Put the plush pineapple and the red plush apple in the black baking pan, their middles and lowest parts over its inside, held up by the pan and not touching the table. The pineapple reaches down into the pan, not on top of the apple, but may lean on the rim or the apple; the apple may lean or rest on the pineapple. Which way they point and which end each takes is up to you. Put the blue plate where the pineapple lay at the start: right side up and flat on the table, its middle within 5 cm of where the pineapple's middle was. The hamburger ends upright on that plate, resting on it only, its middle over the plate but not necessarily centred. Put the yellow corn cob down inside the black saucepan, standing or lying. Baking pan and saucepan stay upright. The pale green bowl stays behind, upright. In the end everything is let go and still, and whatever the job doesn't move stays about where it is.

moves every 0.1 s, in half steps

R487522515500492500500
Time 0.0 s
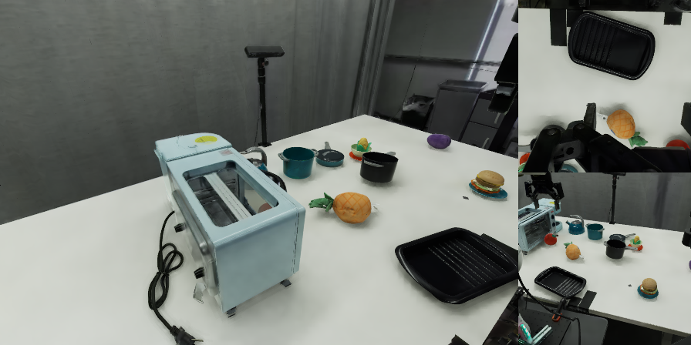C530 R596531353503600501420503440084e668447259

R475546530500482500500
R472552535500480500500
R465566543498474501500
R460570549498472501500
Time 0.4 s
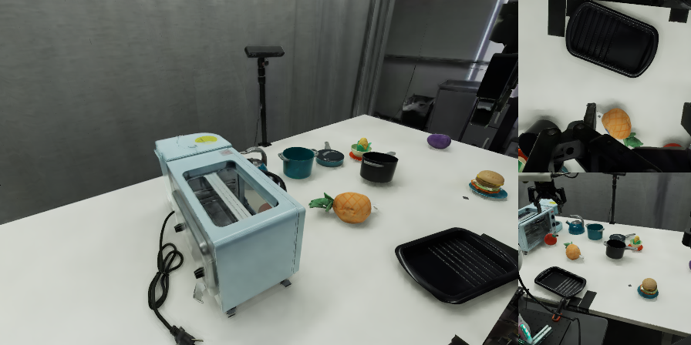C530 R592538357503600501426502433084e664445265

R456574555498468501500
R455576556500468500500
R452576558500468500500
R451572561500466500500
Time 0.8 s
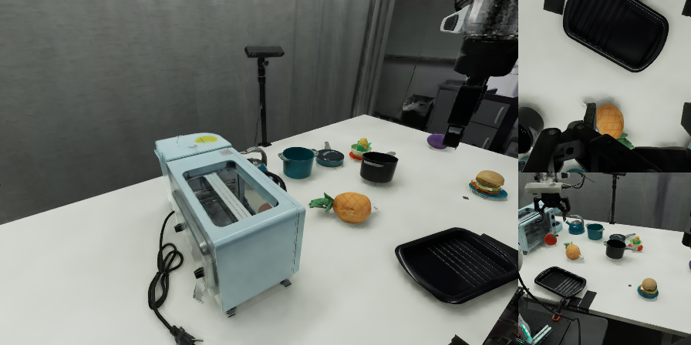C530 R586550363502600500436502423084e657444275

R451572564500466500500
R449572565500466500500
R448572566500466500500
R447574565498468501500
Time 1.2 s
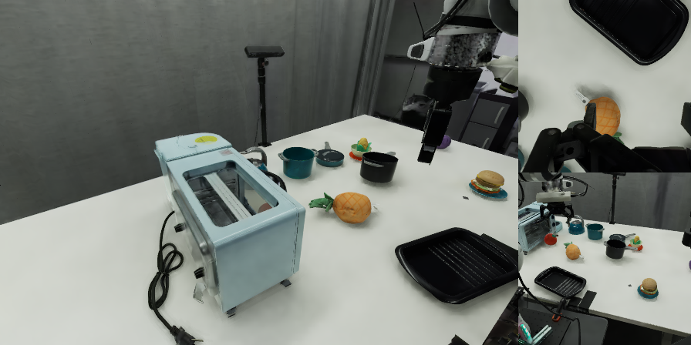C530 R581561370502600501449502414084e647444286

R445574566498468501500
R444574564500468503500
R444574564498468504500
R443576563498468504500
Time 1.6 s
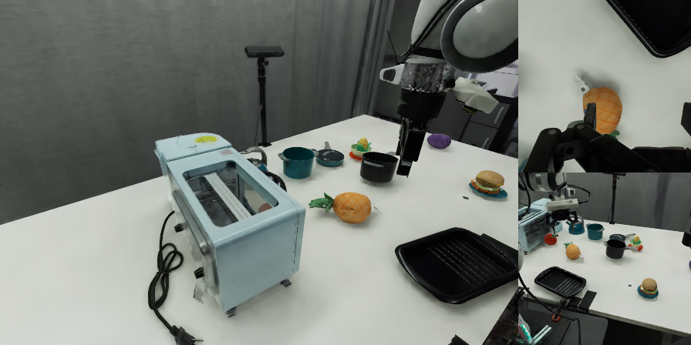C530 R575572378502600500463501407084e638447296

R443576563498468504500
R442576566500468503500
R444572562500470503500
R446564558500472503500
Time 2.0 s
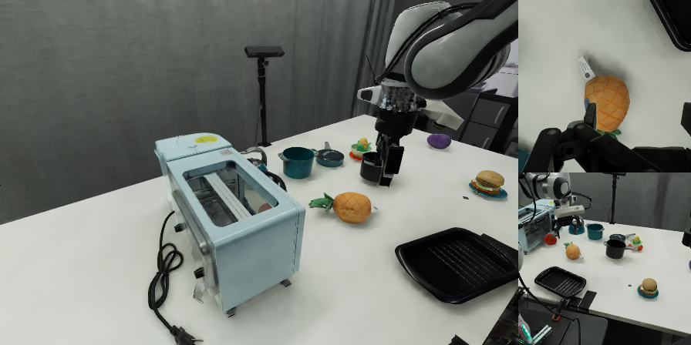C530 R569583385502600500478501403084e629452306

R453554550498476504500
R458544543499480506500
R463534537499484506500
R468526533499486506500
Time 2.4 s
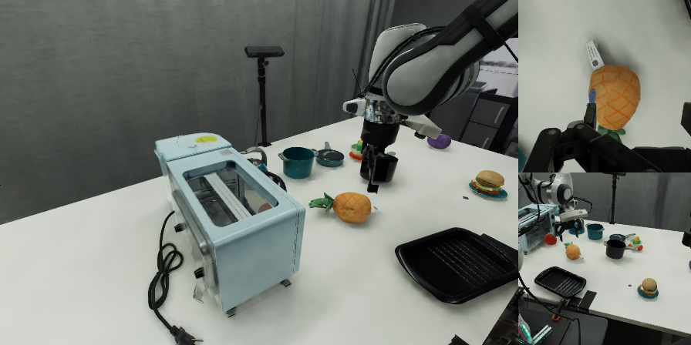C530 R565590389503600500487500401084e623457313

R472520529499488506500
R475516527501490504500
R479514524501492504500
R479514522501492504500
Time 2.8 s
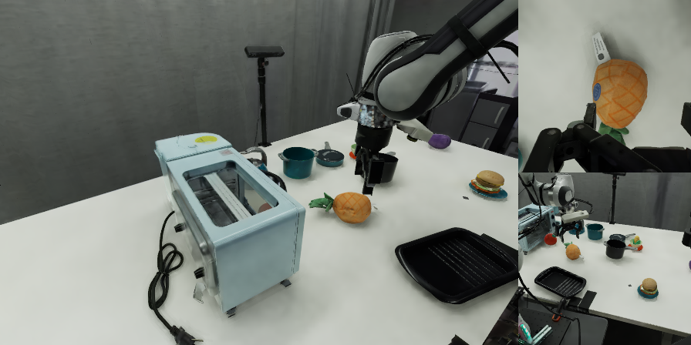C530 R563593392503600500491500400084e621459315

R480514523501492504500
R482512522499494506500
R485508520499494506500
R487504515501496504500
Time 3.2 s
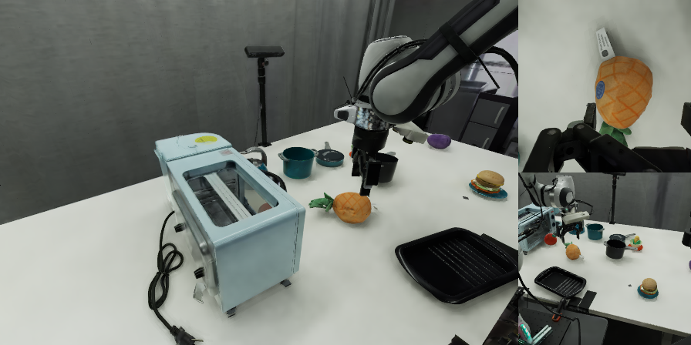C530 R562595393503600499493500400084e619460317

R487500513
R487498510
R487496510
R490498510
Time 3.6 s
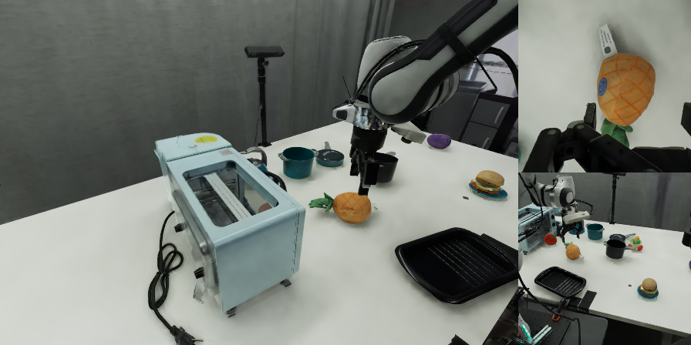C530 R561595394502600500494500400084e619461317

R495500507
R498502504
hold
hold
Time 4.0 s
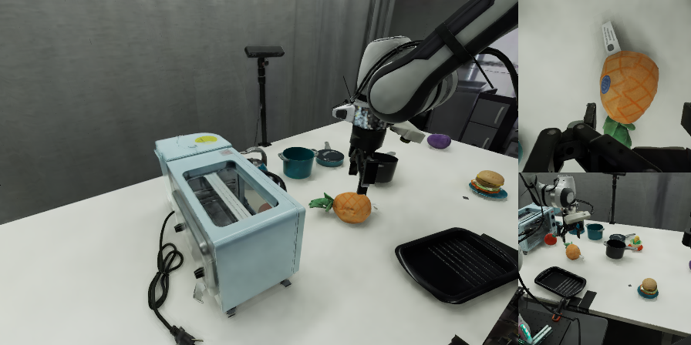C530 R561595395501600500494500400084e619461318

hold
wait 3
R494524505500512500500
R487552510500522500500
R487576510500520500500
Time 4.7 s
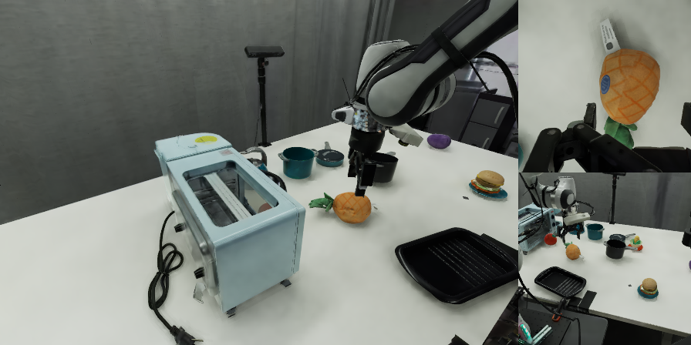C530 R560597395500600500492500400084e619462319

R490592510499516498500
R492588506500510497500
R492578506502508499500
R491560505502506499500
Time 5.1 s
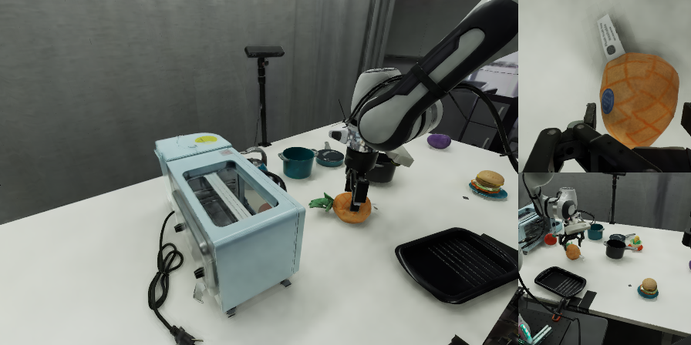C530 R560611395500600499487499401084e614469324

R492548503
R494536502
R494530502
R497524502
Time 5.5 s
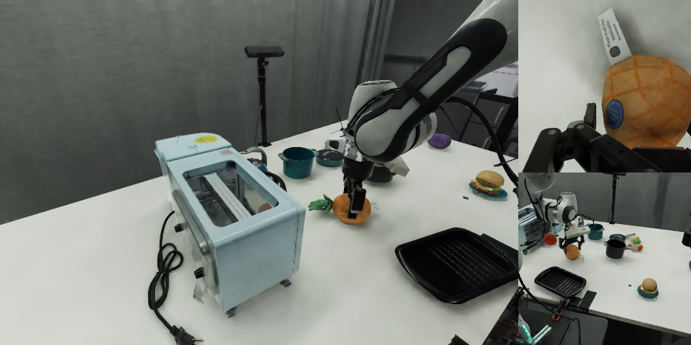C530 R559616395500600499487499401084e612472326

R498522504
R498518507502506499460
R499516508502506499460
R499512508502506499460
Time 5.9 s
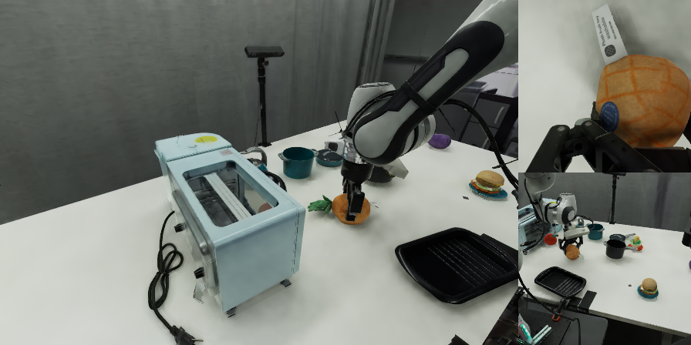C530 R558617394500600498487498401074e611473327

R504514515504506499460
R504514512504506499460
R504514512504506499460
R504514512504506499490
R504514512504506499490
R504514512503506500490
R504514512
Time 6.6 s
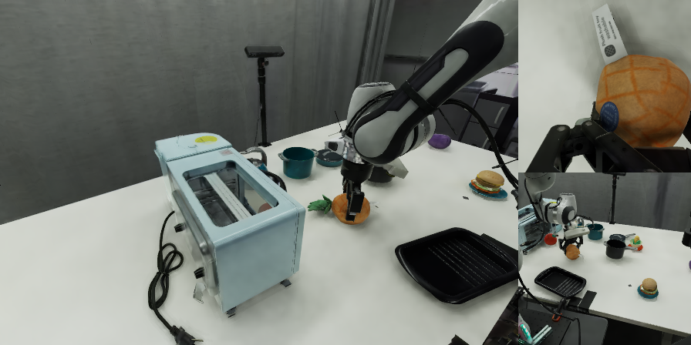C530 R558617394500600498487498401073e612473327

R504474512
R506434511
R523402487503498500490
R544376455503490500490
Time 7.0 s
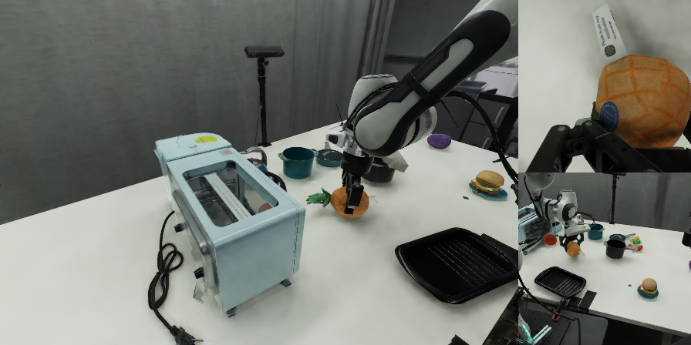C530 R557611397498600500487500401073e614470325

R565398421499482498490
R581426399497476500490
R589456387496474498490
R577474407497480500490
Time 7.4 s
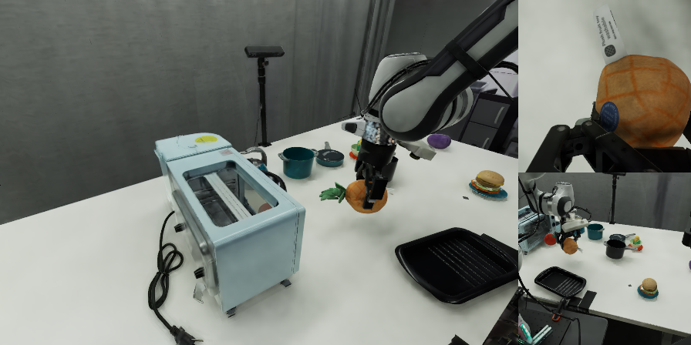C530 R565601386497600499497499400073e621460317

R572482413500480503490
R569484413501478504490
R572484408501476504490
R561484422502482503490
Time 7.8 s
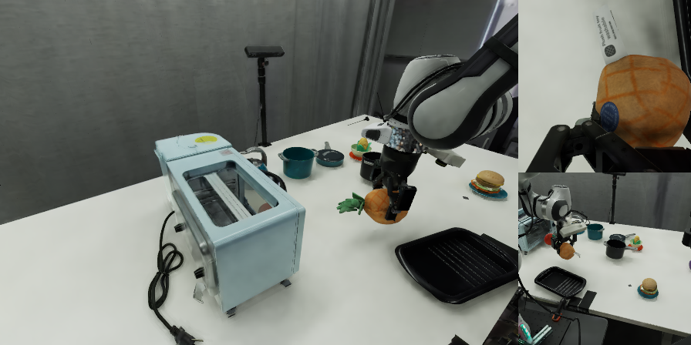C530 R573602376496600498508498400073e627455312

R562480421502482503490
R564480417501480504490
R569480410501478504490
R562482423501482504490
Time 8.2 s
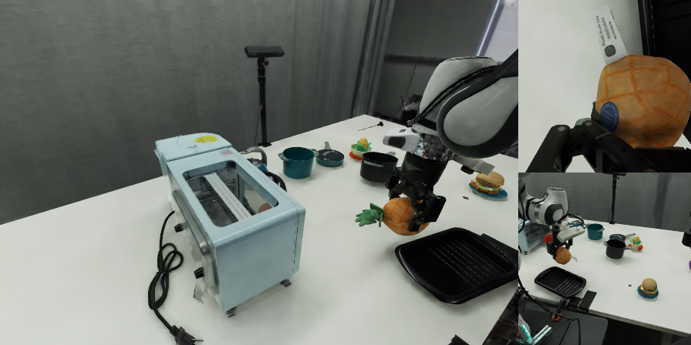C530 R580601366494600497517498402073e631451306

R564484422504480505490
R564486419502478506490
R568488411502476506490
R557488427502480503490
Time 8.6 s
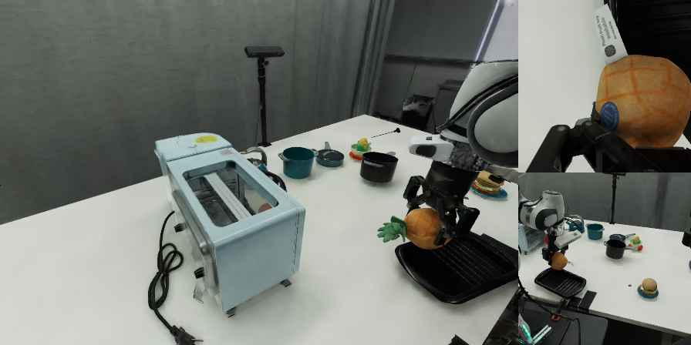C530 R588601356491600495528498404073e635448300

R551506439504484502490
R545520450504488502490
R538532455504492502490
R528528465501494502490
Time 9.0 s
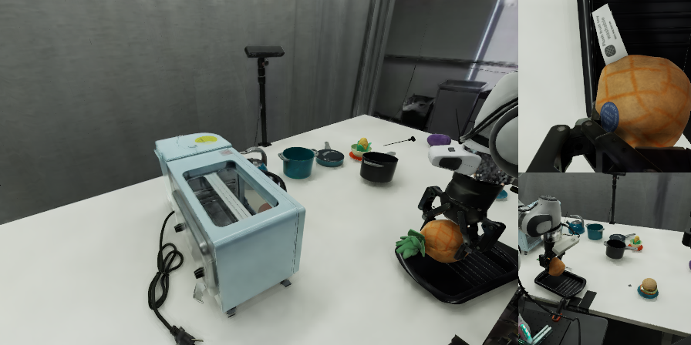C530 R593604349490599496533499406073e636447297

R519530475
R513530485
R509530488
R507530489
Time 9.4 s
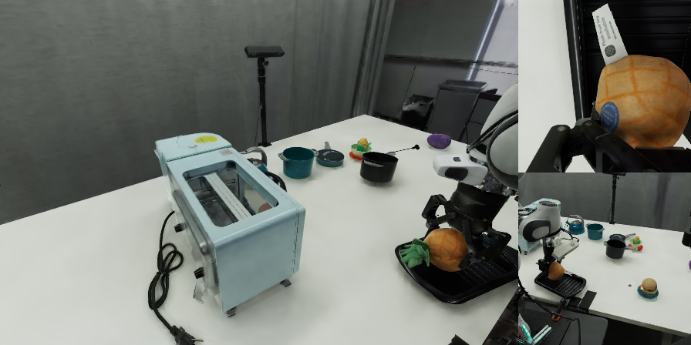C530 R595608347490599496534500406073e634448300

R505526491
R505524493
R505522496
R503522498
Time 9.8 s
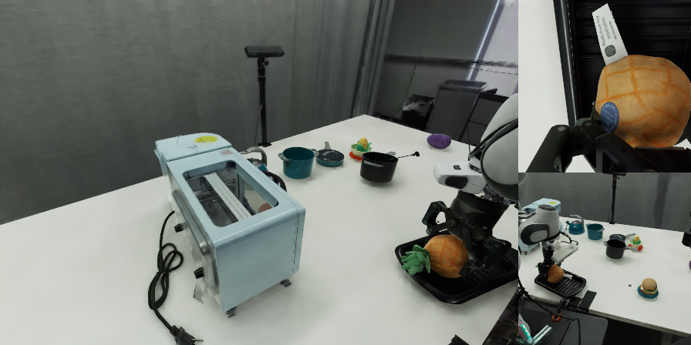C530 R595611346490599496534500406073e632449302

R503516500
R501512502
R501506502
hold
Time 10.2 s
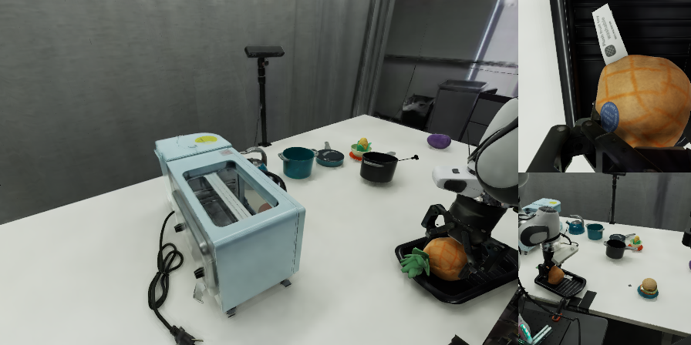C530 R595613346490599496534499406073e631450304

hold
hold
hold
R503502500502500499514
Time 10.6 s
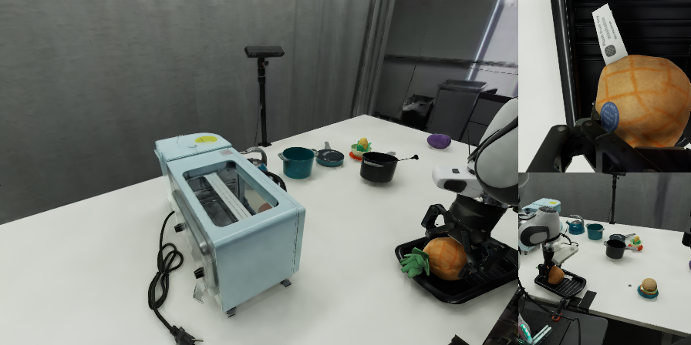C530 R596613346490599496534500406073e631450304

R502502499502500499511
R502502499500500500511
R500500497500500500507
hold
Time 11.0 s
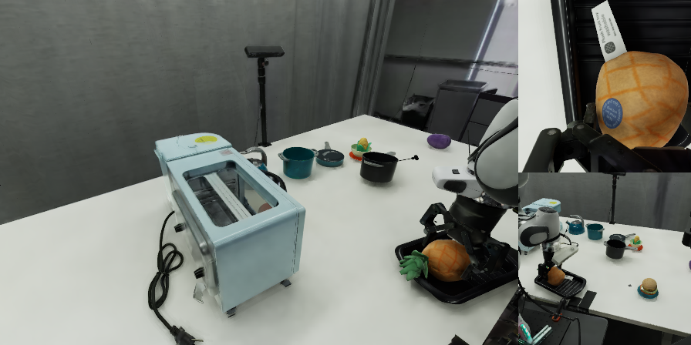C530 R596613346490599496534500406084e631451305

hold
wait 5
R502460499
R502422499
R487384505498498501500
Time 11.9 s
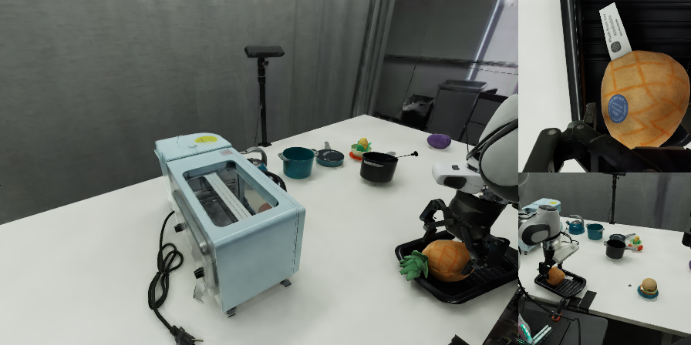C530 R595610348490599497535500406084e633449302

R472358504498496504500
R450384511498492507500
R434422519497490510500
R421464526496488511500
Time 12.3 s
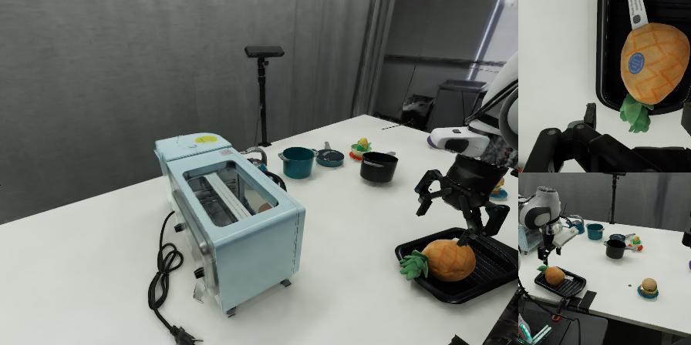C530 R588594352485599498539504408084e641445290

R436492519495488507500
R431506526493486508500
R425512531492484509500
R412512541491484512500
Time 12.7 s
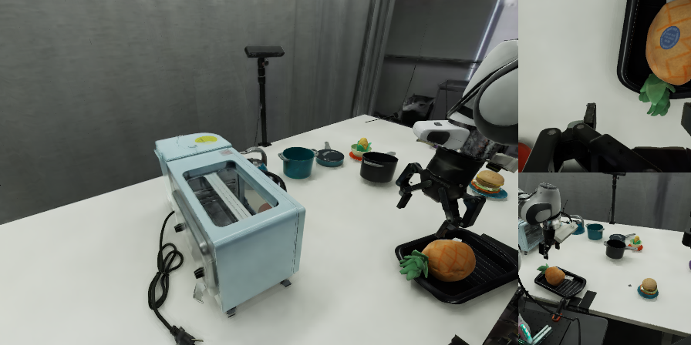C530 R579593356481598498545507411084e638446294

R426512532492486509500
R422512533492486509500
R418512534493484511500
R406510538493482513500
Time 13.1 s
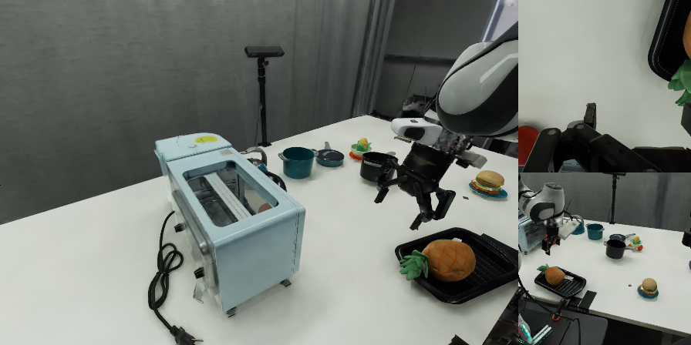C530 R569594362475597496550509414084e633449300

R421510529493486511500
R419512530493484511500
R418512534493484511500
R407510540493482513500
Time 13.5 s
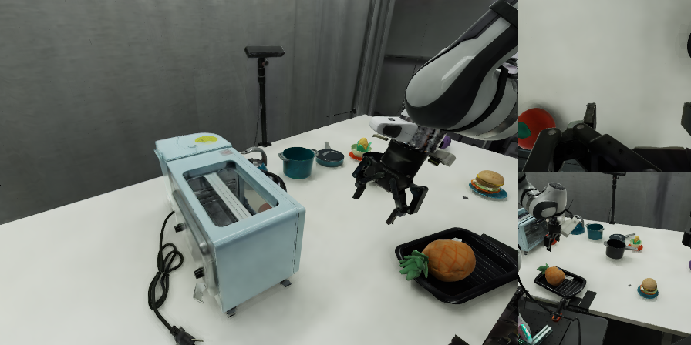C530 R559594366471596494555511417084e629452306

R425508534493486511500
R422510536493484511500
R420510537493484511500
R409510543493482513500
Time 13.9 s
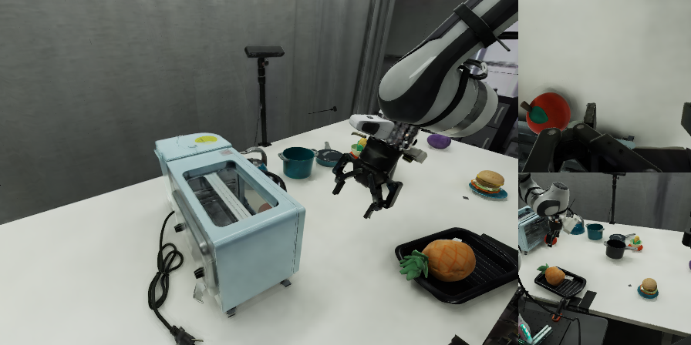C530 R547595372466594492561515422084e624456312

R426508535493484511500
R423510538493484511500
R418512539494484512500
R409510543493482513500
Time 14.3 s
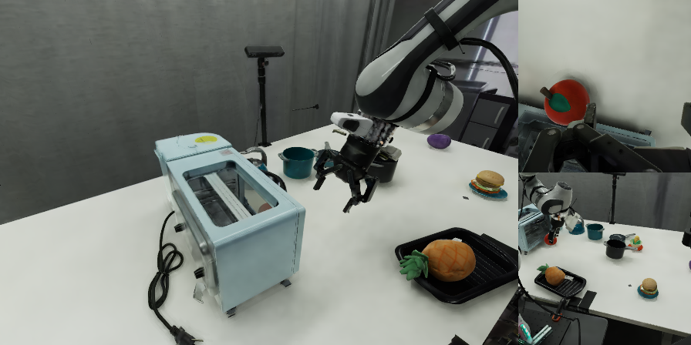C530 R536595378461592489565518426084e620461319

R426510535493484511500
R424510536493484511500
R423510538494482512500
R420510537494482512500
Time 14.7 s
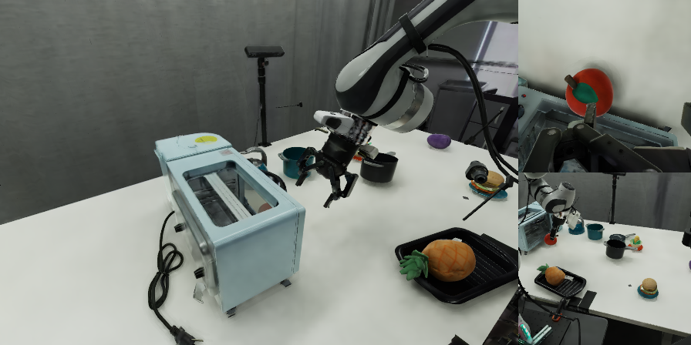C530 R526596383457589486568522430084e617467325

R426510535495482509500
R438512531493484508500
R449512525495486507500
R459510522495486504500
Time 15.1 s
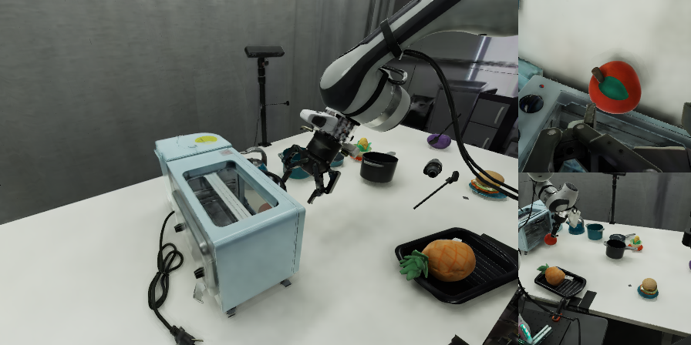C530 R518596387453587483570525433084e614473329

R467510516497488502500
R471508512496488501500
R476506509497490500500
R479506506497490500500
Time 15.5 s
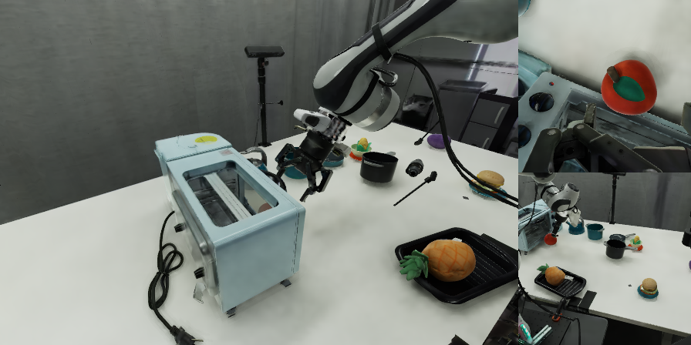C530 R513597390451585482571527435084e613477332

R482506506497490500500
R484508505497490500500
R488508501496490498500
R493508501496492498500
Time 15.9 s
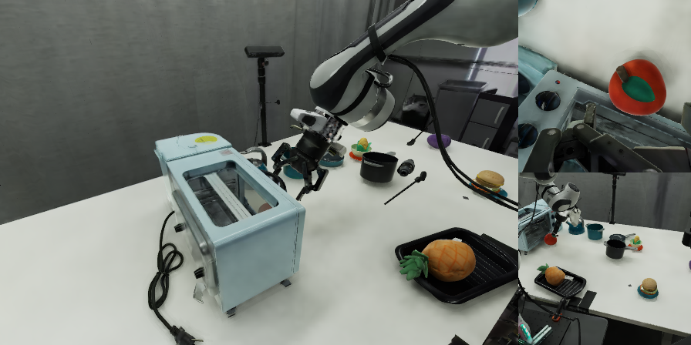C530 R511597392450585481571528436084e612478333

R498506497496492495500
R499506496496492495500
R501506494496492495500
R501506494496494495500
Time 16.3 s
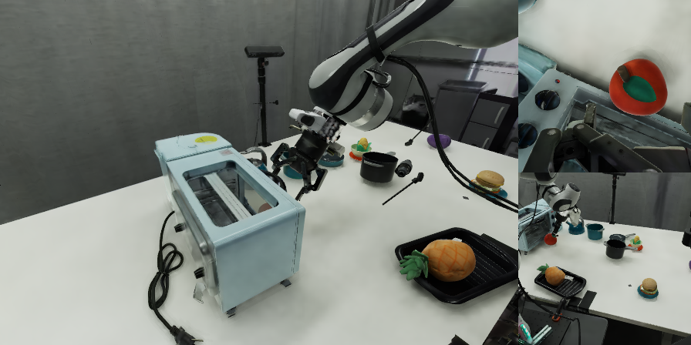C530 R510597391451585480573528437084e612479333

R500506497498496497500
R502504499
hold
hold
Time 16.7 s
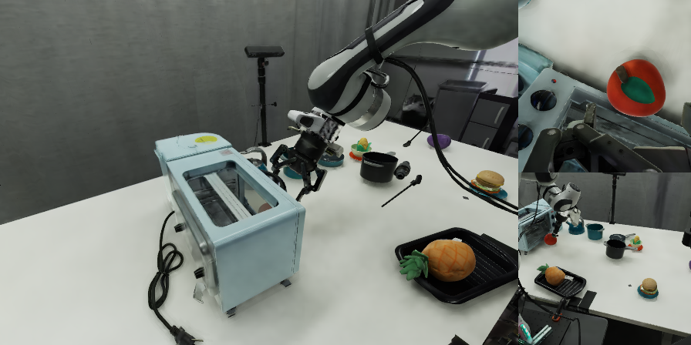C530 R510598391452585478574527439084e612480334

hold
hold
hold
hold
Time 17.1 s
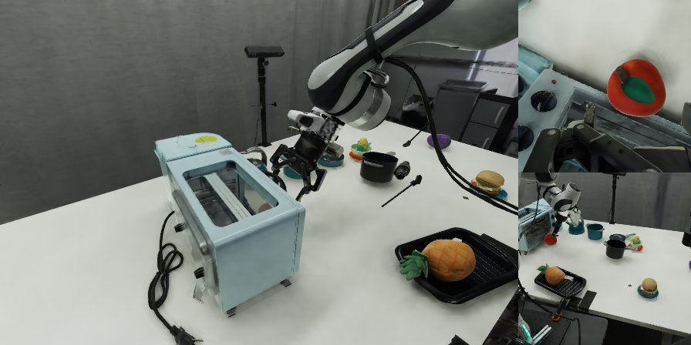C530 R510598391452585478574526438084e612480334

R486520495500500497500
R473542491
R460562488502500493500
R449574487503500495500
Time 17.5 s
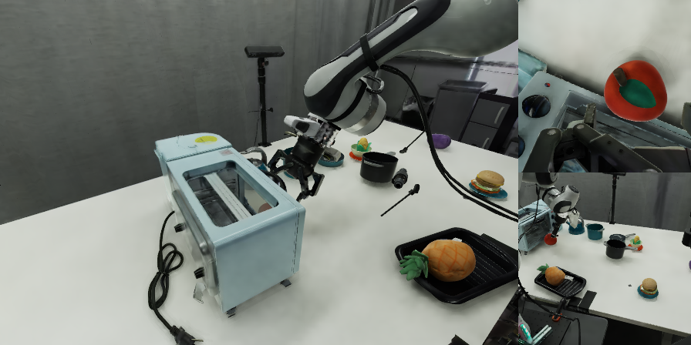C530 R508602389454586477575524438084e610483335

R450574491505502496500
R452568497506502498500
R461558502507502499500
R468548507507504499500
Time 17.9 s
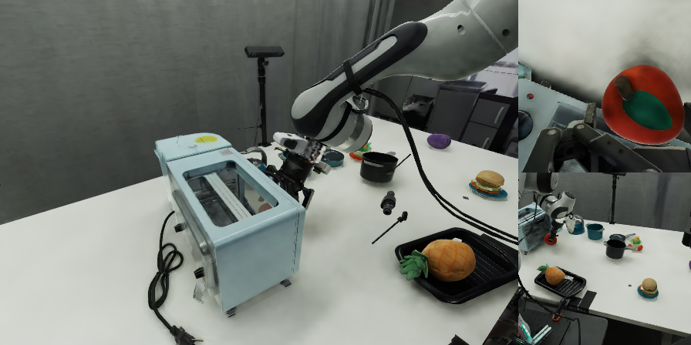C530 R503612386455586476576522439084e605490336

R472538509507504502500
R475532510507504502500
R479526509507502502500
R479522506506502501500
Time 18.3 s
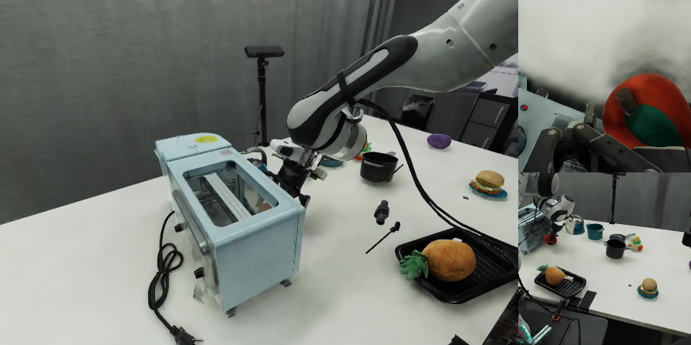C530 R501616386455586476575522438084e603494336

R481514508508502501460
R483510508508502501460
R486506508508502501460
R488506507506502501460
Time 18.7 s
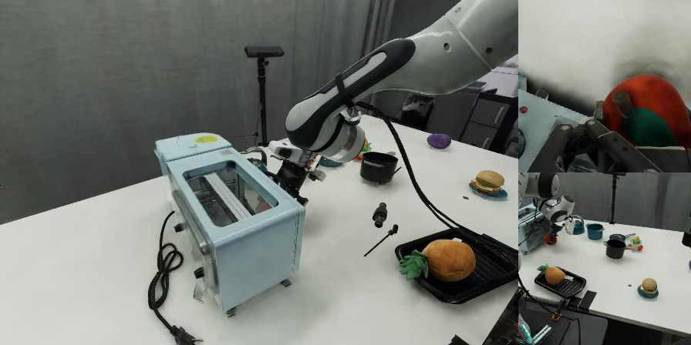C530 R501617386455586477576522439069e603495336

R488506507506502501460
R488506507506504501460
R489506506506504501460
R489506506
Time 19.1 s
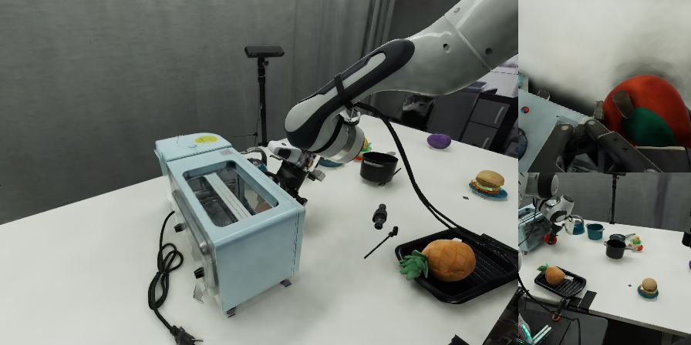C530 R500617386455587478575523438069e602495336

R491506505
R494506505
R495504504
R511472511
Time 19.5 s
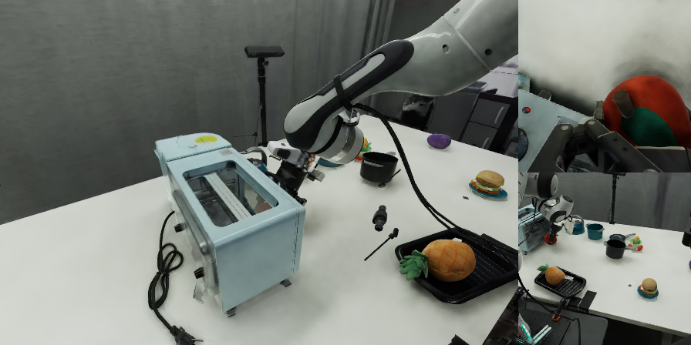C530 R500617387455587479575523438069e602495336

R529440518
R553402525
R576368529
R610358510497502500490
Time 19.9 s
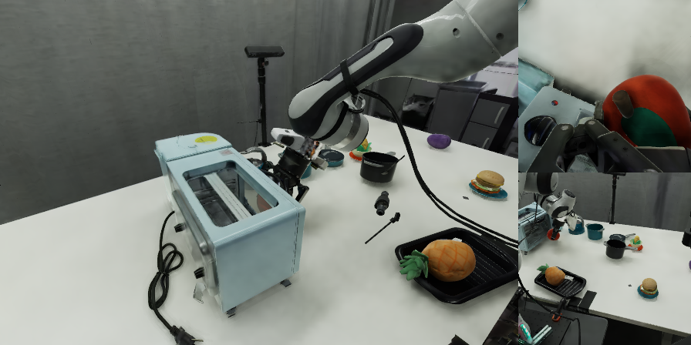C530 R502607394453587483573527437069e605490335

R601392487495500497490
R618406466491502495490
R619432447488506491490
R624448438487512490490
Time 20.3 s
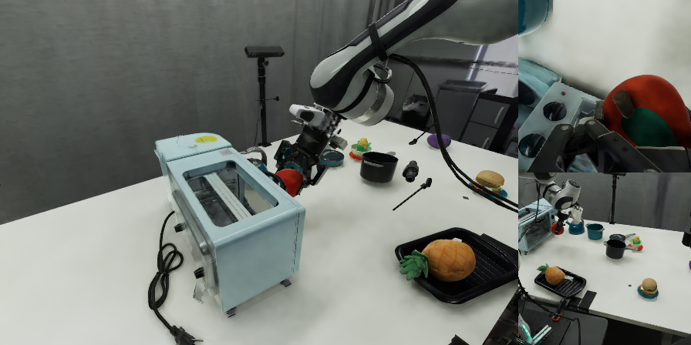C530 R515595396455588484571525435069e613477332

R628456433487518490490
R604464441488514491490
R604470441489516493490
R605476443491518492490
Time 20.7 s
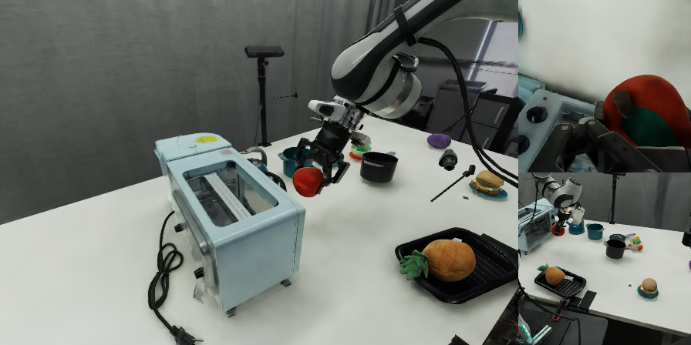C530 R527592391457589484567519429069e618469327

R617480441491520492490
R597482449493516495490
R599480448495516494490
R603478447495518494490
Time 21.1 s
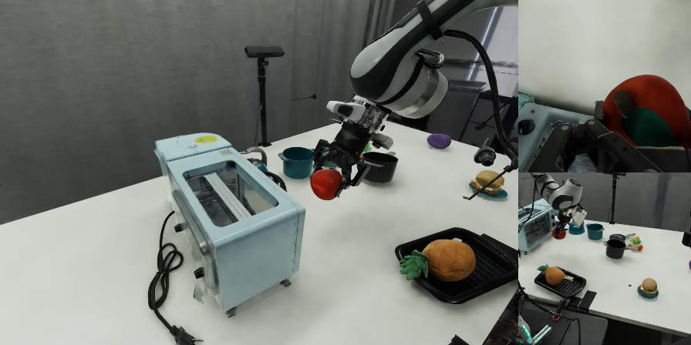C530 R538591387459590485562515423069e623463323

R612480442494520492490
R595480449493516495490
R599480448495518494490
R603480447495520494490
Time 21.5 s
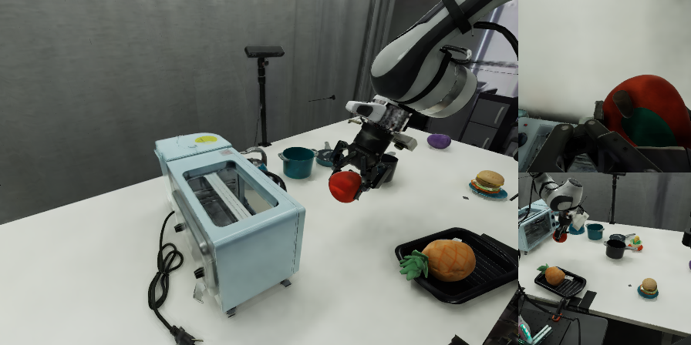C530 R549591383461591487556512418069e627458318

R612480442494522492490
R595482449493516495490
R596480448493516495490
R600480447495518494490
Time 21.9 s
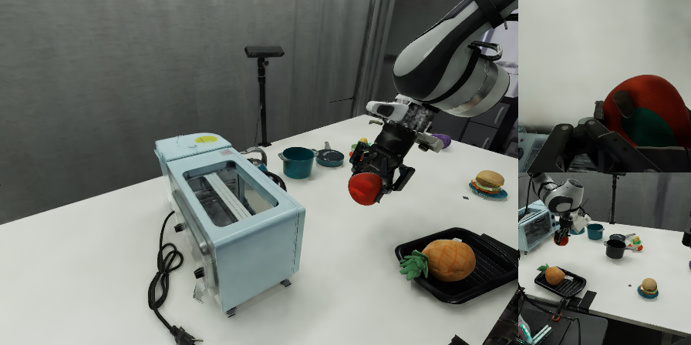C530 R560590379464593488549508413069e631454312

R610482442494522492490
R592484448495518494490
R595482446496518495490
R599484445495518494490
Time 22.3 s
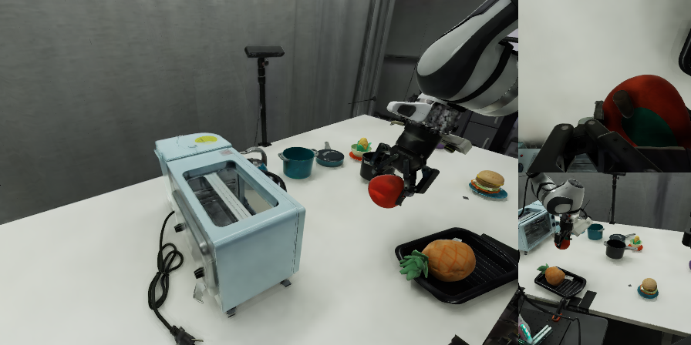C530 R571589376466594490541505409069e635450306

R610484442495522494490
R590486450496516495490
R593484447496518495490
R596484445495518494490
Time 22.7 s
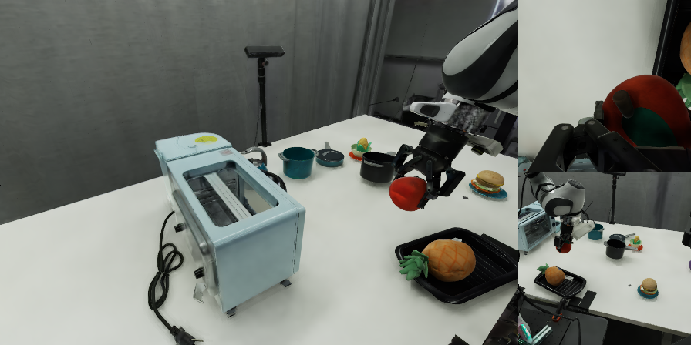C530 R582588372468594491533502406069e639447300

R608486440494520492490
R592488448495516494490
R595486446495516494490
R600486442494518492490
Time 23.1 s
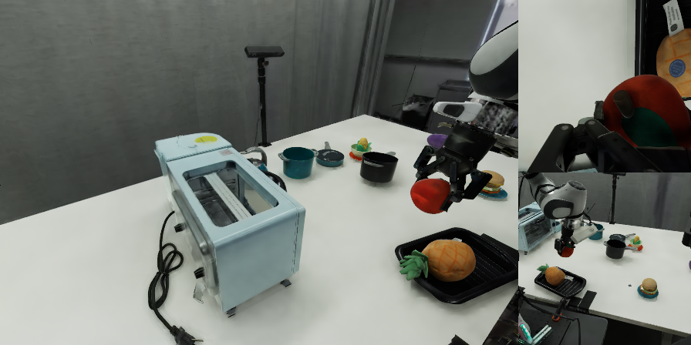C530 R593588368470595492524500403069e643445294

R609488438494518489490
R590488442494514492490
R590494440494516492490
R593500437492518493490
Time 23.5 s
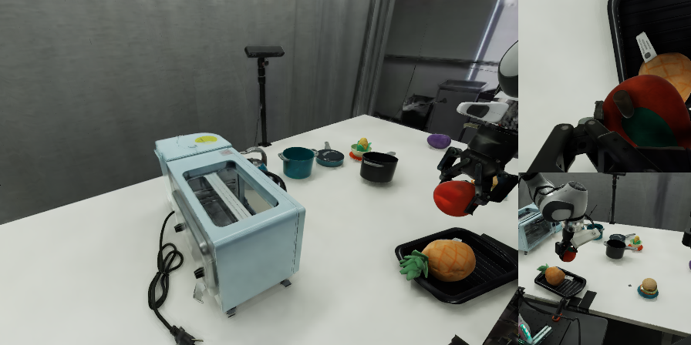C530 R604587365474596493516498401069e646444288

R606508434491520492490
R585506443492516493490
R565530449492518493490
R545556454493522491490
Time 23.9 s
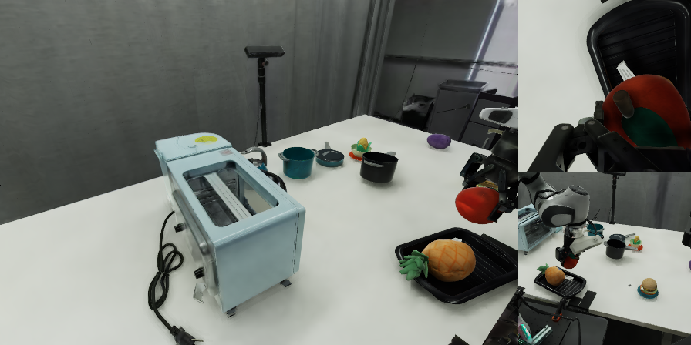C530 R614589361476597493506495400069e648444286

R541578458491524489490
R533590461493520491490
R520590464492516493490
R512582467495510497490
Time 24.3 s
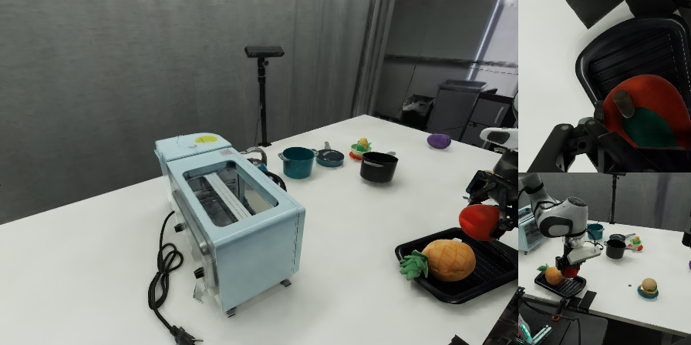C530 R618600359480598494495493400069e645445294

R508562471496504498490
R509550475
R507540479
R507534479
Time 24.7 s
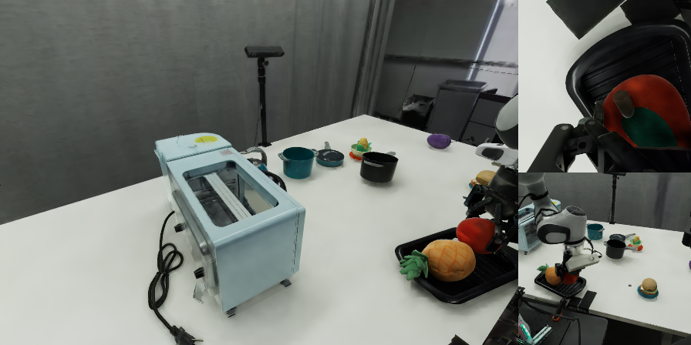C530 R619607357481598493492492401069e642447302

R507530479
R507528479
R507526479
R507524479
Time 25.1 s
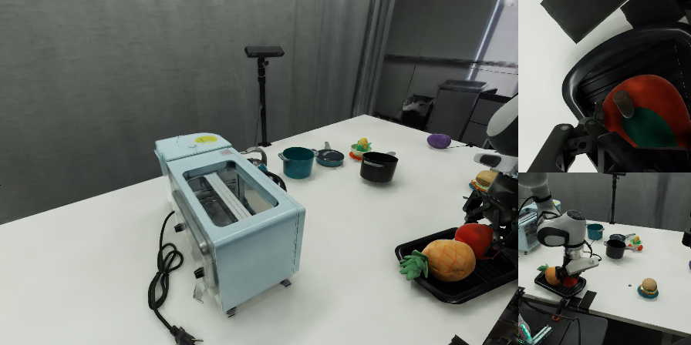C530 R619611357481598493492492401069e640449306

R507522479
R505516481
R505512481
R506508482
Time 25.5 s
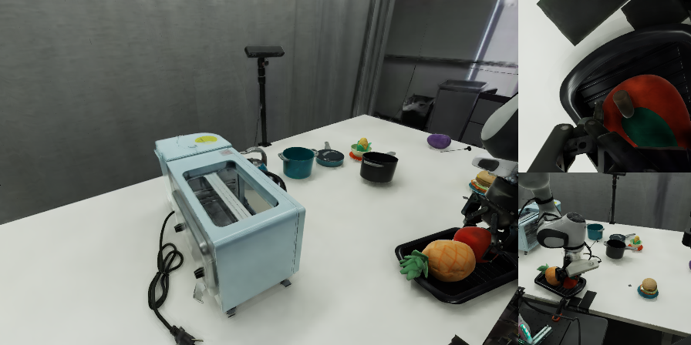C530 R619613356481598493493492401069e639450308

R506504482
R506502482
R506502482
R506502482
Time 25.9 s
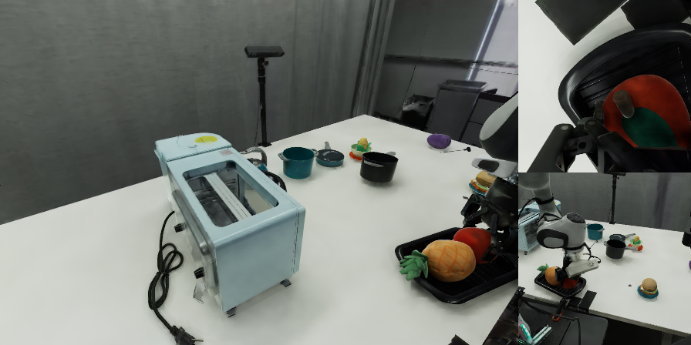C530 R619613356481598493493492401069e639450309

R508502484
R509500488
R507498492
R503496498
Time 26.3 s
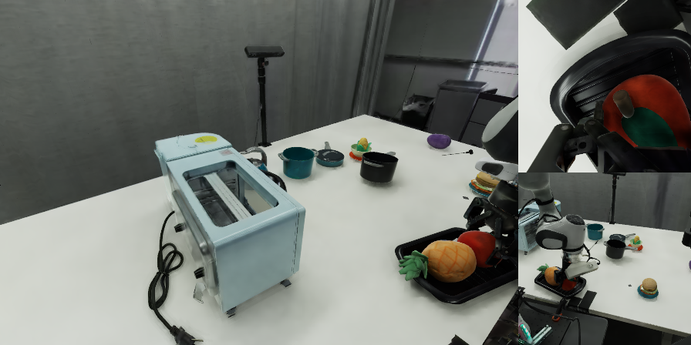C530 R620614354481598492494491401069e639450309

R500496500
R498494501
R500494503
R500494503
R500496503
hold
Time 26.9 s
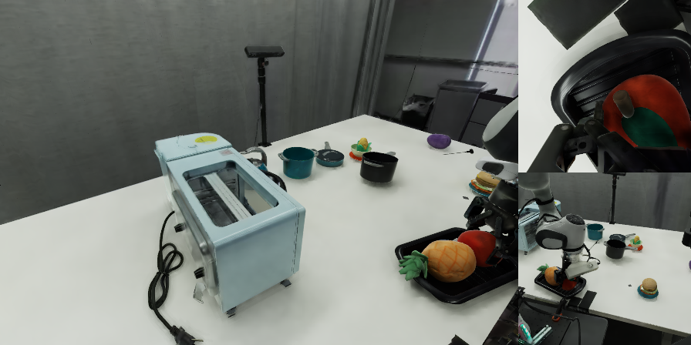C530 R620613354481598493494491401069e639450308

hold
hold
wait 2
R500500497500500500515
R499500498500500500515
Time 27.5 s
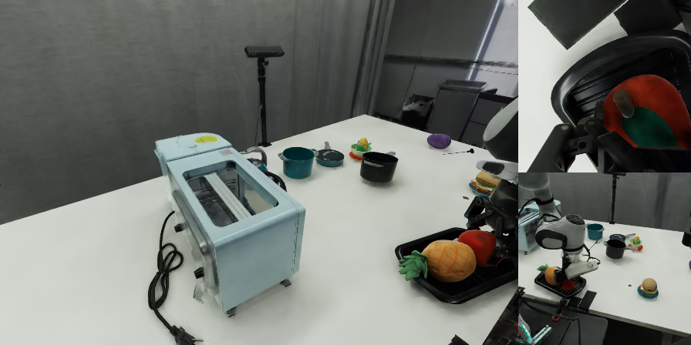C530 R620613354481598493494491401071e639450308

R499500498500500500515
R500500500500500500510
hold
hold
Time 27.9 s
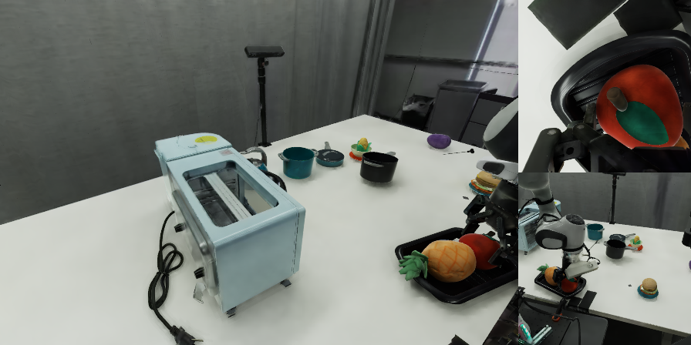C530 R620613354481598493494491401084e639450308

hold
hold
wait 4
R500462500
R500422500
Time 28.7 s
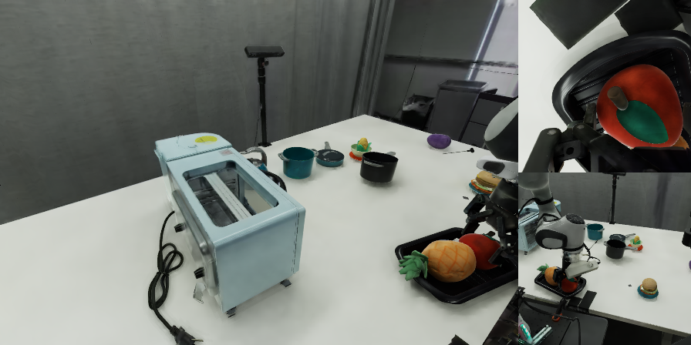C530 R620612355481598493495492400084e640449306

R502380503
R507348505
R522368518508514494490
R539400533516526485490
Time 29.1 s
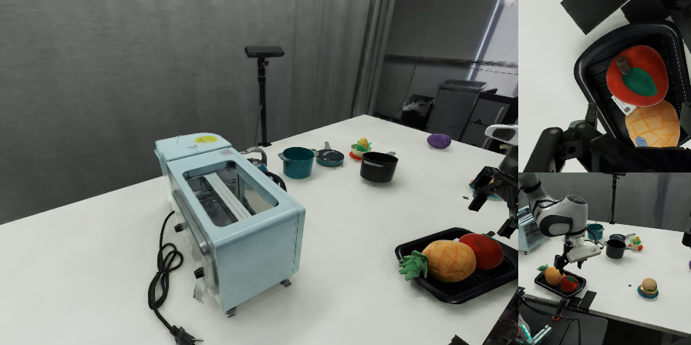C530 R620597358481598494495493400082e647444289

R553448545521534478482
R558486554521538476490
R546504545518530481491
R546514555518530481489
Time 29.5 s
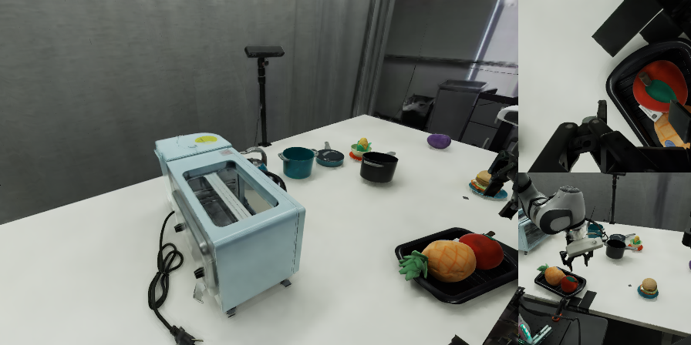C530 R629589366492599508478506403063e648443281

R547518567520530480489
R537518560516526482491
R538522564518528484489
R536522576520532484490
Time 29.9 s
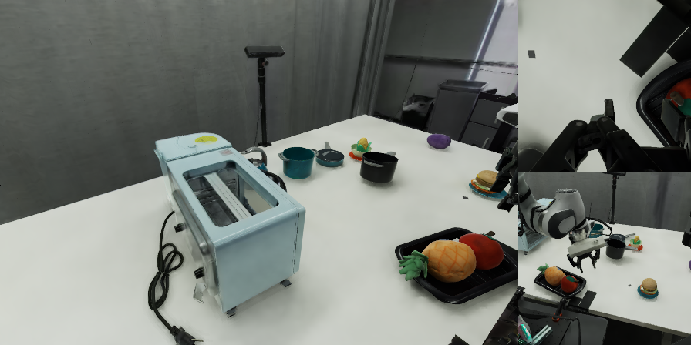C530 R637590373506598518467519408047e646444285

R527520567517526489492
R528522575519530488489
R531522585521532488490
R519518576519528492490e545516589
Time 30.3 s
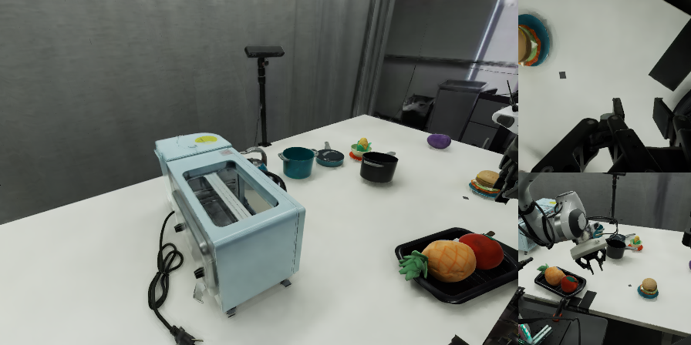C530 R643591381517595526459531414033e647445293

R529522586521532488487e550522596
R540526593523536484490
R527526580519530488491
R527532583521530488490
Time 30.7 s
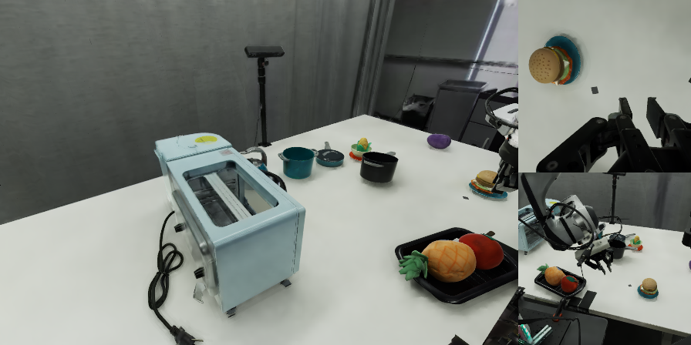C530 R651593390530590533450544425021e652447302

R531538585523532487490
R520536571520526490490
R517544573520526487500
R522550577523530484500
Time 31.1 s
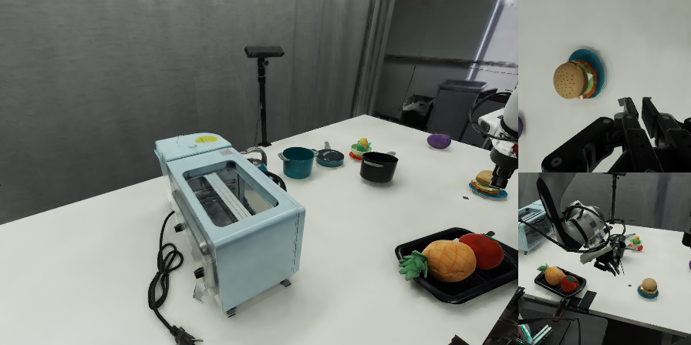C530 R657595398542583536445555438011e655450311

R515546564520524487500
R512552564520522490500
R514554560518522491500
R516552559519520488500
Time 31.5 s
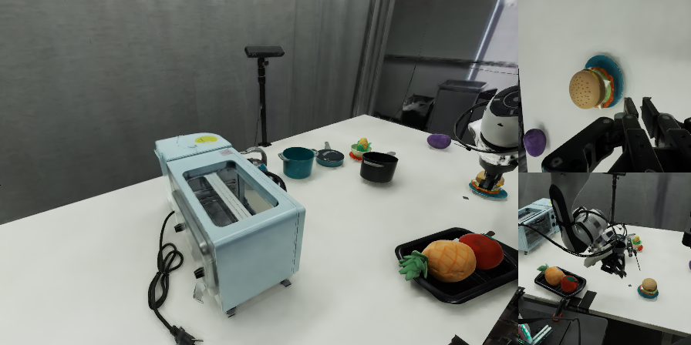C530 R661600405553576537442564449011e658455320

R511550553515518490500
R506548546514514492500
R504542540513512495500
R503538536513510495500
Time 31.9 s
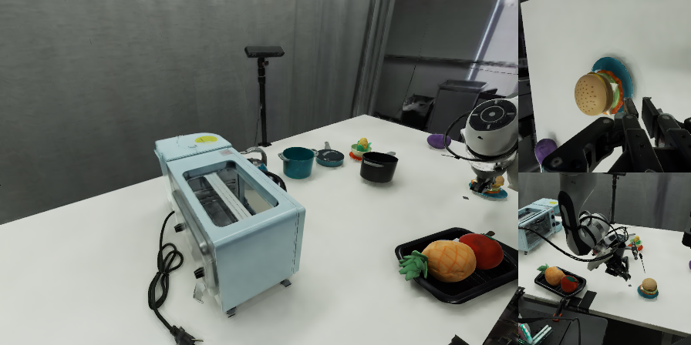C530 R664604410559572537442569457011e659460327

R503534533511508494500
R502532532511508494500
R501532530509506495500
R501532530509506495500
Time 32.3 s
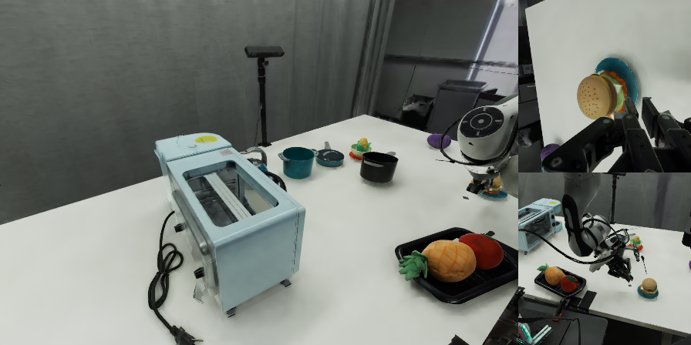C530 R666606412562569536442572462011e659462331

R497530525509504495500
R496526521508504497500
R494522518506502498500
R492518516
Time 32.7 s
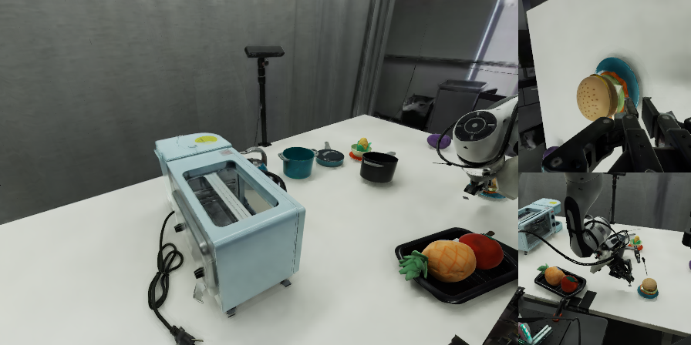C530 R666607413564568536442573464011e659464333

R494516515
R493516513
R493516511
R493514508
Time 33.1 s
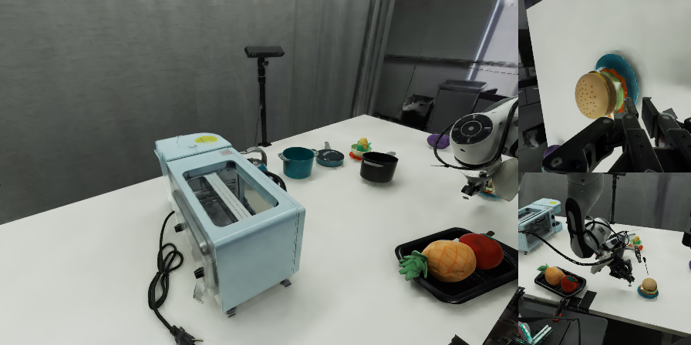C530 R665608414564567537443574465011e658465334

R497508505
hold
hold
R502496499
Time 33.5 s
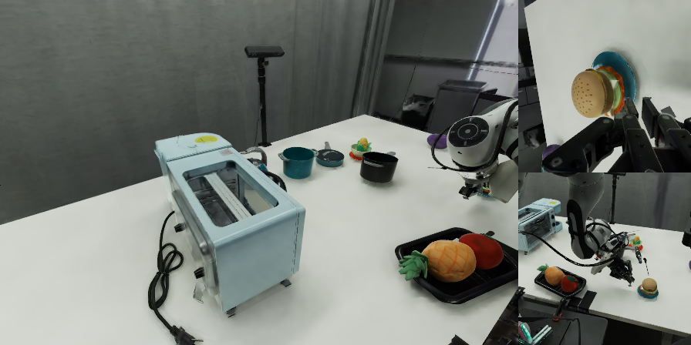C530 R665610415564567537443574465011e658467335

R502496499
R500496497
R500496497
R500496497
R500496497
R500496497
R500496497
R500496497
R500496497
R500496497
R500496497
R500498497
hold
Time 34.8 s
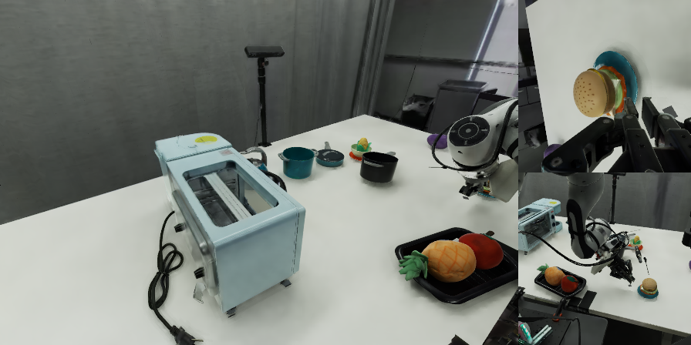C530 R665609415564567538443574466011e658466335

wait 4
R503506500
R505510503
R509514505
R513520507
R515524509
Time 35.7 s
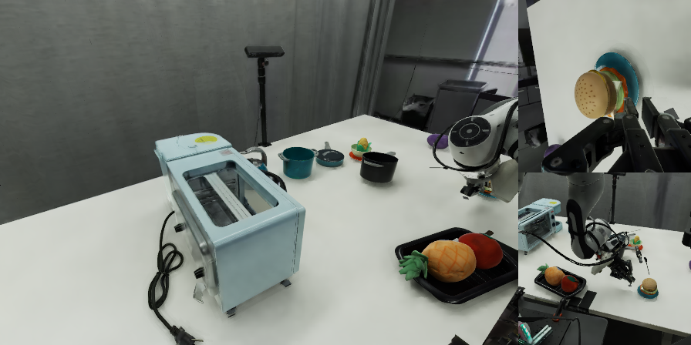C530 R666609415565566538443575465011e658466335

R514530512
R513532513
R511534514
R511536517
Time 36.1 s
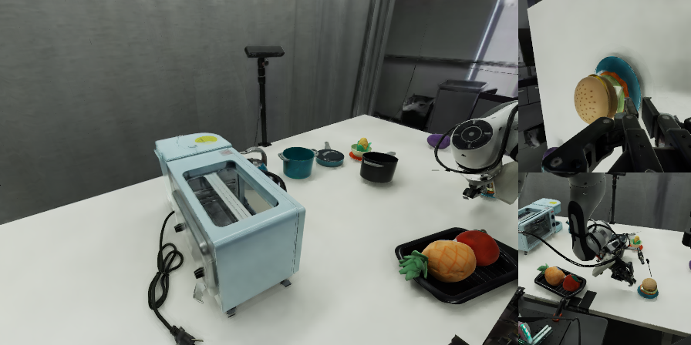C530 R668610415565566538444575465011e659467336

R510538520
R510538520
R510538520
R509536521
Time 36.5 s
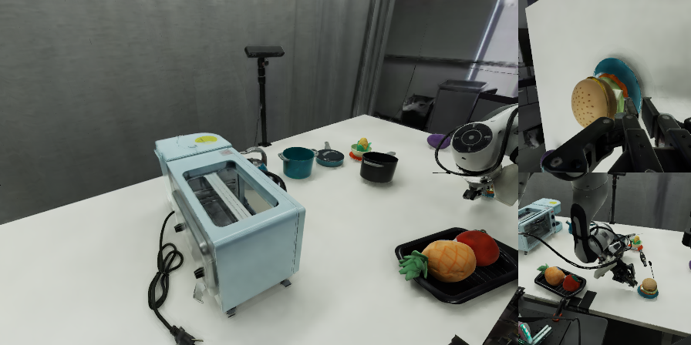C530 R670613416565566538444575464011e660469338

R506536518
R504538518
R502538516
R501538514
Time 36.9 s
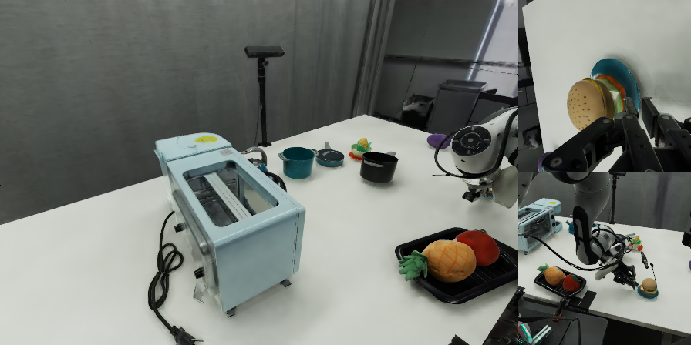C530 R671615416565566537444575464011e660471339

R503536513
R503536513
R500534513
R500534513
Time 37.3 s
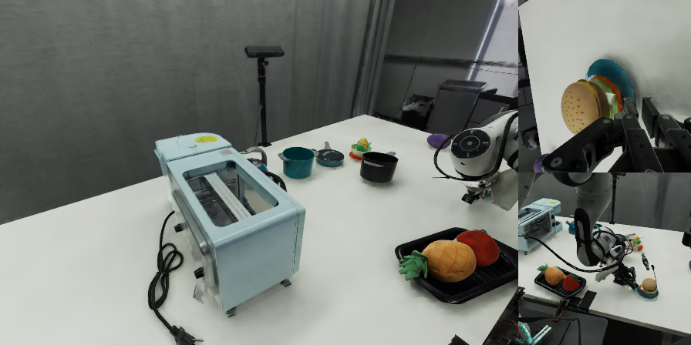C530 R671617417565566537444575464011e661472340

R500534513
R500536513
R500538513
R500540513
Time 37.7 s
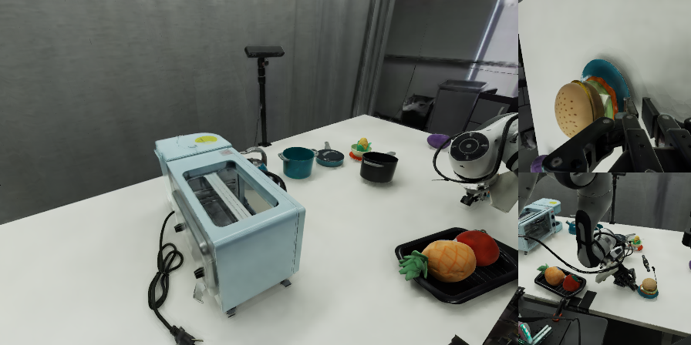C530 R671619417564567537444574464011e661473341

R500540513
R500546510
R501548507
R500500500500500500500
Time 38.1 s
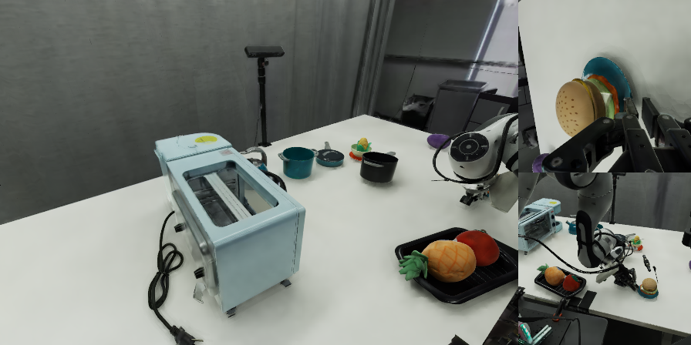C530 R671619417564566538444575465011e661474341

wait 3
R505502503
R512502506
R513502507
R516502510
R515504513
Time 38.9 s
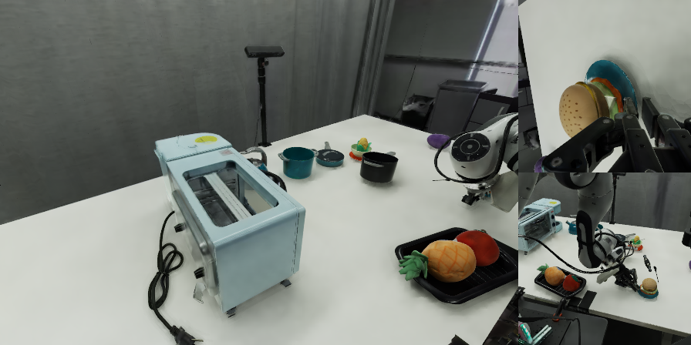C530 R673618418565566538444575465011e661473341

R515504516
R516504518
R511506517
R508506514
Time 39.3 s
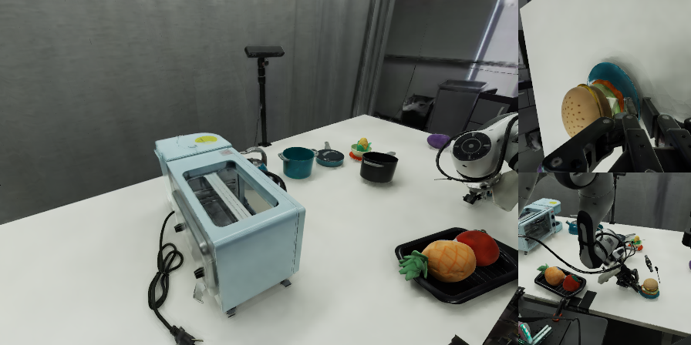C530 R674618418566565538444576466011e662473341

R504508512
R503508513
R501508512
R501508512
R503508510
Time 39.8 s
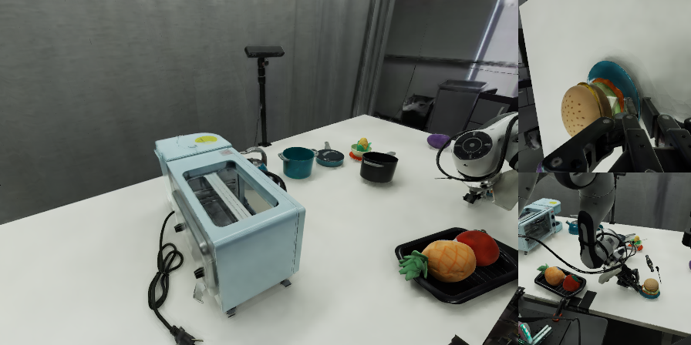C530 R674618419565566538444575465011e662473341

R503508508
R501508504
R498508501
R497508500
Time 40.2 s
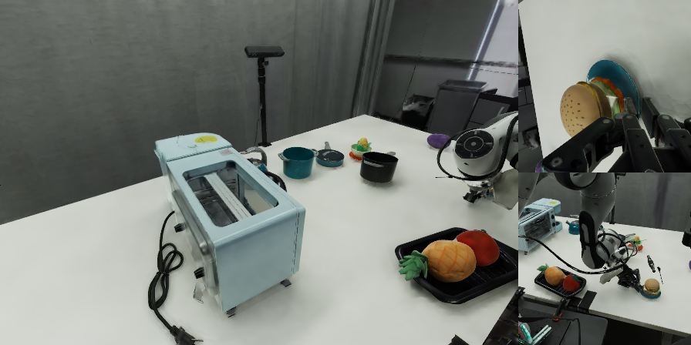C530 R675618420564566538444575465011e663474341

R497506500
hold
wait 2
R501502502
R505504503
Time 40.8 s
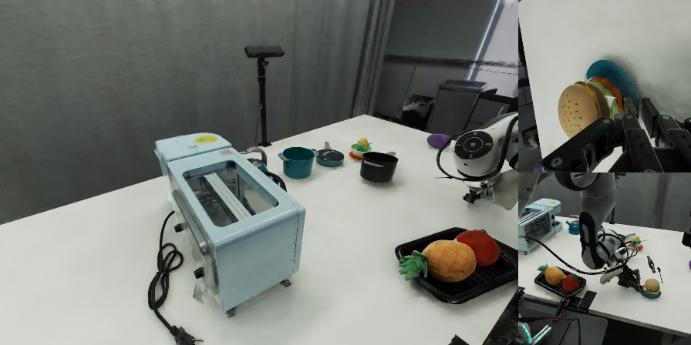C530 R675619420564566538444575465011e663474342

R505504503500500500489
R504504502500500500489
R504504499500500500491
R504502499
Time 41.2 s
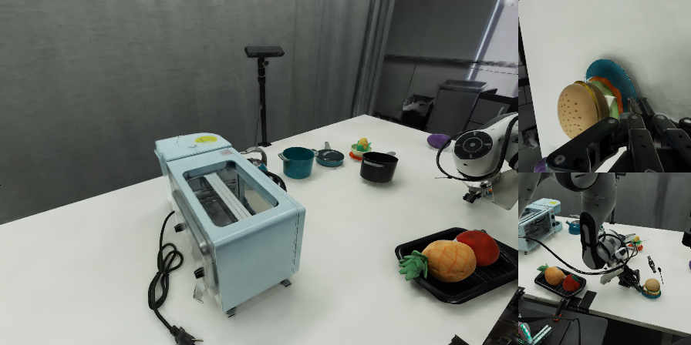C530 R675619420564566538444575465003e663474342

R504502499
R504502499
R504502499
R503502498
R503502498
hold
R500492497
R500480497
R500470497
R499458498
R498460497
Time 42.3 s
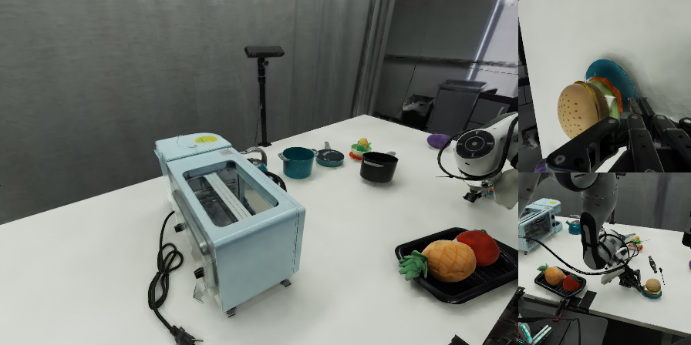C530 R676618421564567539444575465003e663474342

R498460497
R497466492
R497470490
R496472488
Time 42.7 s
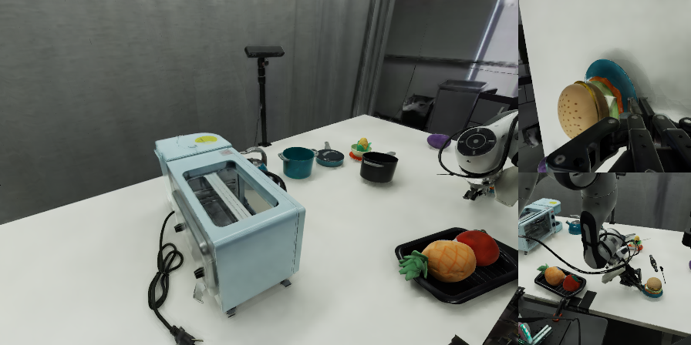C530 R676617422564567539444575465003e663473341

R496472488
R495474491
R497480492
R499488493
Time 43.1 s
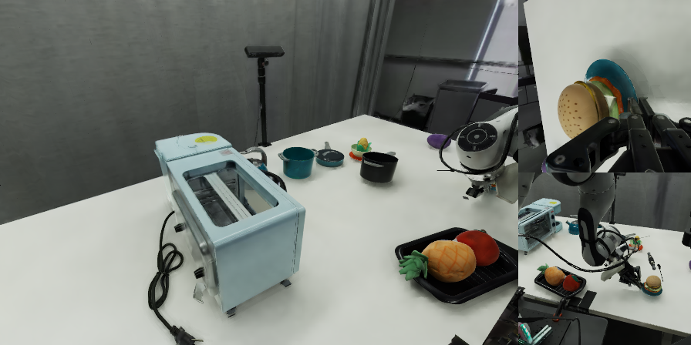C530 R675614421564566538444575465003e663471339

R502496496
hold
R501506502
R500506503
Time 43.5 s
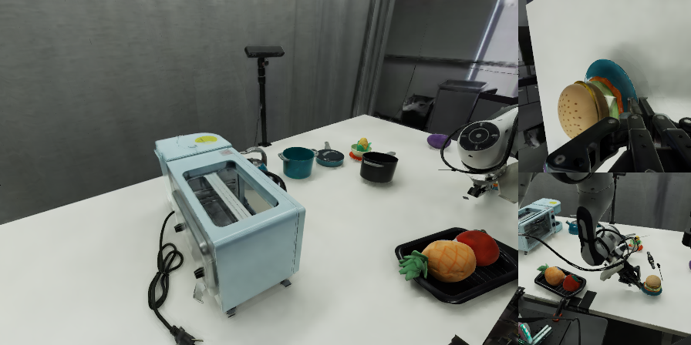C530 R676613420564566538444575465003e662470338

R500506503
R500506503
R500506503
R500506503
R500506503
R500504503
R499504506
R499502506
R499502506
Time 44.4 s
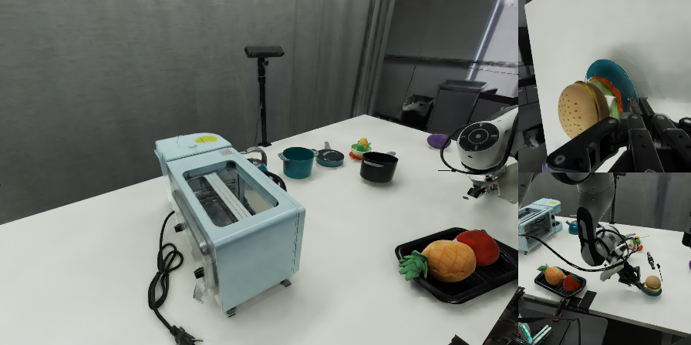C530 R675614420564567538444575464003e662470339

R501500504
hold
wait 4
R486466495
R470432491504498499497
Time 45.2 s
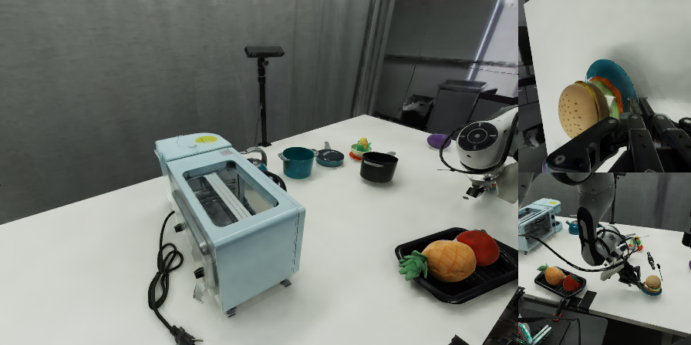C530 R674613421564567538443574465003e662470338

R445424482503492498497
R428424473503488498497
R419434459500484497497
R438452460499486496497
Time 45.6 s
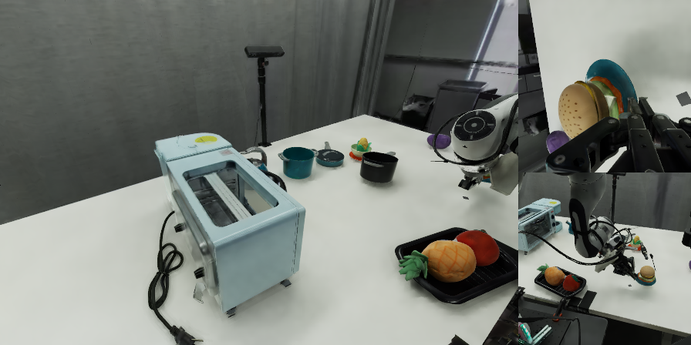C530 R663606420561567543445574463003e659465334

R437466458499486496497
R432474459499488496497
R421480458499486496497
R436480464502490496497
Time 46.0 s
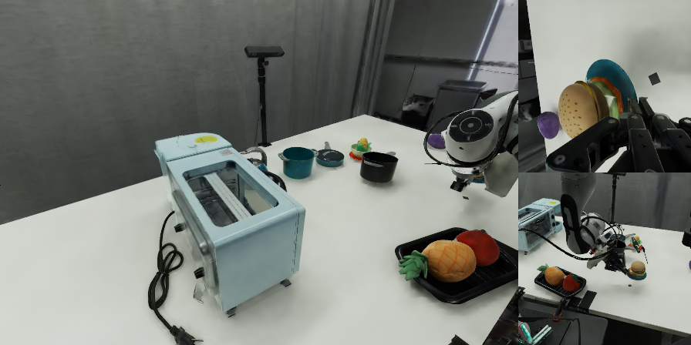C530 R652604416557568547447574457003e655463332

R433480463503488495497
R430480463503488495497
R422480462503488495497
R438480467505492496497
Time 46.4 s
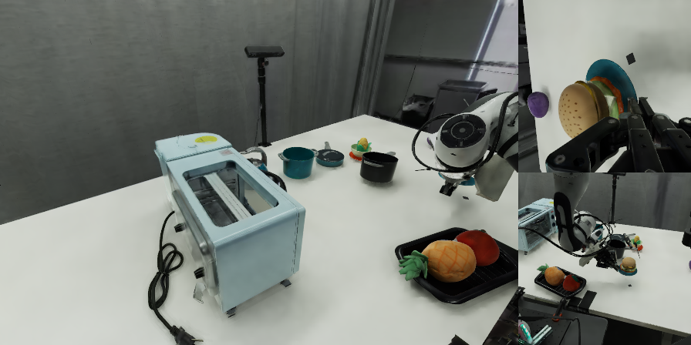C530 R640604412554568550451574453003e652462331

R436480467505492496497
R432480465506490498497
R422480462506488498497e453482473
R438480467506492498497e456484473
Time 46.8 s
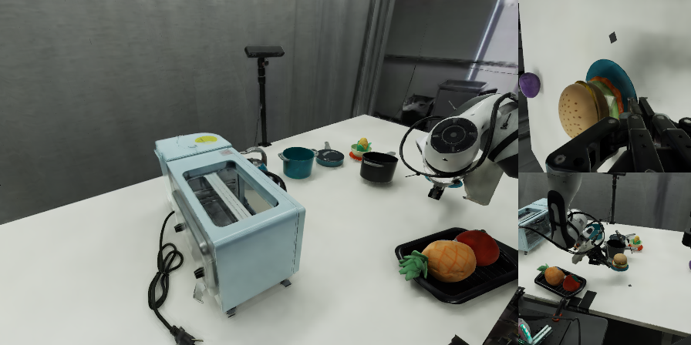C530 R628604409550568554455573449003e648462331

R436480467506492498497
R434480468506490498497
R427480466506490498497
R443482469506492498497
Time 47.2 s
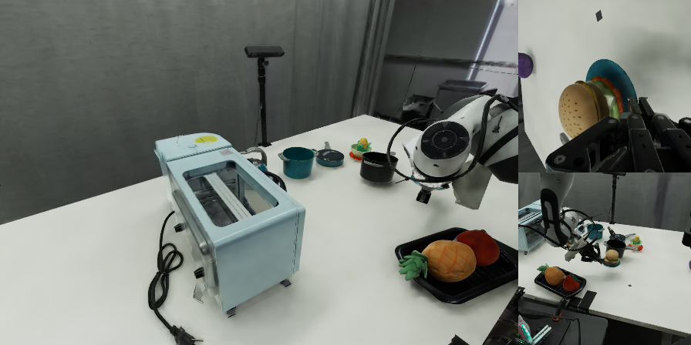C530 R617604406546568557458573446003e643462330

R437482468506492498497
R433484469506490498497
R423486466506488498497
R439490471506492498497
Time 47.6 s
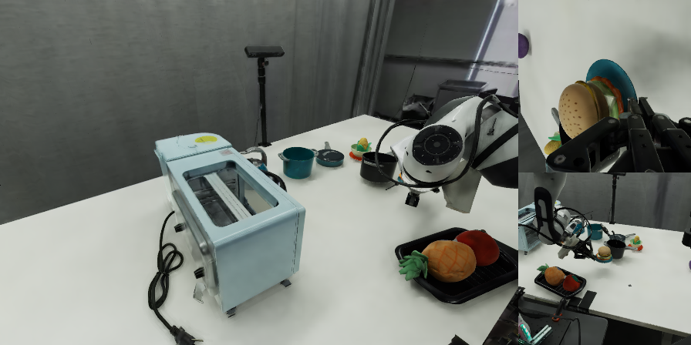C530 R605603402542568561462574444003e639462329

R434492471503492498497
R429496472503492498497
R417498471502490499497
R431498477502492499497
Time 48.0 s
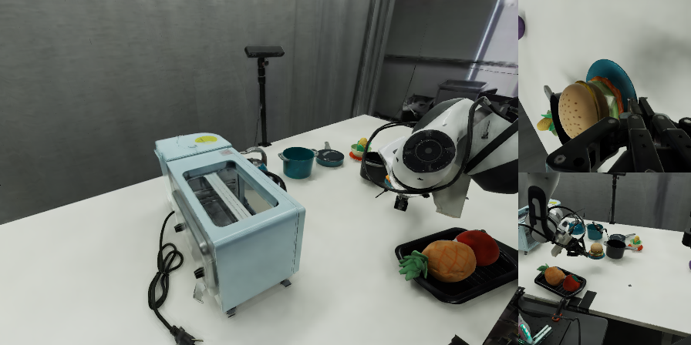C530 R594602398538567564465574442003e635462328

R427500478502490499497
R426500480503488498497
R416500477502486496497e456512499
R431500480502490496497e459510496
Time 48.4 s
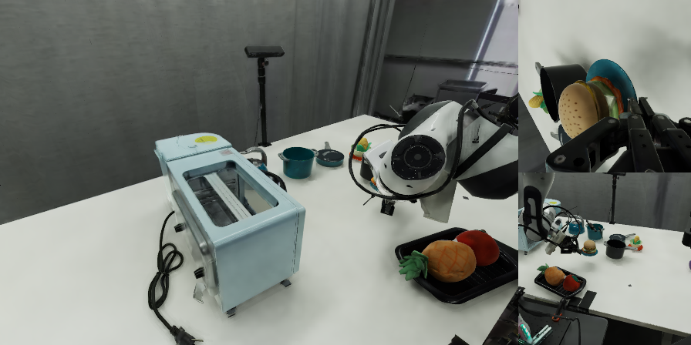C530 R583602394533568566469574440003e632464329

R427500478502488496497
R426500480502488496497
R417500479502486496497
R434500483502490496497
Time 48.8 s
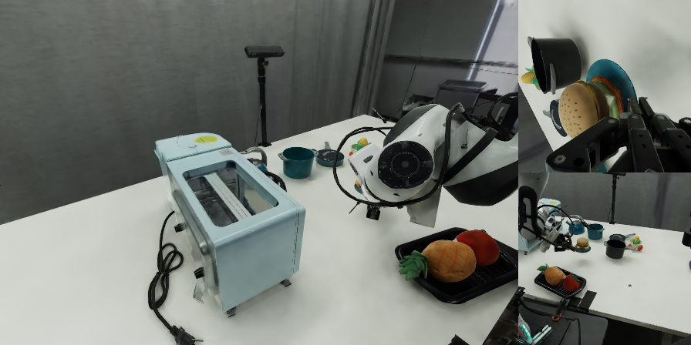C530 R571602391528567569473574438003e627465328

R428502480502490496497
R423504479499490496497
R412506475499488496497
R428506480500490497497
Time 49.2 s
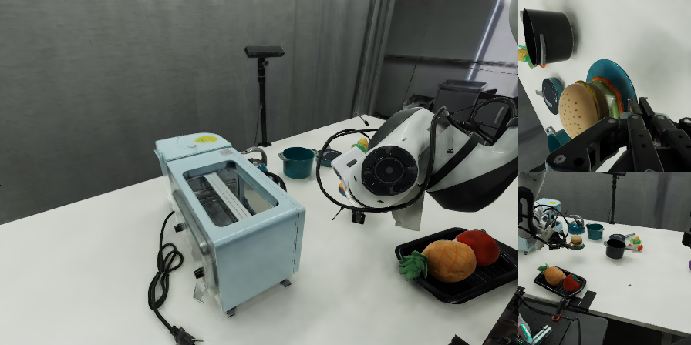C530 R561602389524568570476574437003e623468329

R440526481502492496497
R453542486502492496497
R459550489502492496497
R470554498502494496497
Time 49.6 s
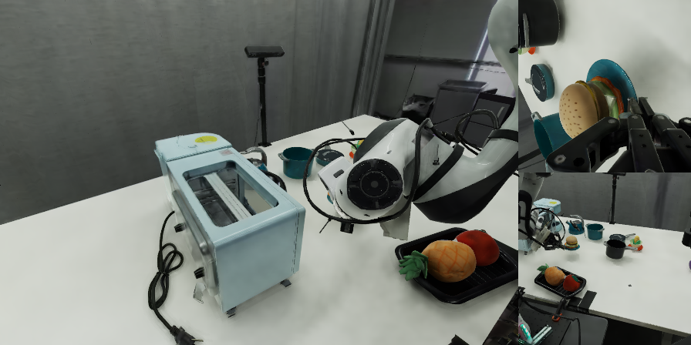C530 R553607385521569570479573435003e619472332

R482548504505496496497
R489542509506498498497e468530507
R492530509506498498497
R492522506507498499497
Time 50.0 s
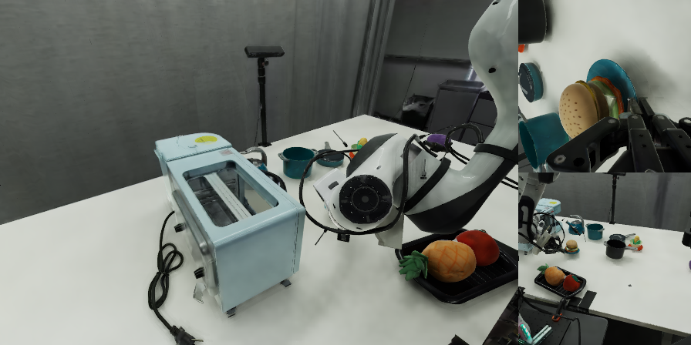C530 R552613385522569569481573434003e616477334

R490516503507498502497
R490516503507498502497
R492518503507500502497
R492520503507500502497
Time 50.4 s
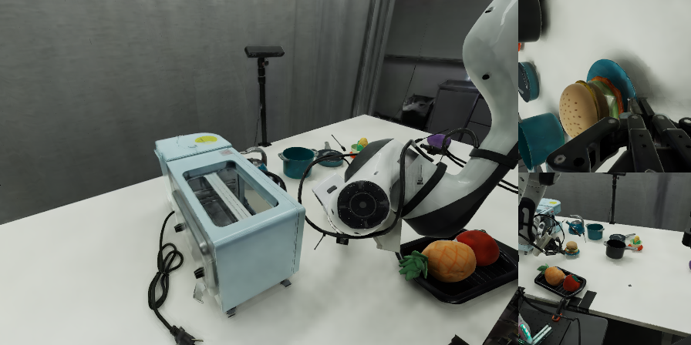C530 R552616385522569569482573434003e615479335

R492516503507500502497
R492510503507500502497
R492504503507498502497
R494500505510498503497
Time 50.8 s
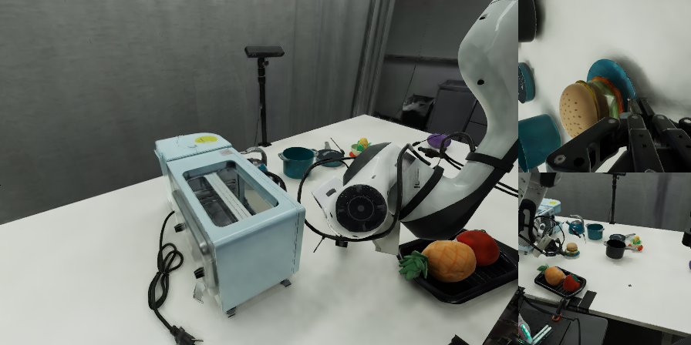C530 R552617385522569569482572433003e614480336

R494500505510498503497
R494500502507500502497
R496500501506500501497
R497498500
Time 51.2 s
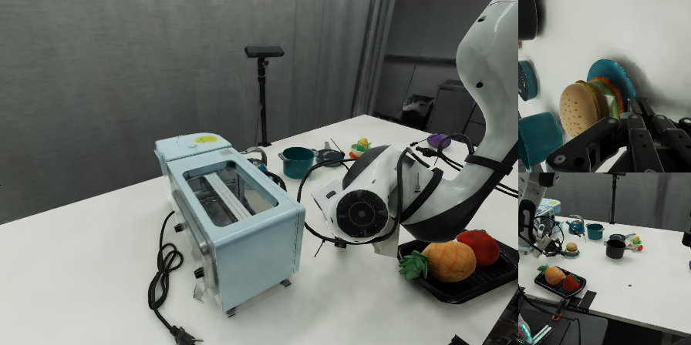C530 R551618385521568571482574435003e613480335

hold
hold
hold
hold
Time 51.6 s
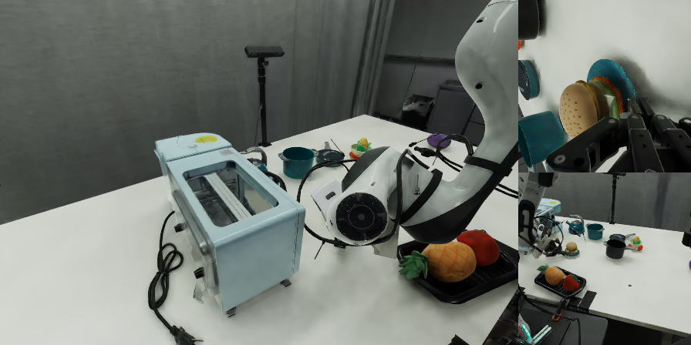C530 R551617385521567571482574436003e613481335

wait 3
R500500500496500501497
R500502500491500502497
R500502500491500502514
R502502499491500502514
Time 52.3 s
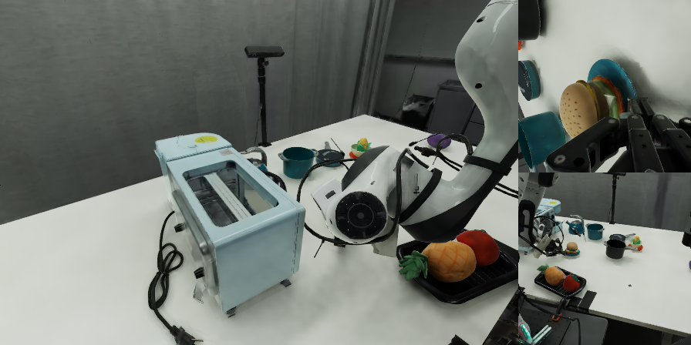C530 R551617386521567571481575436005e613481335

R499502496491498502514
R498504494491498502511
R501502494491498502500
R502500496493500501500
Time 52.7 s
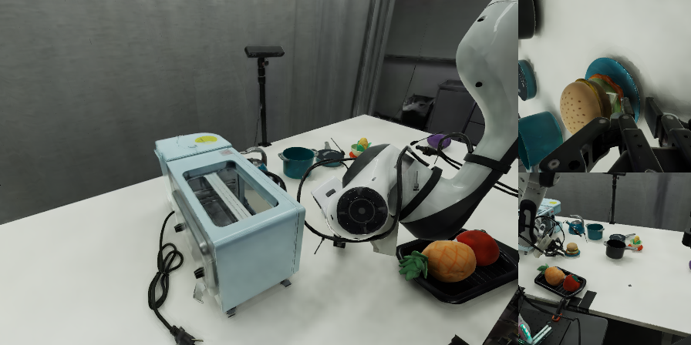C530 R551618386520569570480572434017e614480335

R503498495
R503498495
R502498496
R502498496
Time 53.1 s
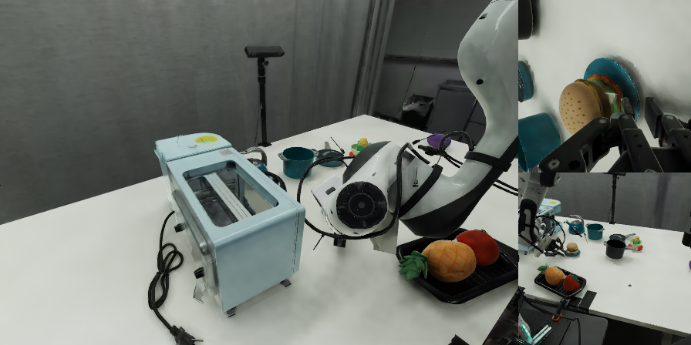C530 R551618386520570568480571433017e614480336

hold
hold
R498482481
R493466468
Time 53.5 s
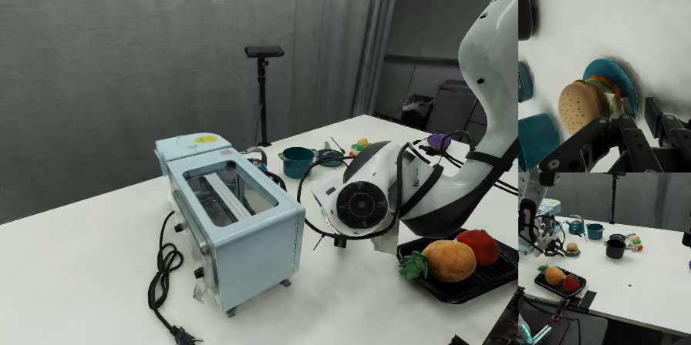C530 R550617384520571568480571432017e615479335

R492434463501504504500
R493408468501508507500
R500376480498516514500
R507356492496520518500
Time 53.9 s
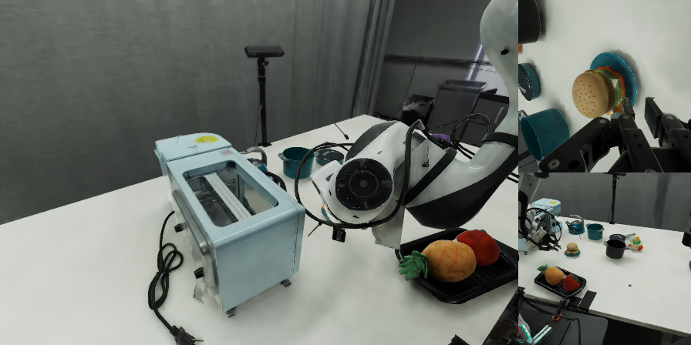C530 R548605379521573565473568432017e618471330

R523356523494526525500
R539364550492530529500
R554408572493526526510
R560448583492522522510e547464473
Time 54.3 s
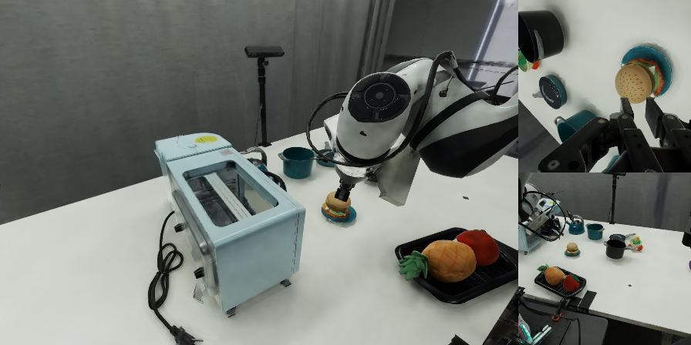C530 R551586386519578559454560435023e627460322

R557482582492520519509e535484496
R538500554494514512500
R532506557494512512507
R529506563494512512507
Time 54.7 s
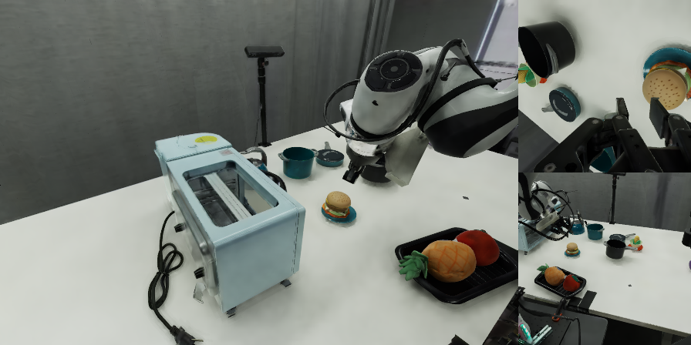C530 R559585396517582555445554437031e632458321

R535504580494516515507
R526502569496512511500
R526506571494512512506
R525510574493512513506
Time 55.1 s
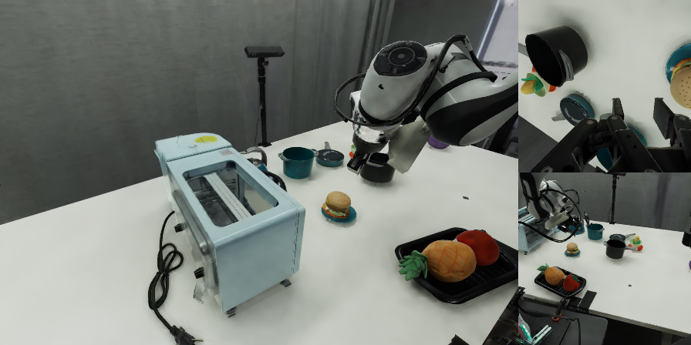C530 R565584405516583553437550440038e635458323

R528514585491514515505
R520516571493512511500
R521520575493512513506
R520522578491512515506
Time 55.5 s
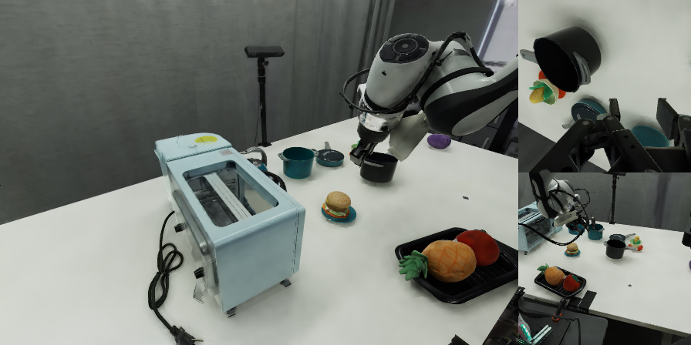C530 R570583415514586550431545443044e638460326

R526520589491514517505
R520520571493512513500
R521522575493512513506e512534544
R523522578493512513506
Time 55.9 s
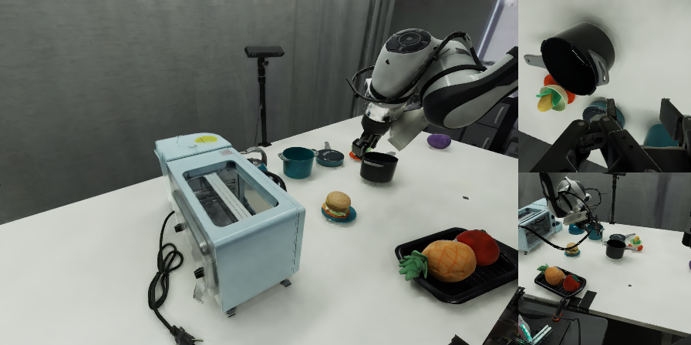C530 R575583424512587547425539447048e641462329

R526520589491514515505
R520520571493510511500
R522524577493512513506
R525526580493512513506
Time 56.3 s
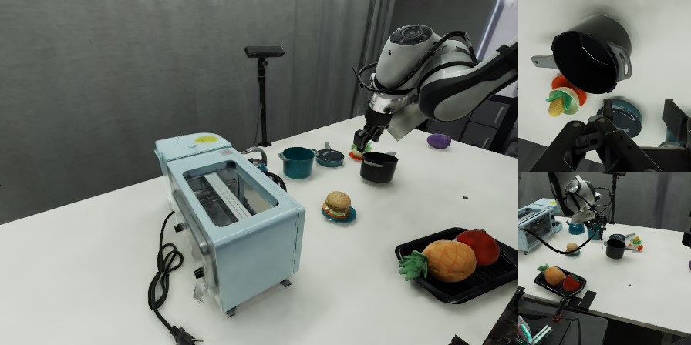C530 R580583435509589544419532451057e644465334

R530526591491514515505
R522526574491510512500
R525528577493512513507
R525528580491512515507
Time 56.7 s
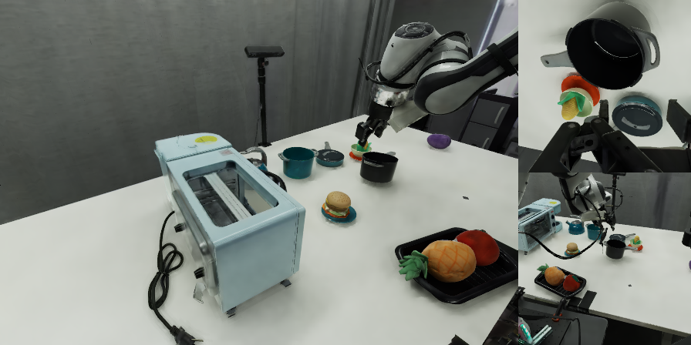C530 R585583445506591541414526456064e647469338

R530528591492514516505
R521528572493510513500
R524532576493512513506
R523534578491514515506e510566548
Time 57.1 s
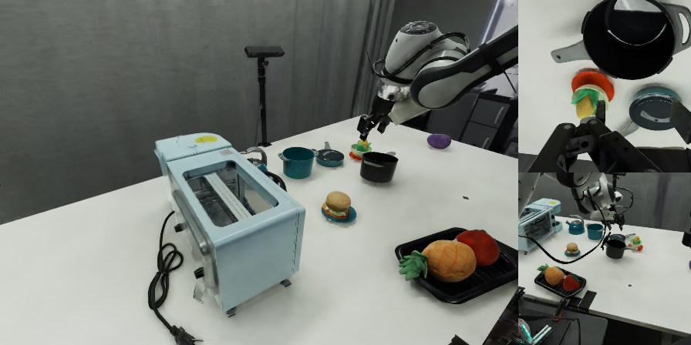C530 R590583455503592539410519461070e650474343

R529532589490516516506
R524532573491512512500
R530538573490512510500
R533544571490512510500
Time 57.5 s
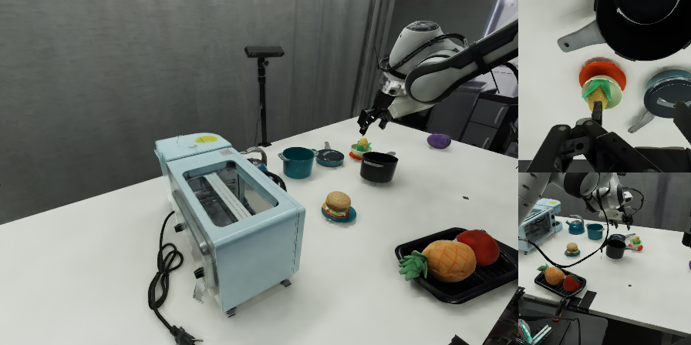C530 R594583465498593537406511467072e652480347

R534544572489514509500
R532544567489512509500
R526544559488512507500
R520542548489510506500
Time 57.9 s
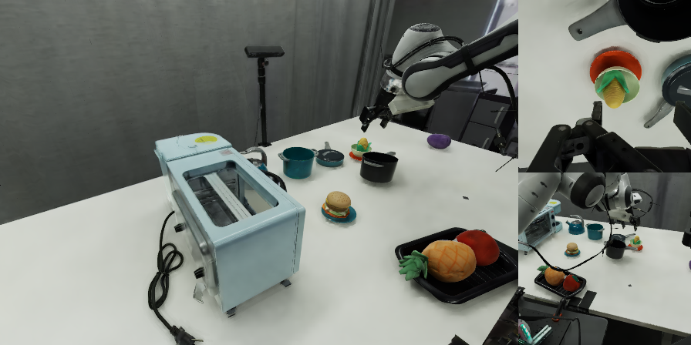C530 R599585474495593536404506472072e653487351

R515540539489508506500
R513538530491506505500
R511538524490506503500
R513538520490506503500
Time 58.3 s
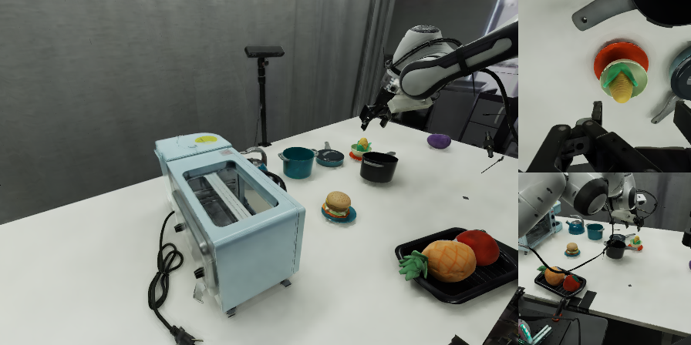C530 R601586479493593535403502475072e654492353

R512536519491506502500
R514536517490504500500
R511536514490504500500
R509536508490502500500
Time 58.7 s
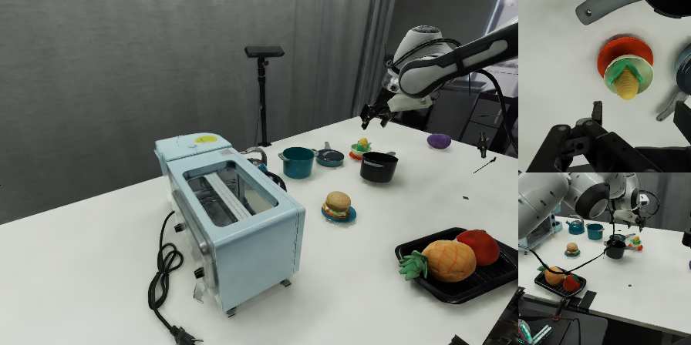C530 R602586482492593535403501476072e654495354

R505536503492502499500
R504534499492502499500
R503534498490502497500
R503532498490502497500
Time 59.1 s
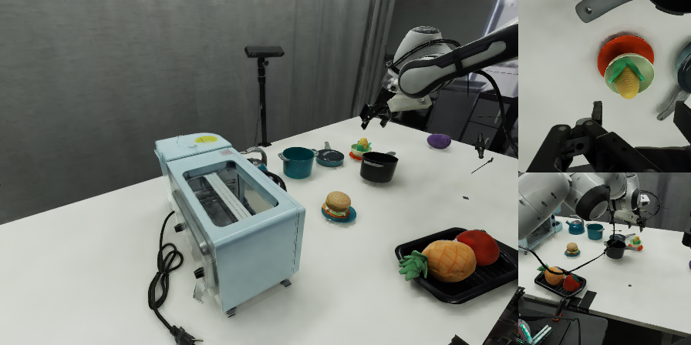C530 R602587482492594534403500476072e654496355

R505532496490502497500
R502528499493502498500
R500520500
R498510501
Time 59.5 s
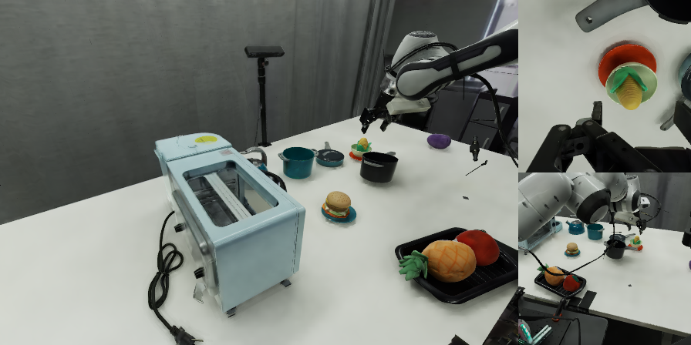C530 R603591482493595531403500477072e653499356

hold
R501496502
R503496500
R504496499
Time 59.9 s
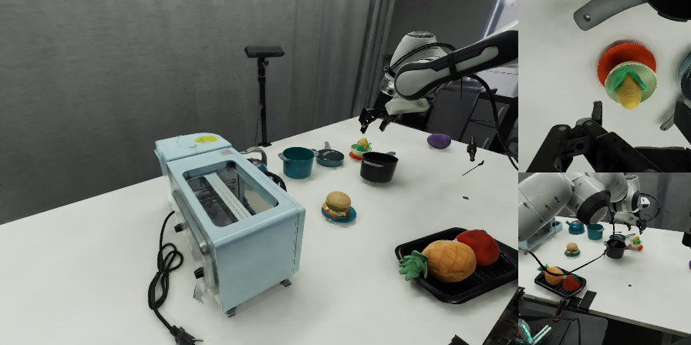C530 R602591482493595531403500477072e653500356

R503498498
hold
hold
hold
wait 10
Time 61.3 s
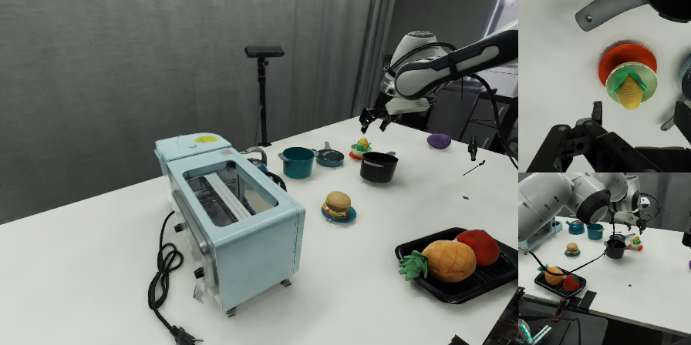C530 R603591482493595531403500477072e653499356

hold
hold
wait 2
R496518511504500502500
R493536521507500502500
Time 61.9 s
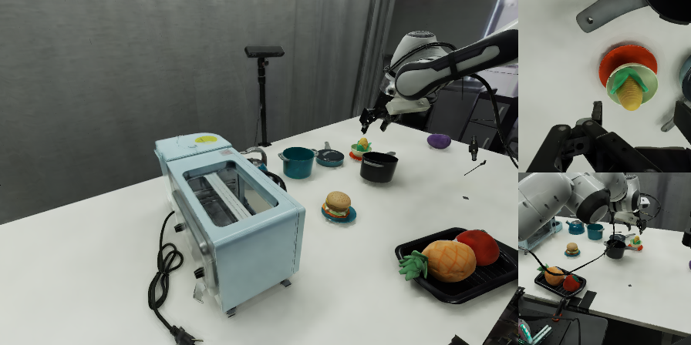C530 R603591482494595531403501477072e653499356

R491552530511498504500
R484562538514498505500
R481568540512500506500
R481568543509500505500
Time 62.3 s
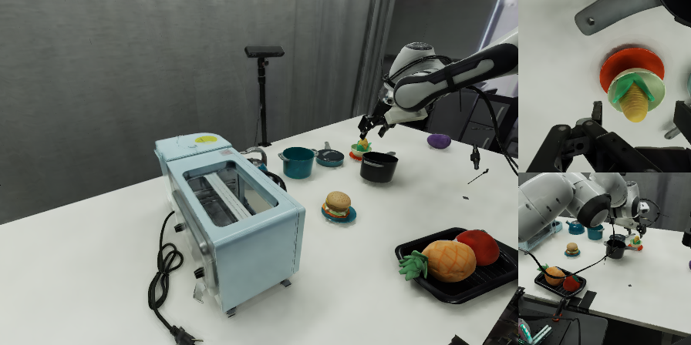C530 R603597483493594533403502475072e652502357

R482560545507502505500
R483552546507502505500
R485544545505502503500
R486540541507500502500
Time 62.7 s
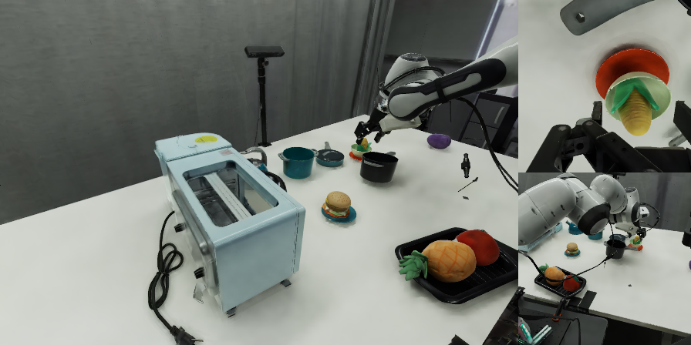C530 R601605486492594534403501476072e650510359

R490534536
R493530531
R495522527504500502460
R496516524504500502460
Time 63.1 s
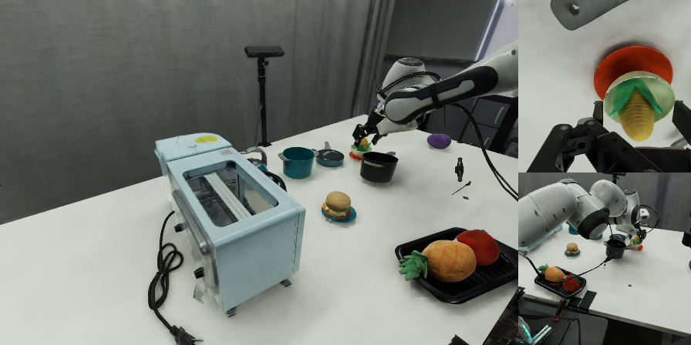C530 R601607488492593535403500476066e648514360

R498514520503500500460
R496512518503500500460
R497514515503500500460
R497514515501500502460
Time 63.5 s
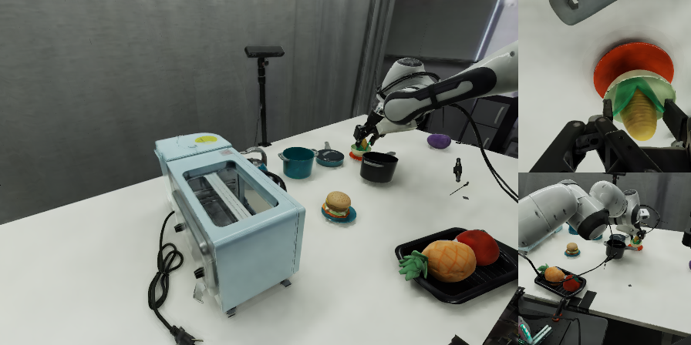C530 R600607489492593535403501476054e648515360

R498514514501500502460
R500514510
R502514506
R502512503
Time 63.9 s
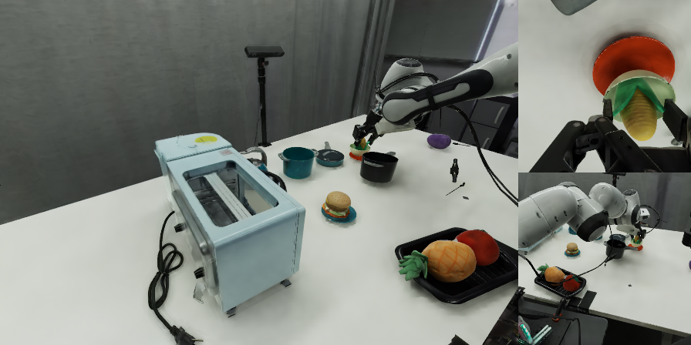C530 R600607490492593537403501476054e647517360

R503512500
R503486498
R503458498
R505428493497504500490
R507396489497506500490
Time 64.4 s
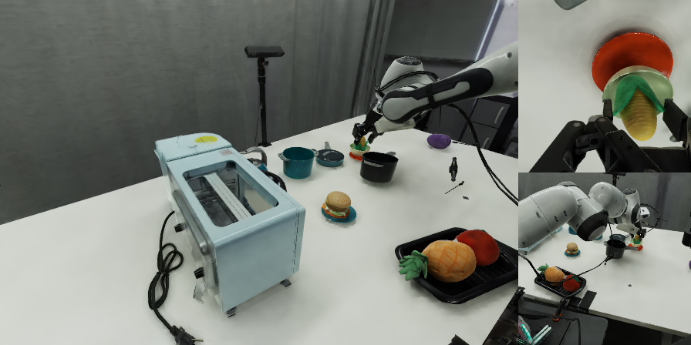C530 R599605491492593537403501476054e647515359

R511364476494514499490
R513344462491522502490
R513370429488526501490
R509402401488526501490e526342449
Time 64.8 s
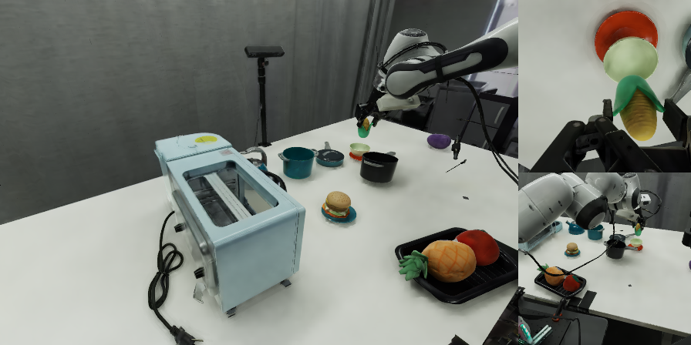C530 R599586490494593537401501483054e647504357

R508436384487524500490e524348443
R514466372487524500490
R519480368490524500490
R520488367493524501490
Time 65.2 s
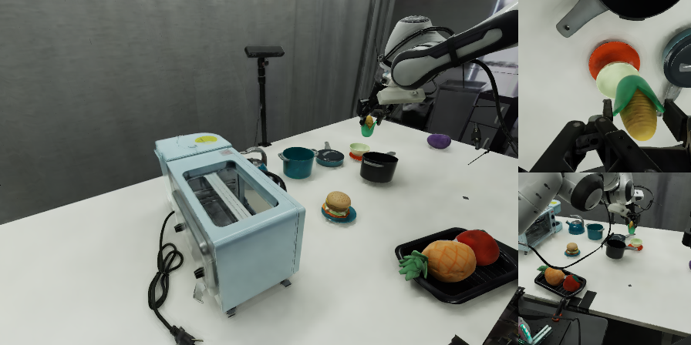C530 R597582476498595532400501492054e649489352

R519490366494522502490
R518488371496520501490
R520486383496520501490
R520484396498518501490
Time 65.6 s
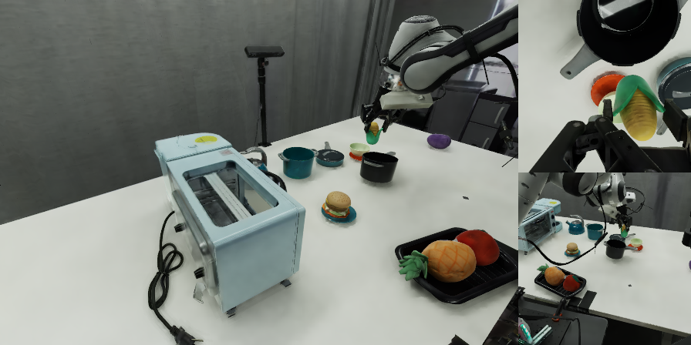C530 R597582462501596529400501499054e650479346

R521482423500514503490
R518488435500514503490
R517494444500514503490
R513498449500514503490
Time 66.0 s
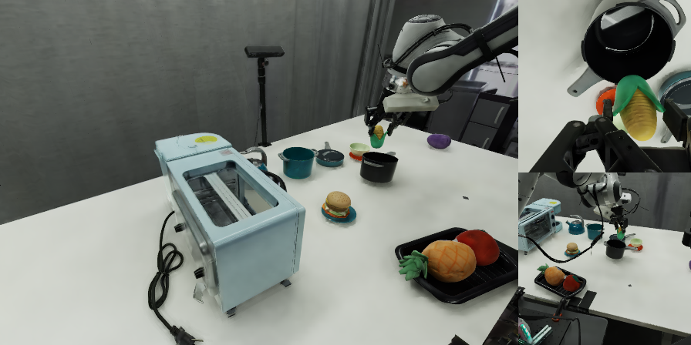C530 R597583455503596528400502503054e650474342

R510498454500512503490
R509496460501512504490
R509494463502512503490
R510492464502512503490
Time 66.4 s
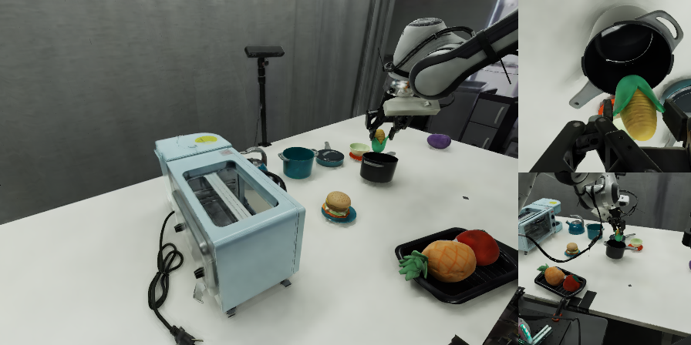C530 R597585451503596527400501506054e650472341

R510492464501510502490
R509490470501508502490
R509488475502508503490
R507486479502508503490
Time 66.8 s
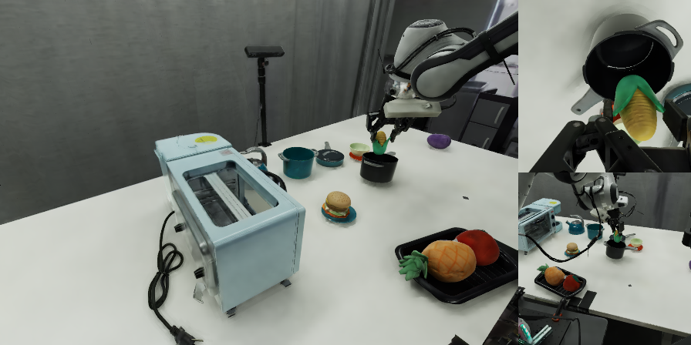C530 R598585449503597526400502508054e650471340

R506486482504506502490
R506484482504506502490
R508484484504506502490
R508486484
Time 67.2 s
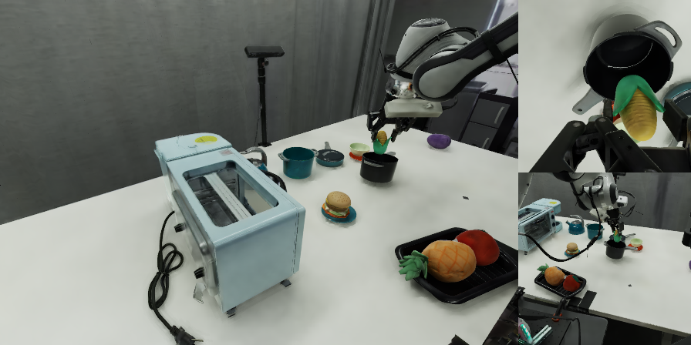C530 R598584449503596527400501509054e650470339

R505490486
R503496490
R499500496
hold
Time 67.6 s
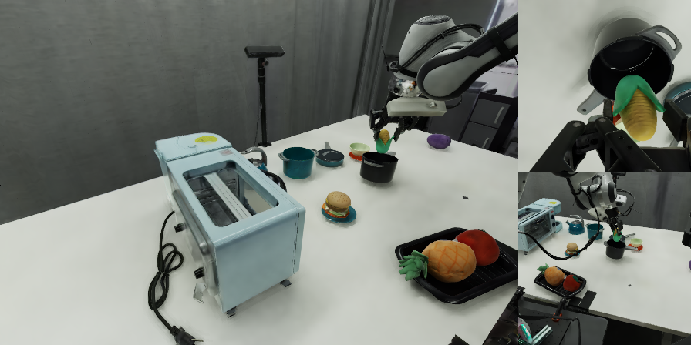C530 R599583447504596528401501511054e650468337

R498504504
R498504504
R498504504
R497504505
R497504505
R498504504
R497504505
R497504505
R498502504
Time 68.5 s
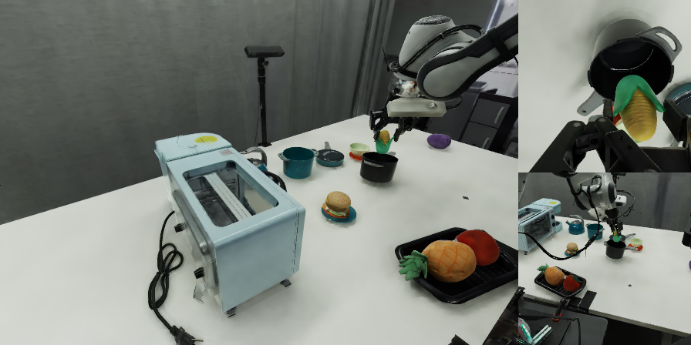C530 R599583447504596528401501511054e650468337

R498502504
R498500504
R498498504
hold
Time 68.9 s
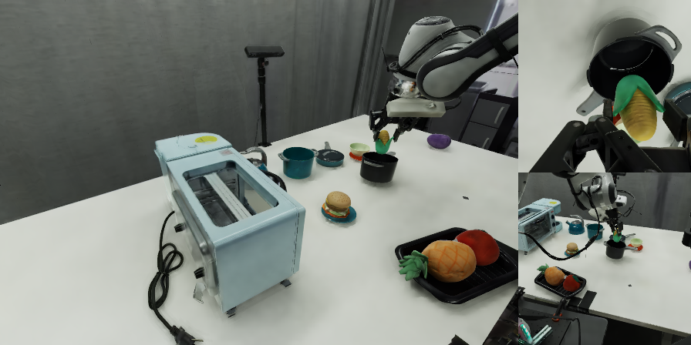C530 R599583447503596528401500511054e650469338

hold
hold
hold
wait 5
R502526506
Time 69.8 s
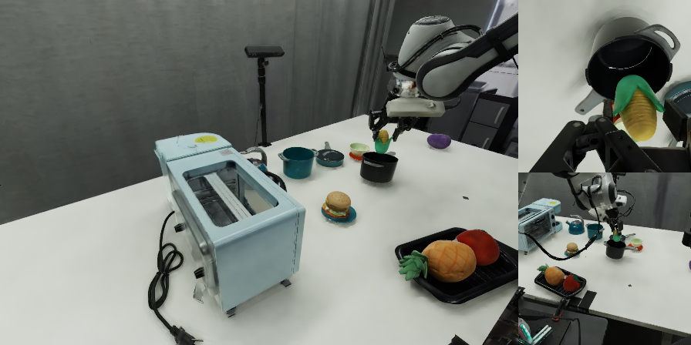C530 R598583447503596528401500510054e650469338

R501550514
R500570516
R500580520
R499580518
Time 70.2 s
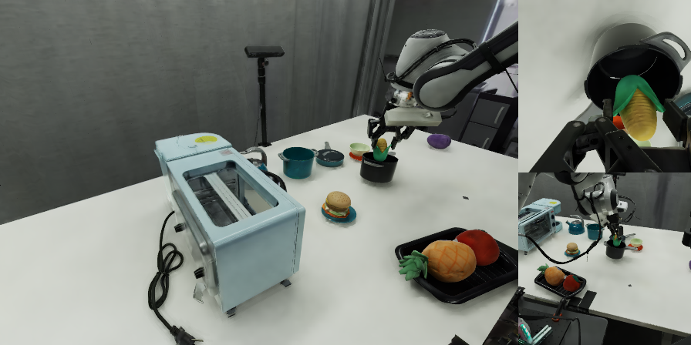C530 R599592448502597525400500510054e650473342

R497576515
R495566514
R494556512506504498490
R494542512506504498490
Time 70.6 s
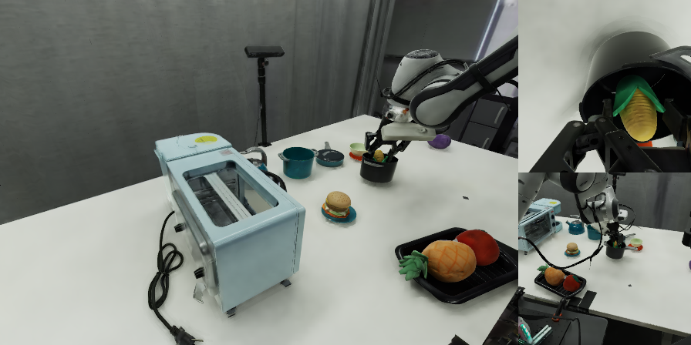C530 R599603448502597525400500509054e649479346

R497534512506504498490
R499524508506504498490
R502520503506504498490
R501512502506504498514
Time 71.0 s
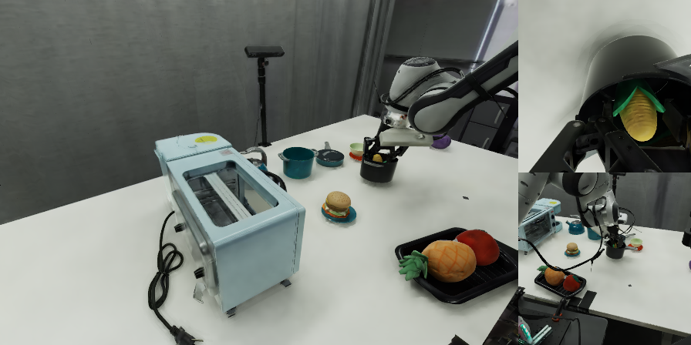C530 R599606448502597525400500509054e649481347

R501508502506504498513
R500508500506504498513
R500506500506504498508
R501504502506504498500
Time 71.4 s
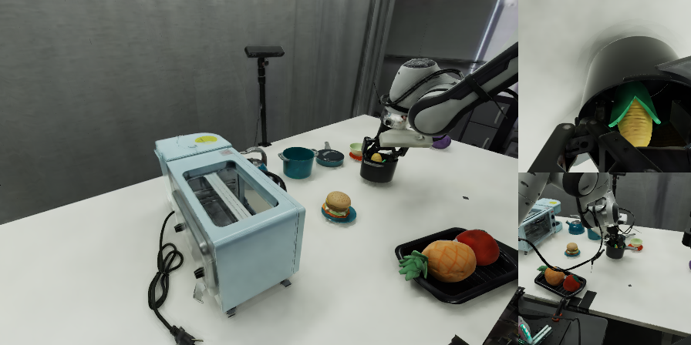C530 R599607448502597525400500509067e649481348

R501502502506504498500
hold
hold
hold
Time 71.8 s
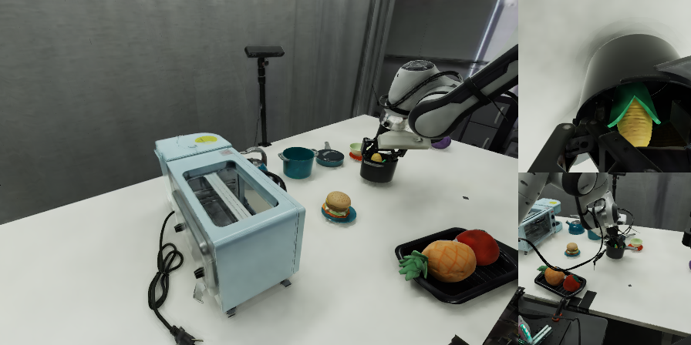C530 R598608449503596527401500510067e648482348

R502498496
R503496498
R505478491
R508458484
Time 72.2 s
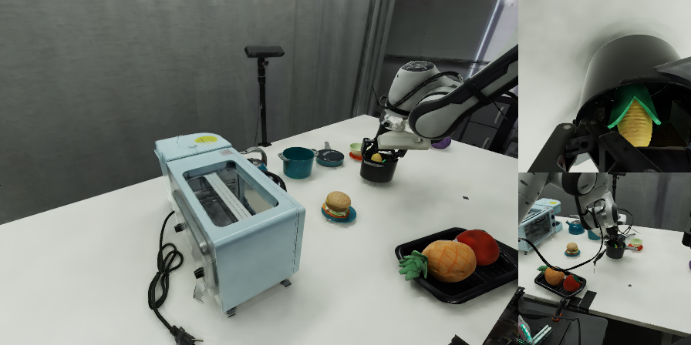C530 R598607449503596528401500511067e647481347

R506424482
R506396482
R509376473497500500509e509420437
R516366462493500498509e508412425
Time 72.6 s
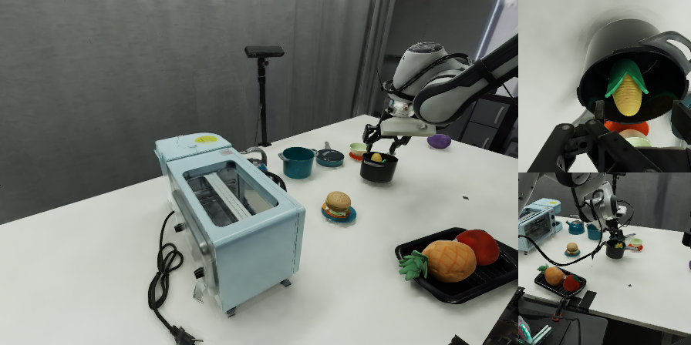C530 R598594449502595531401498512072e648474342

R520376451492498496515
R519390447492496496508
R519430452492496496507
R515464460490496497500
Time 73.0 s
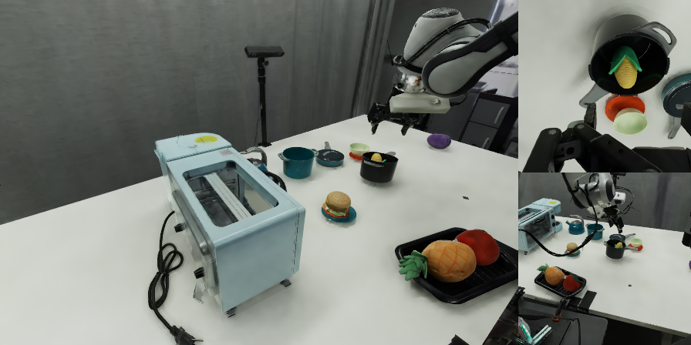C530 R599578446503595531401499513084e648464333

R512490470490496497500
R507502477490494500500
R505504481490494500500
R503500485490494500500
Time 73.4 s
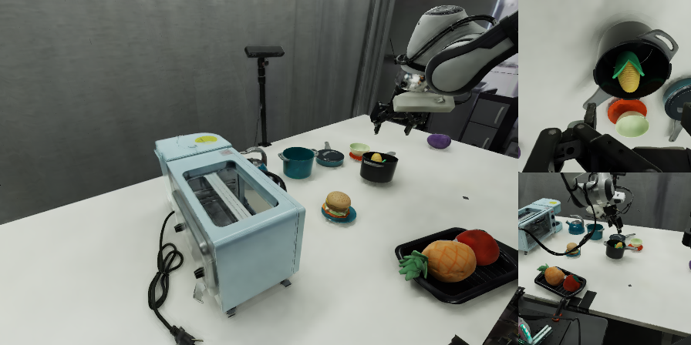C530 R600578443503595530401500512084e649463332

R503498490493496501500
R501496494
R499496498
hold
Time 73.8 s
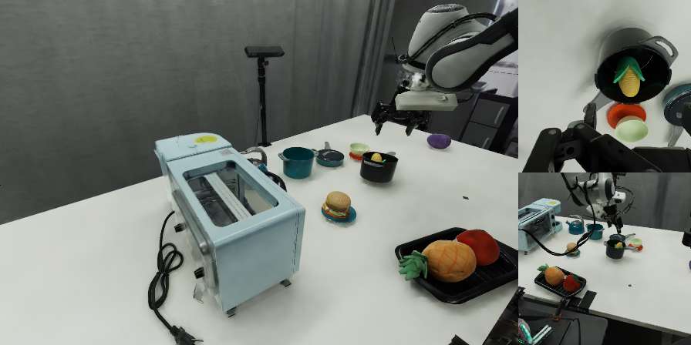C530 R600578442503596527401500510084e649463332

hold
hold
hold
hold
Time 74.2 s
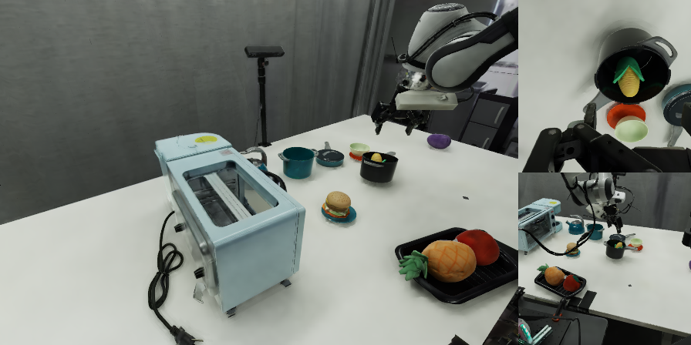C530 R600578442503596527401500510084e649463331

hold
hold
hold
hold
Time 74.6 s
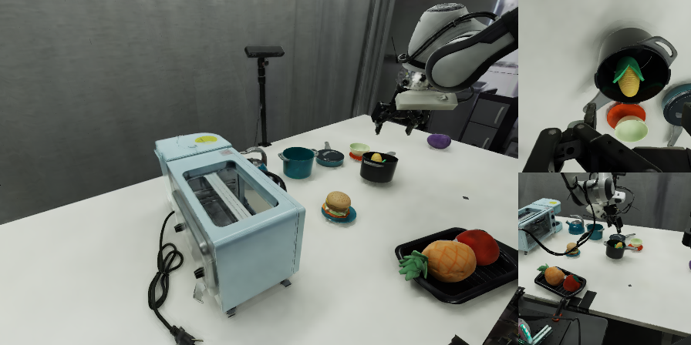C530 R600577442503596527401500510084e649463331

hold
hold
hold
hold
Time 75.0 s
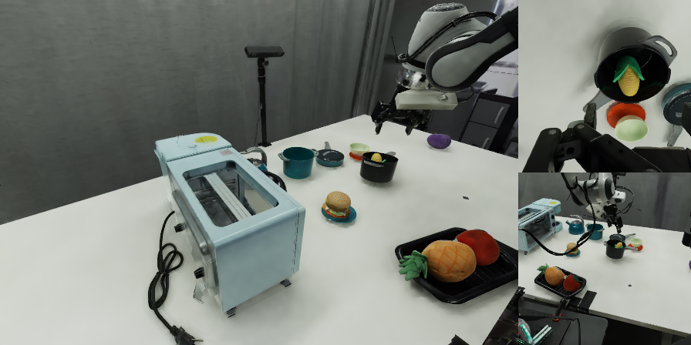C530 R600577442503596527401500510084e649463331

done
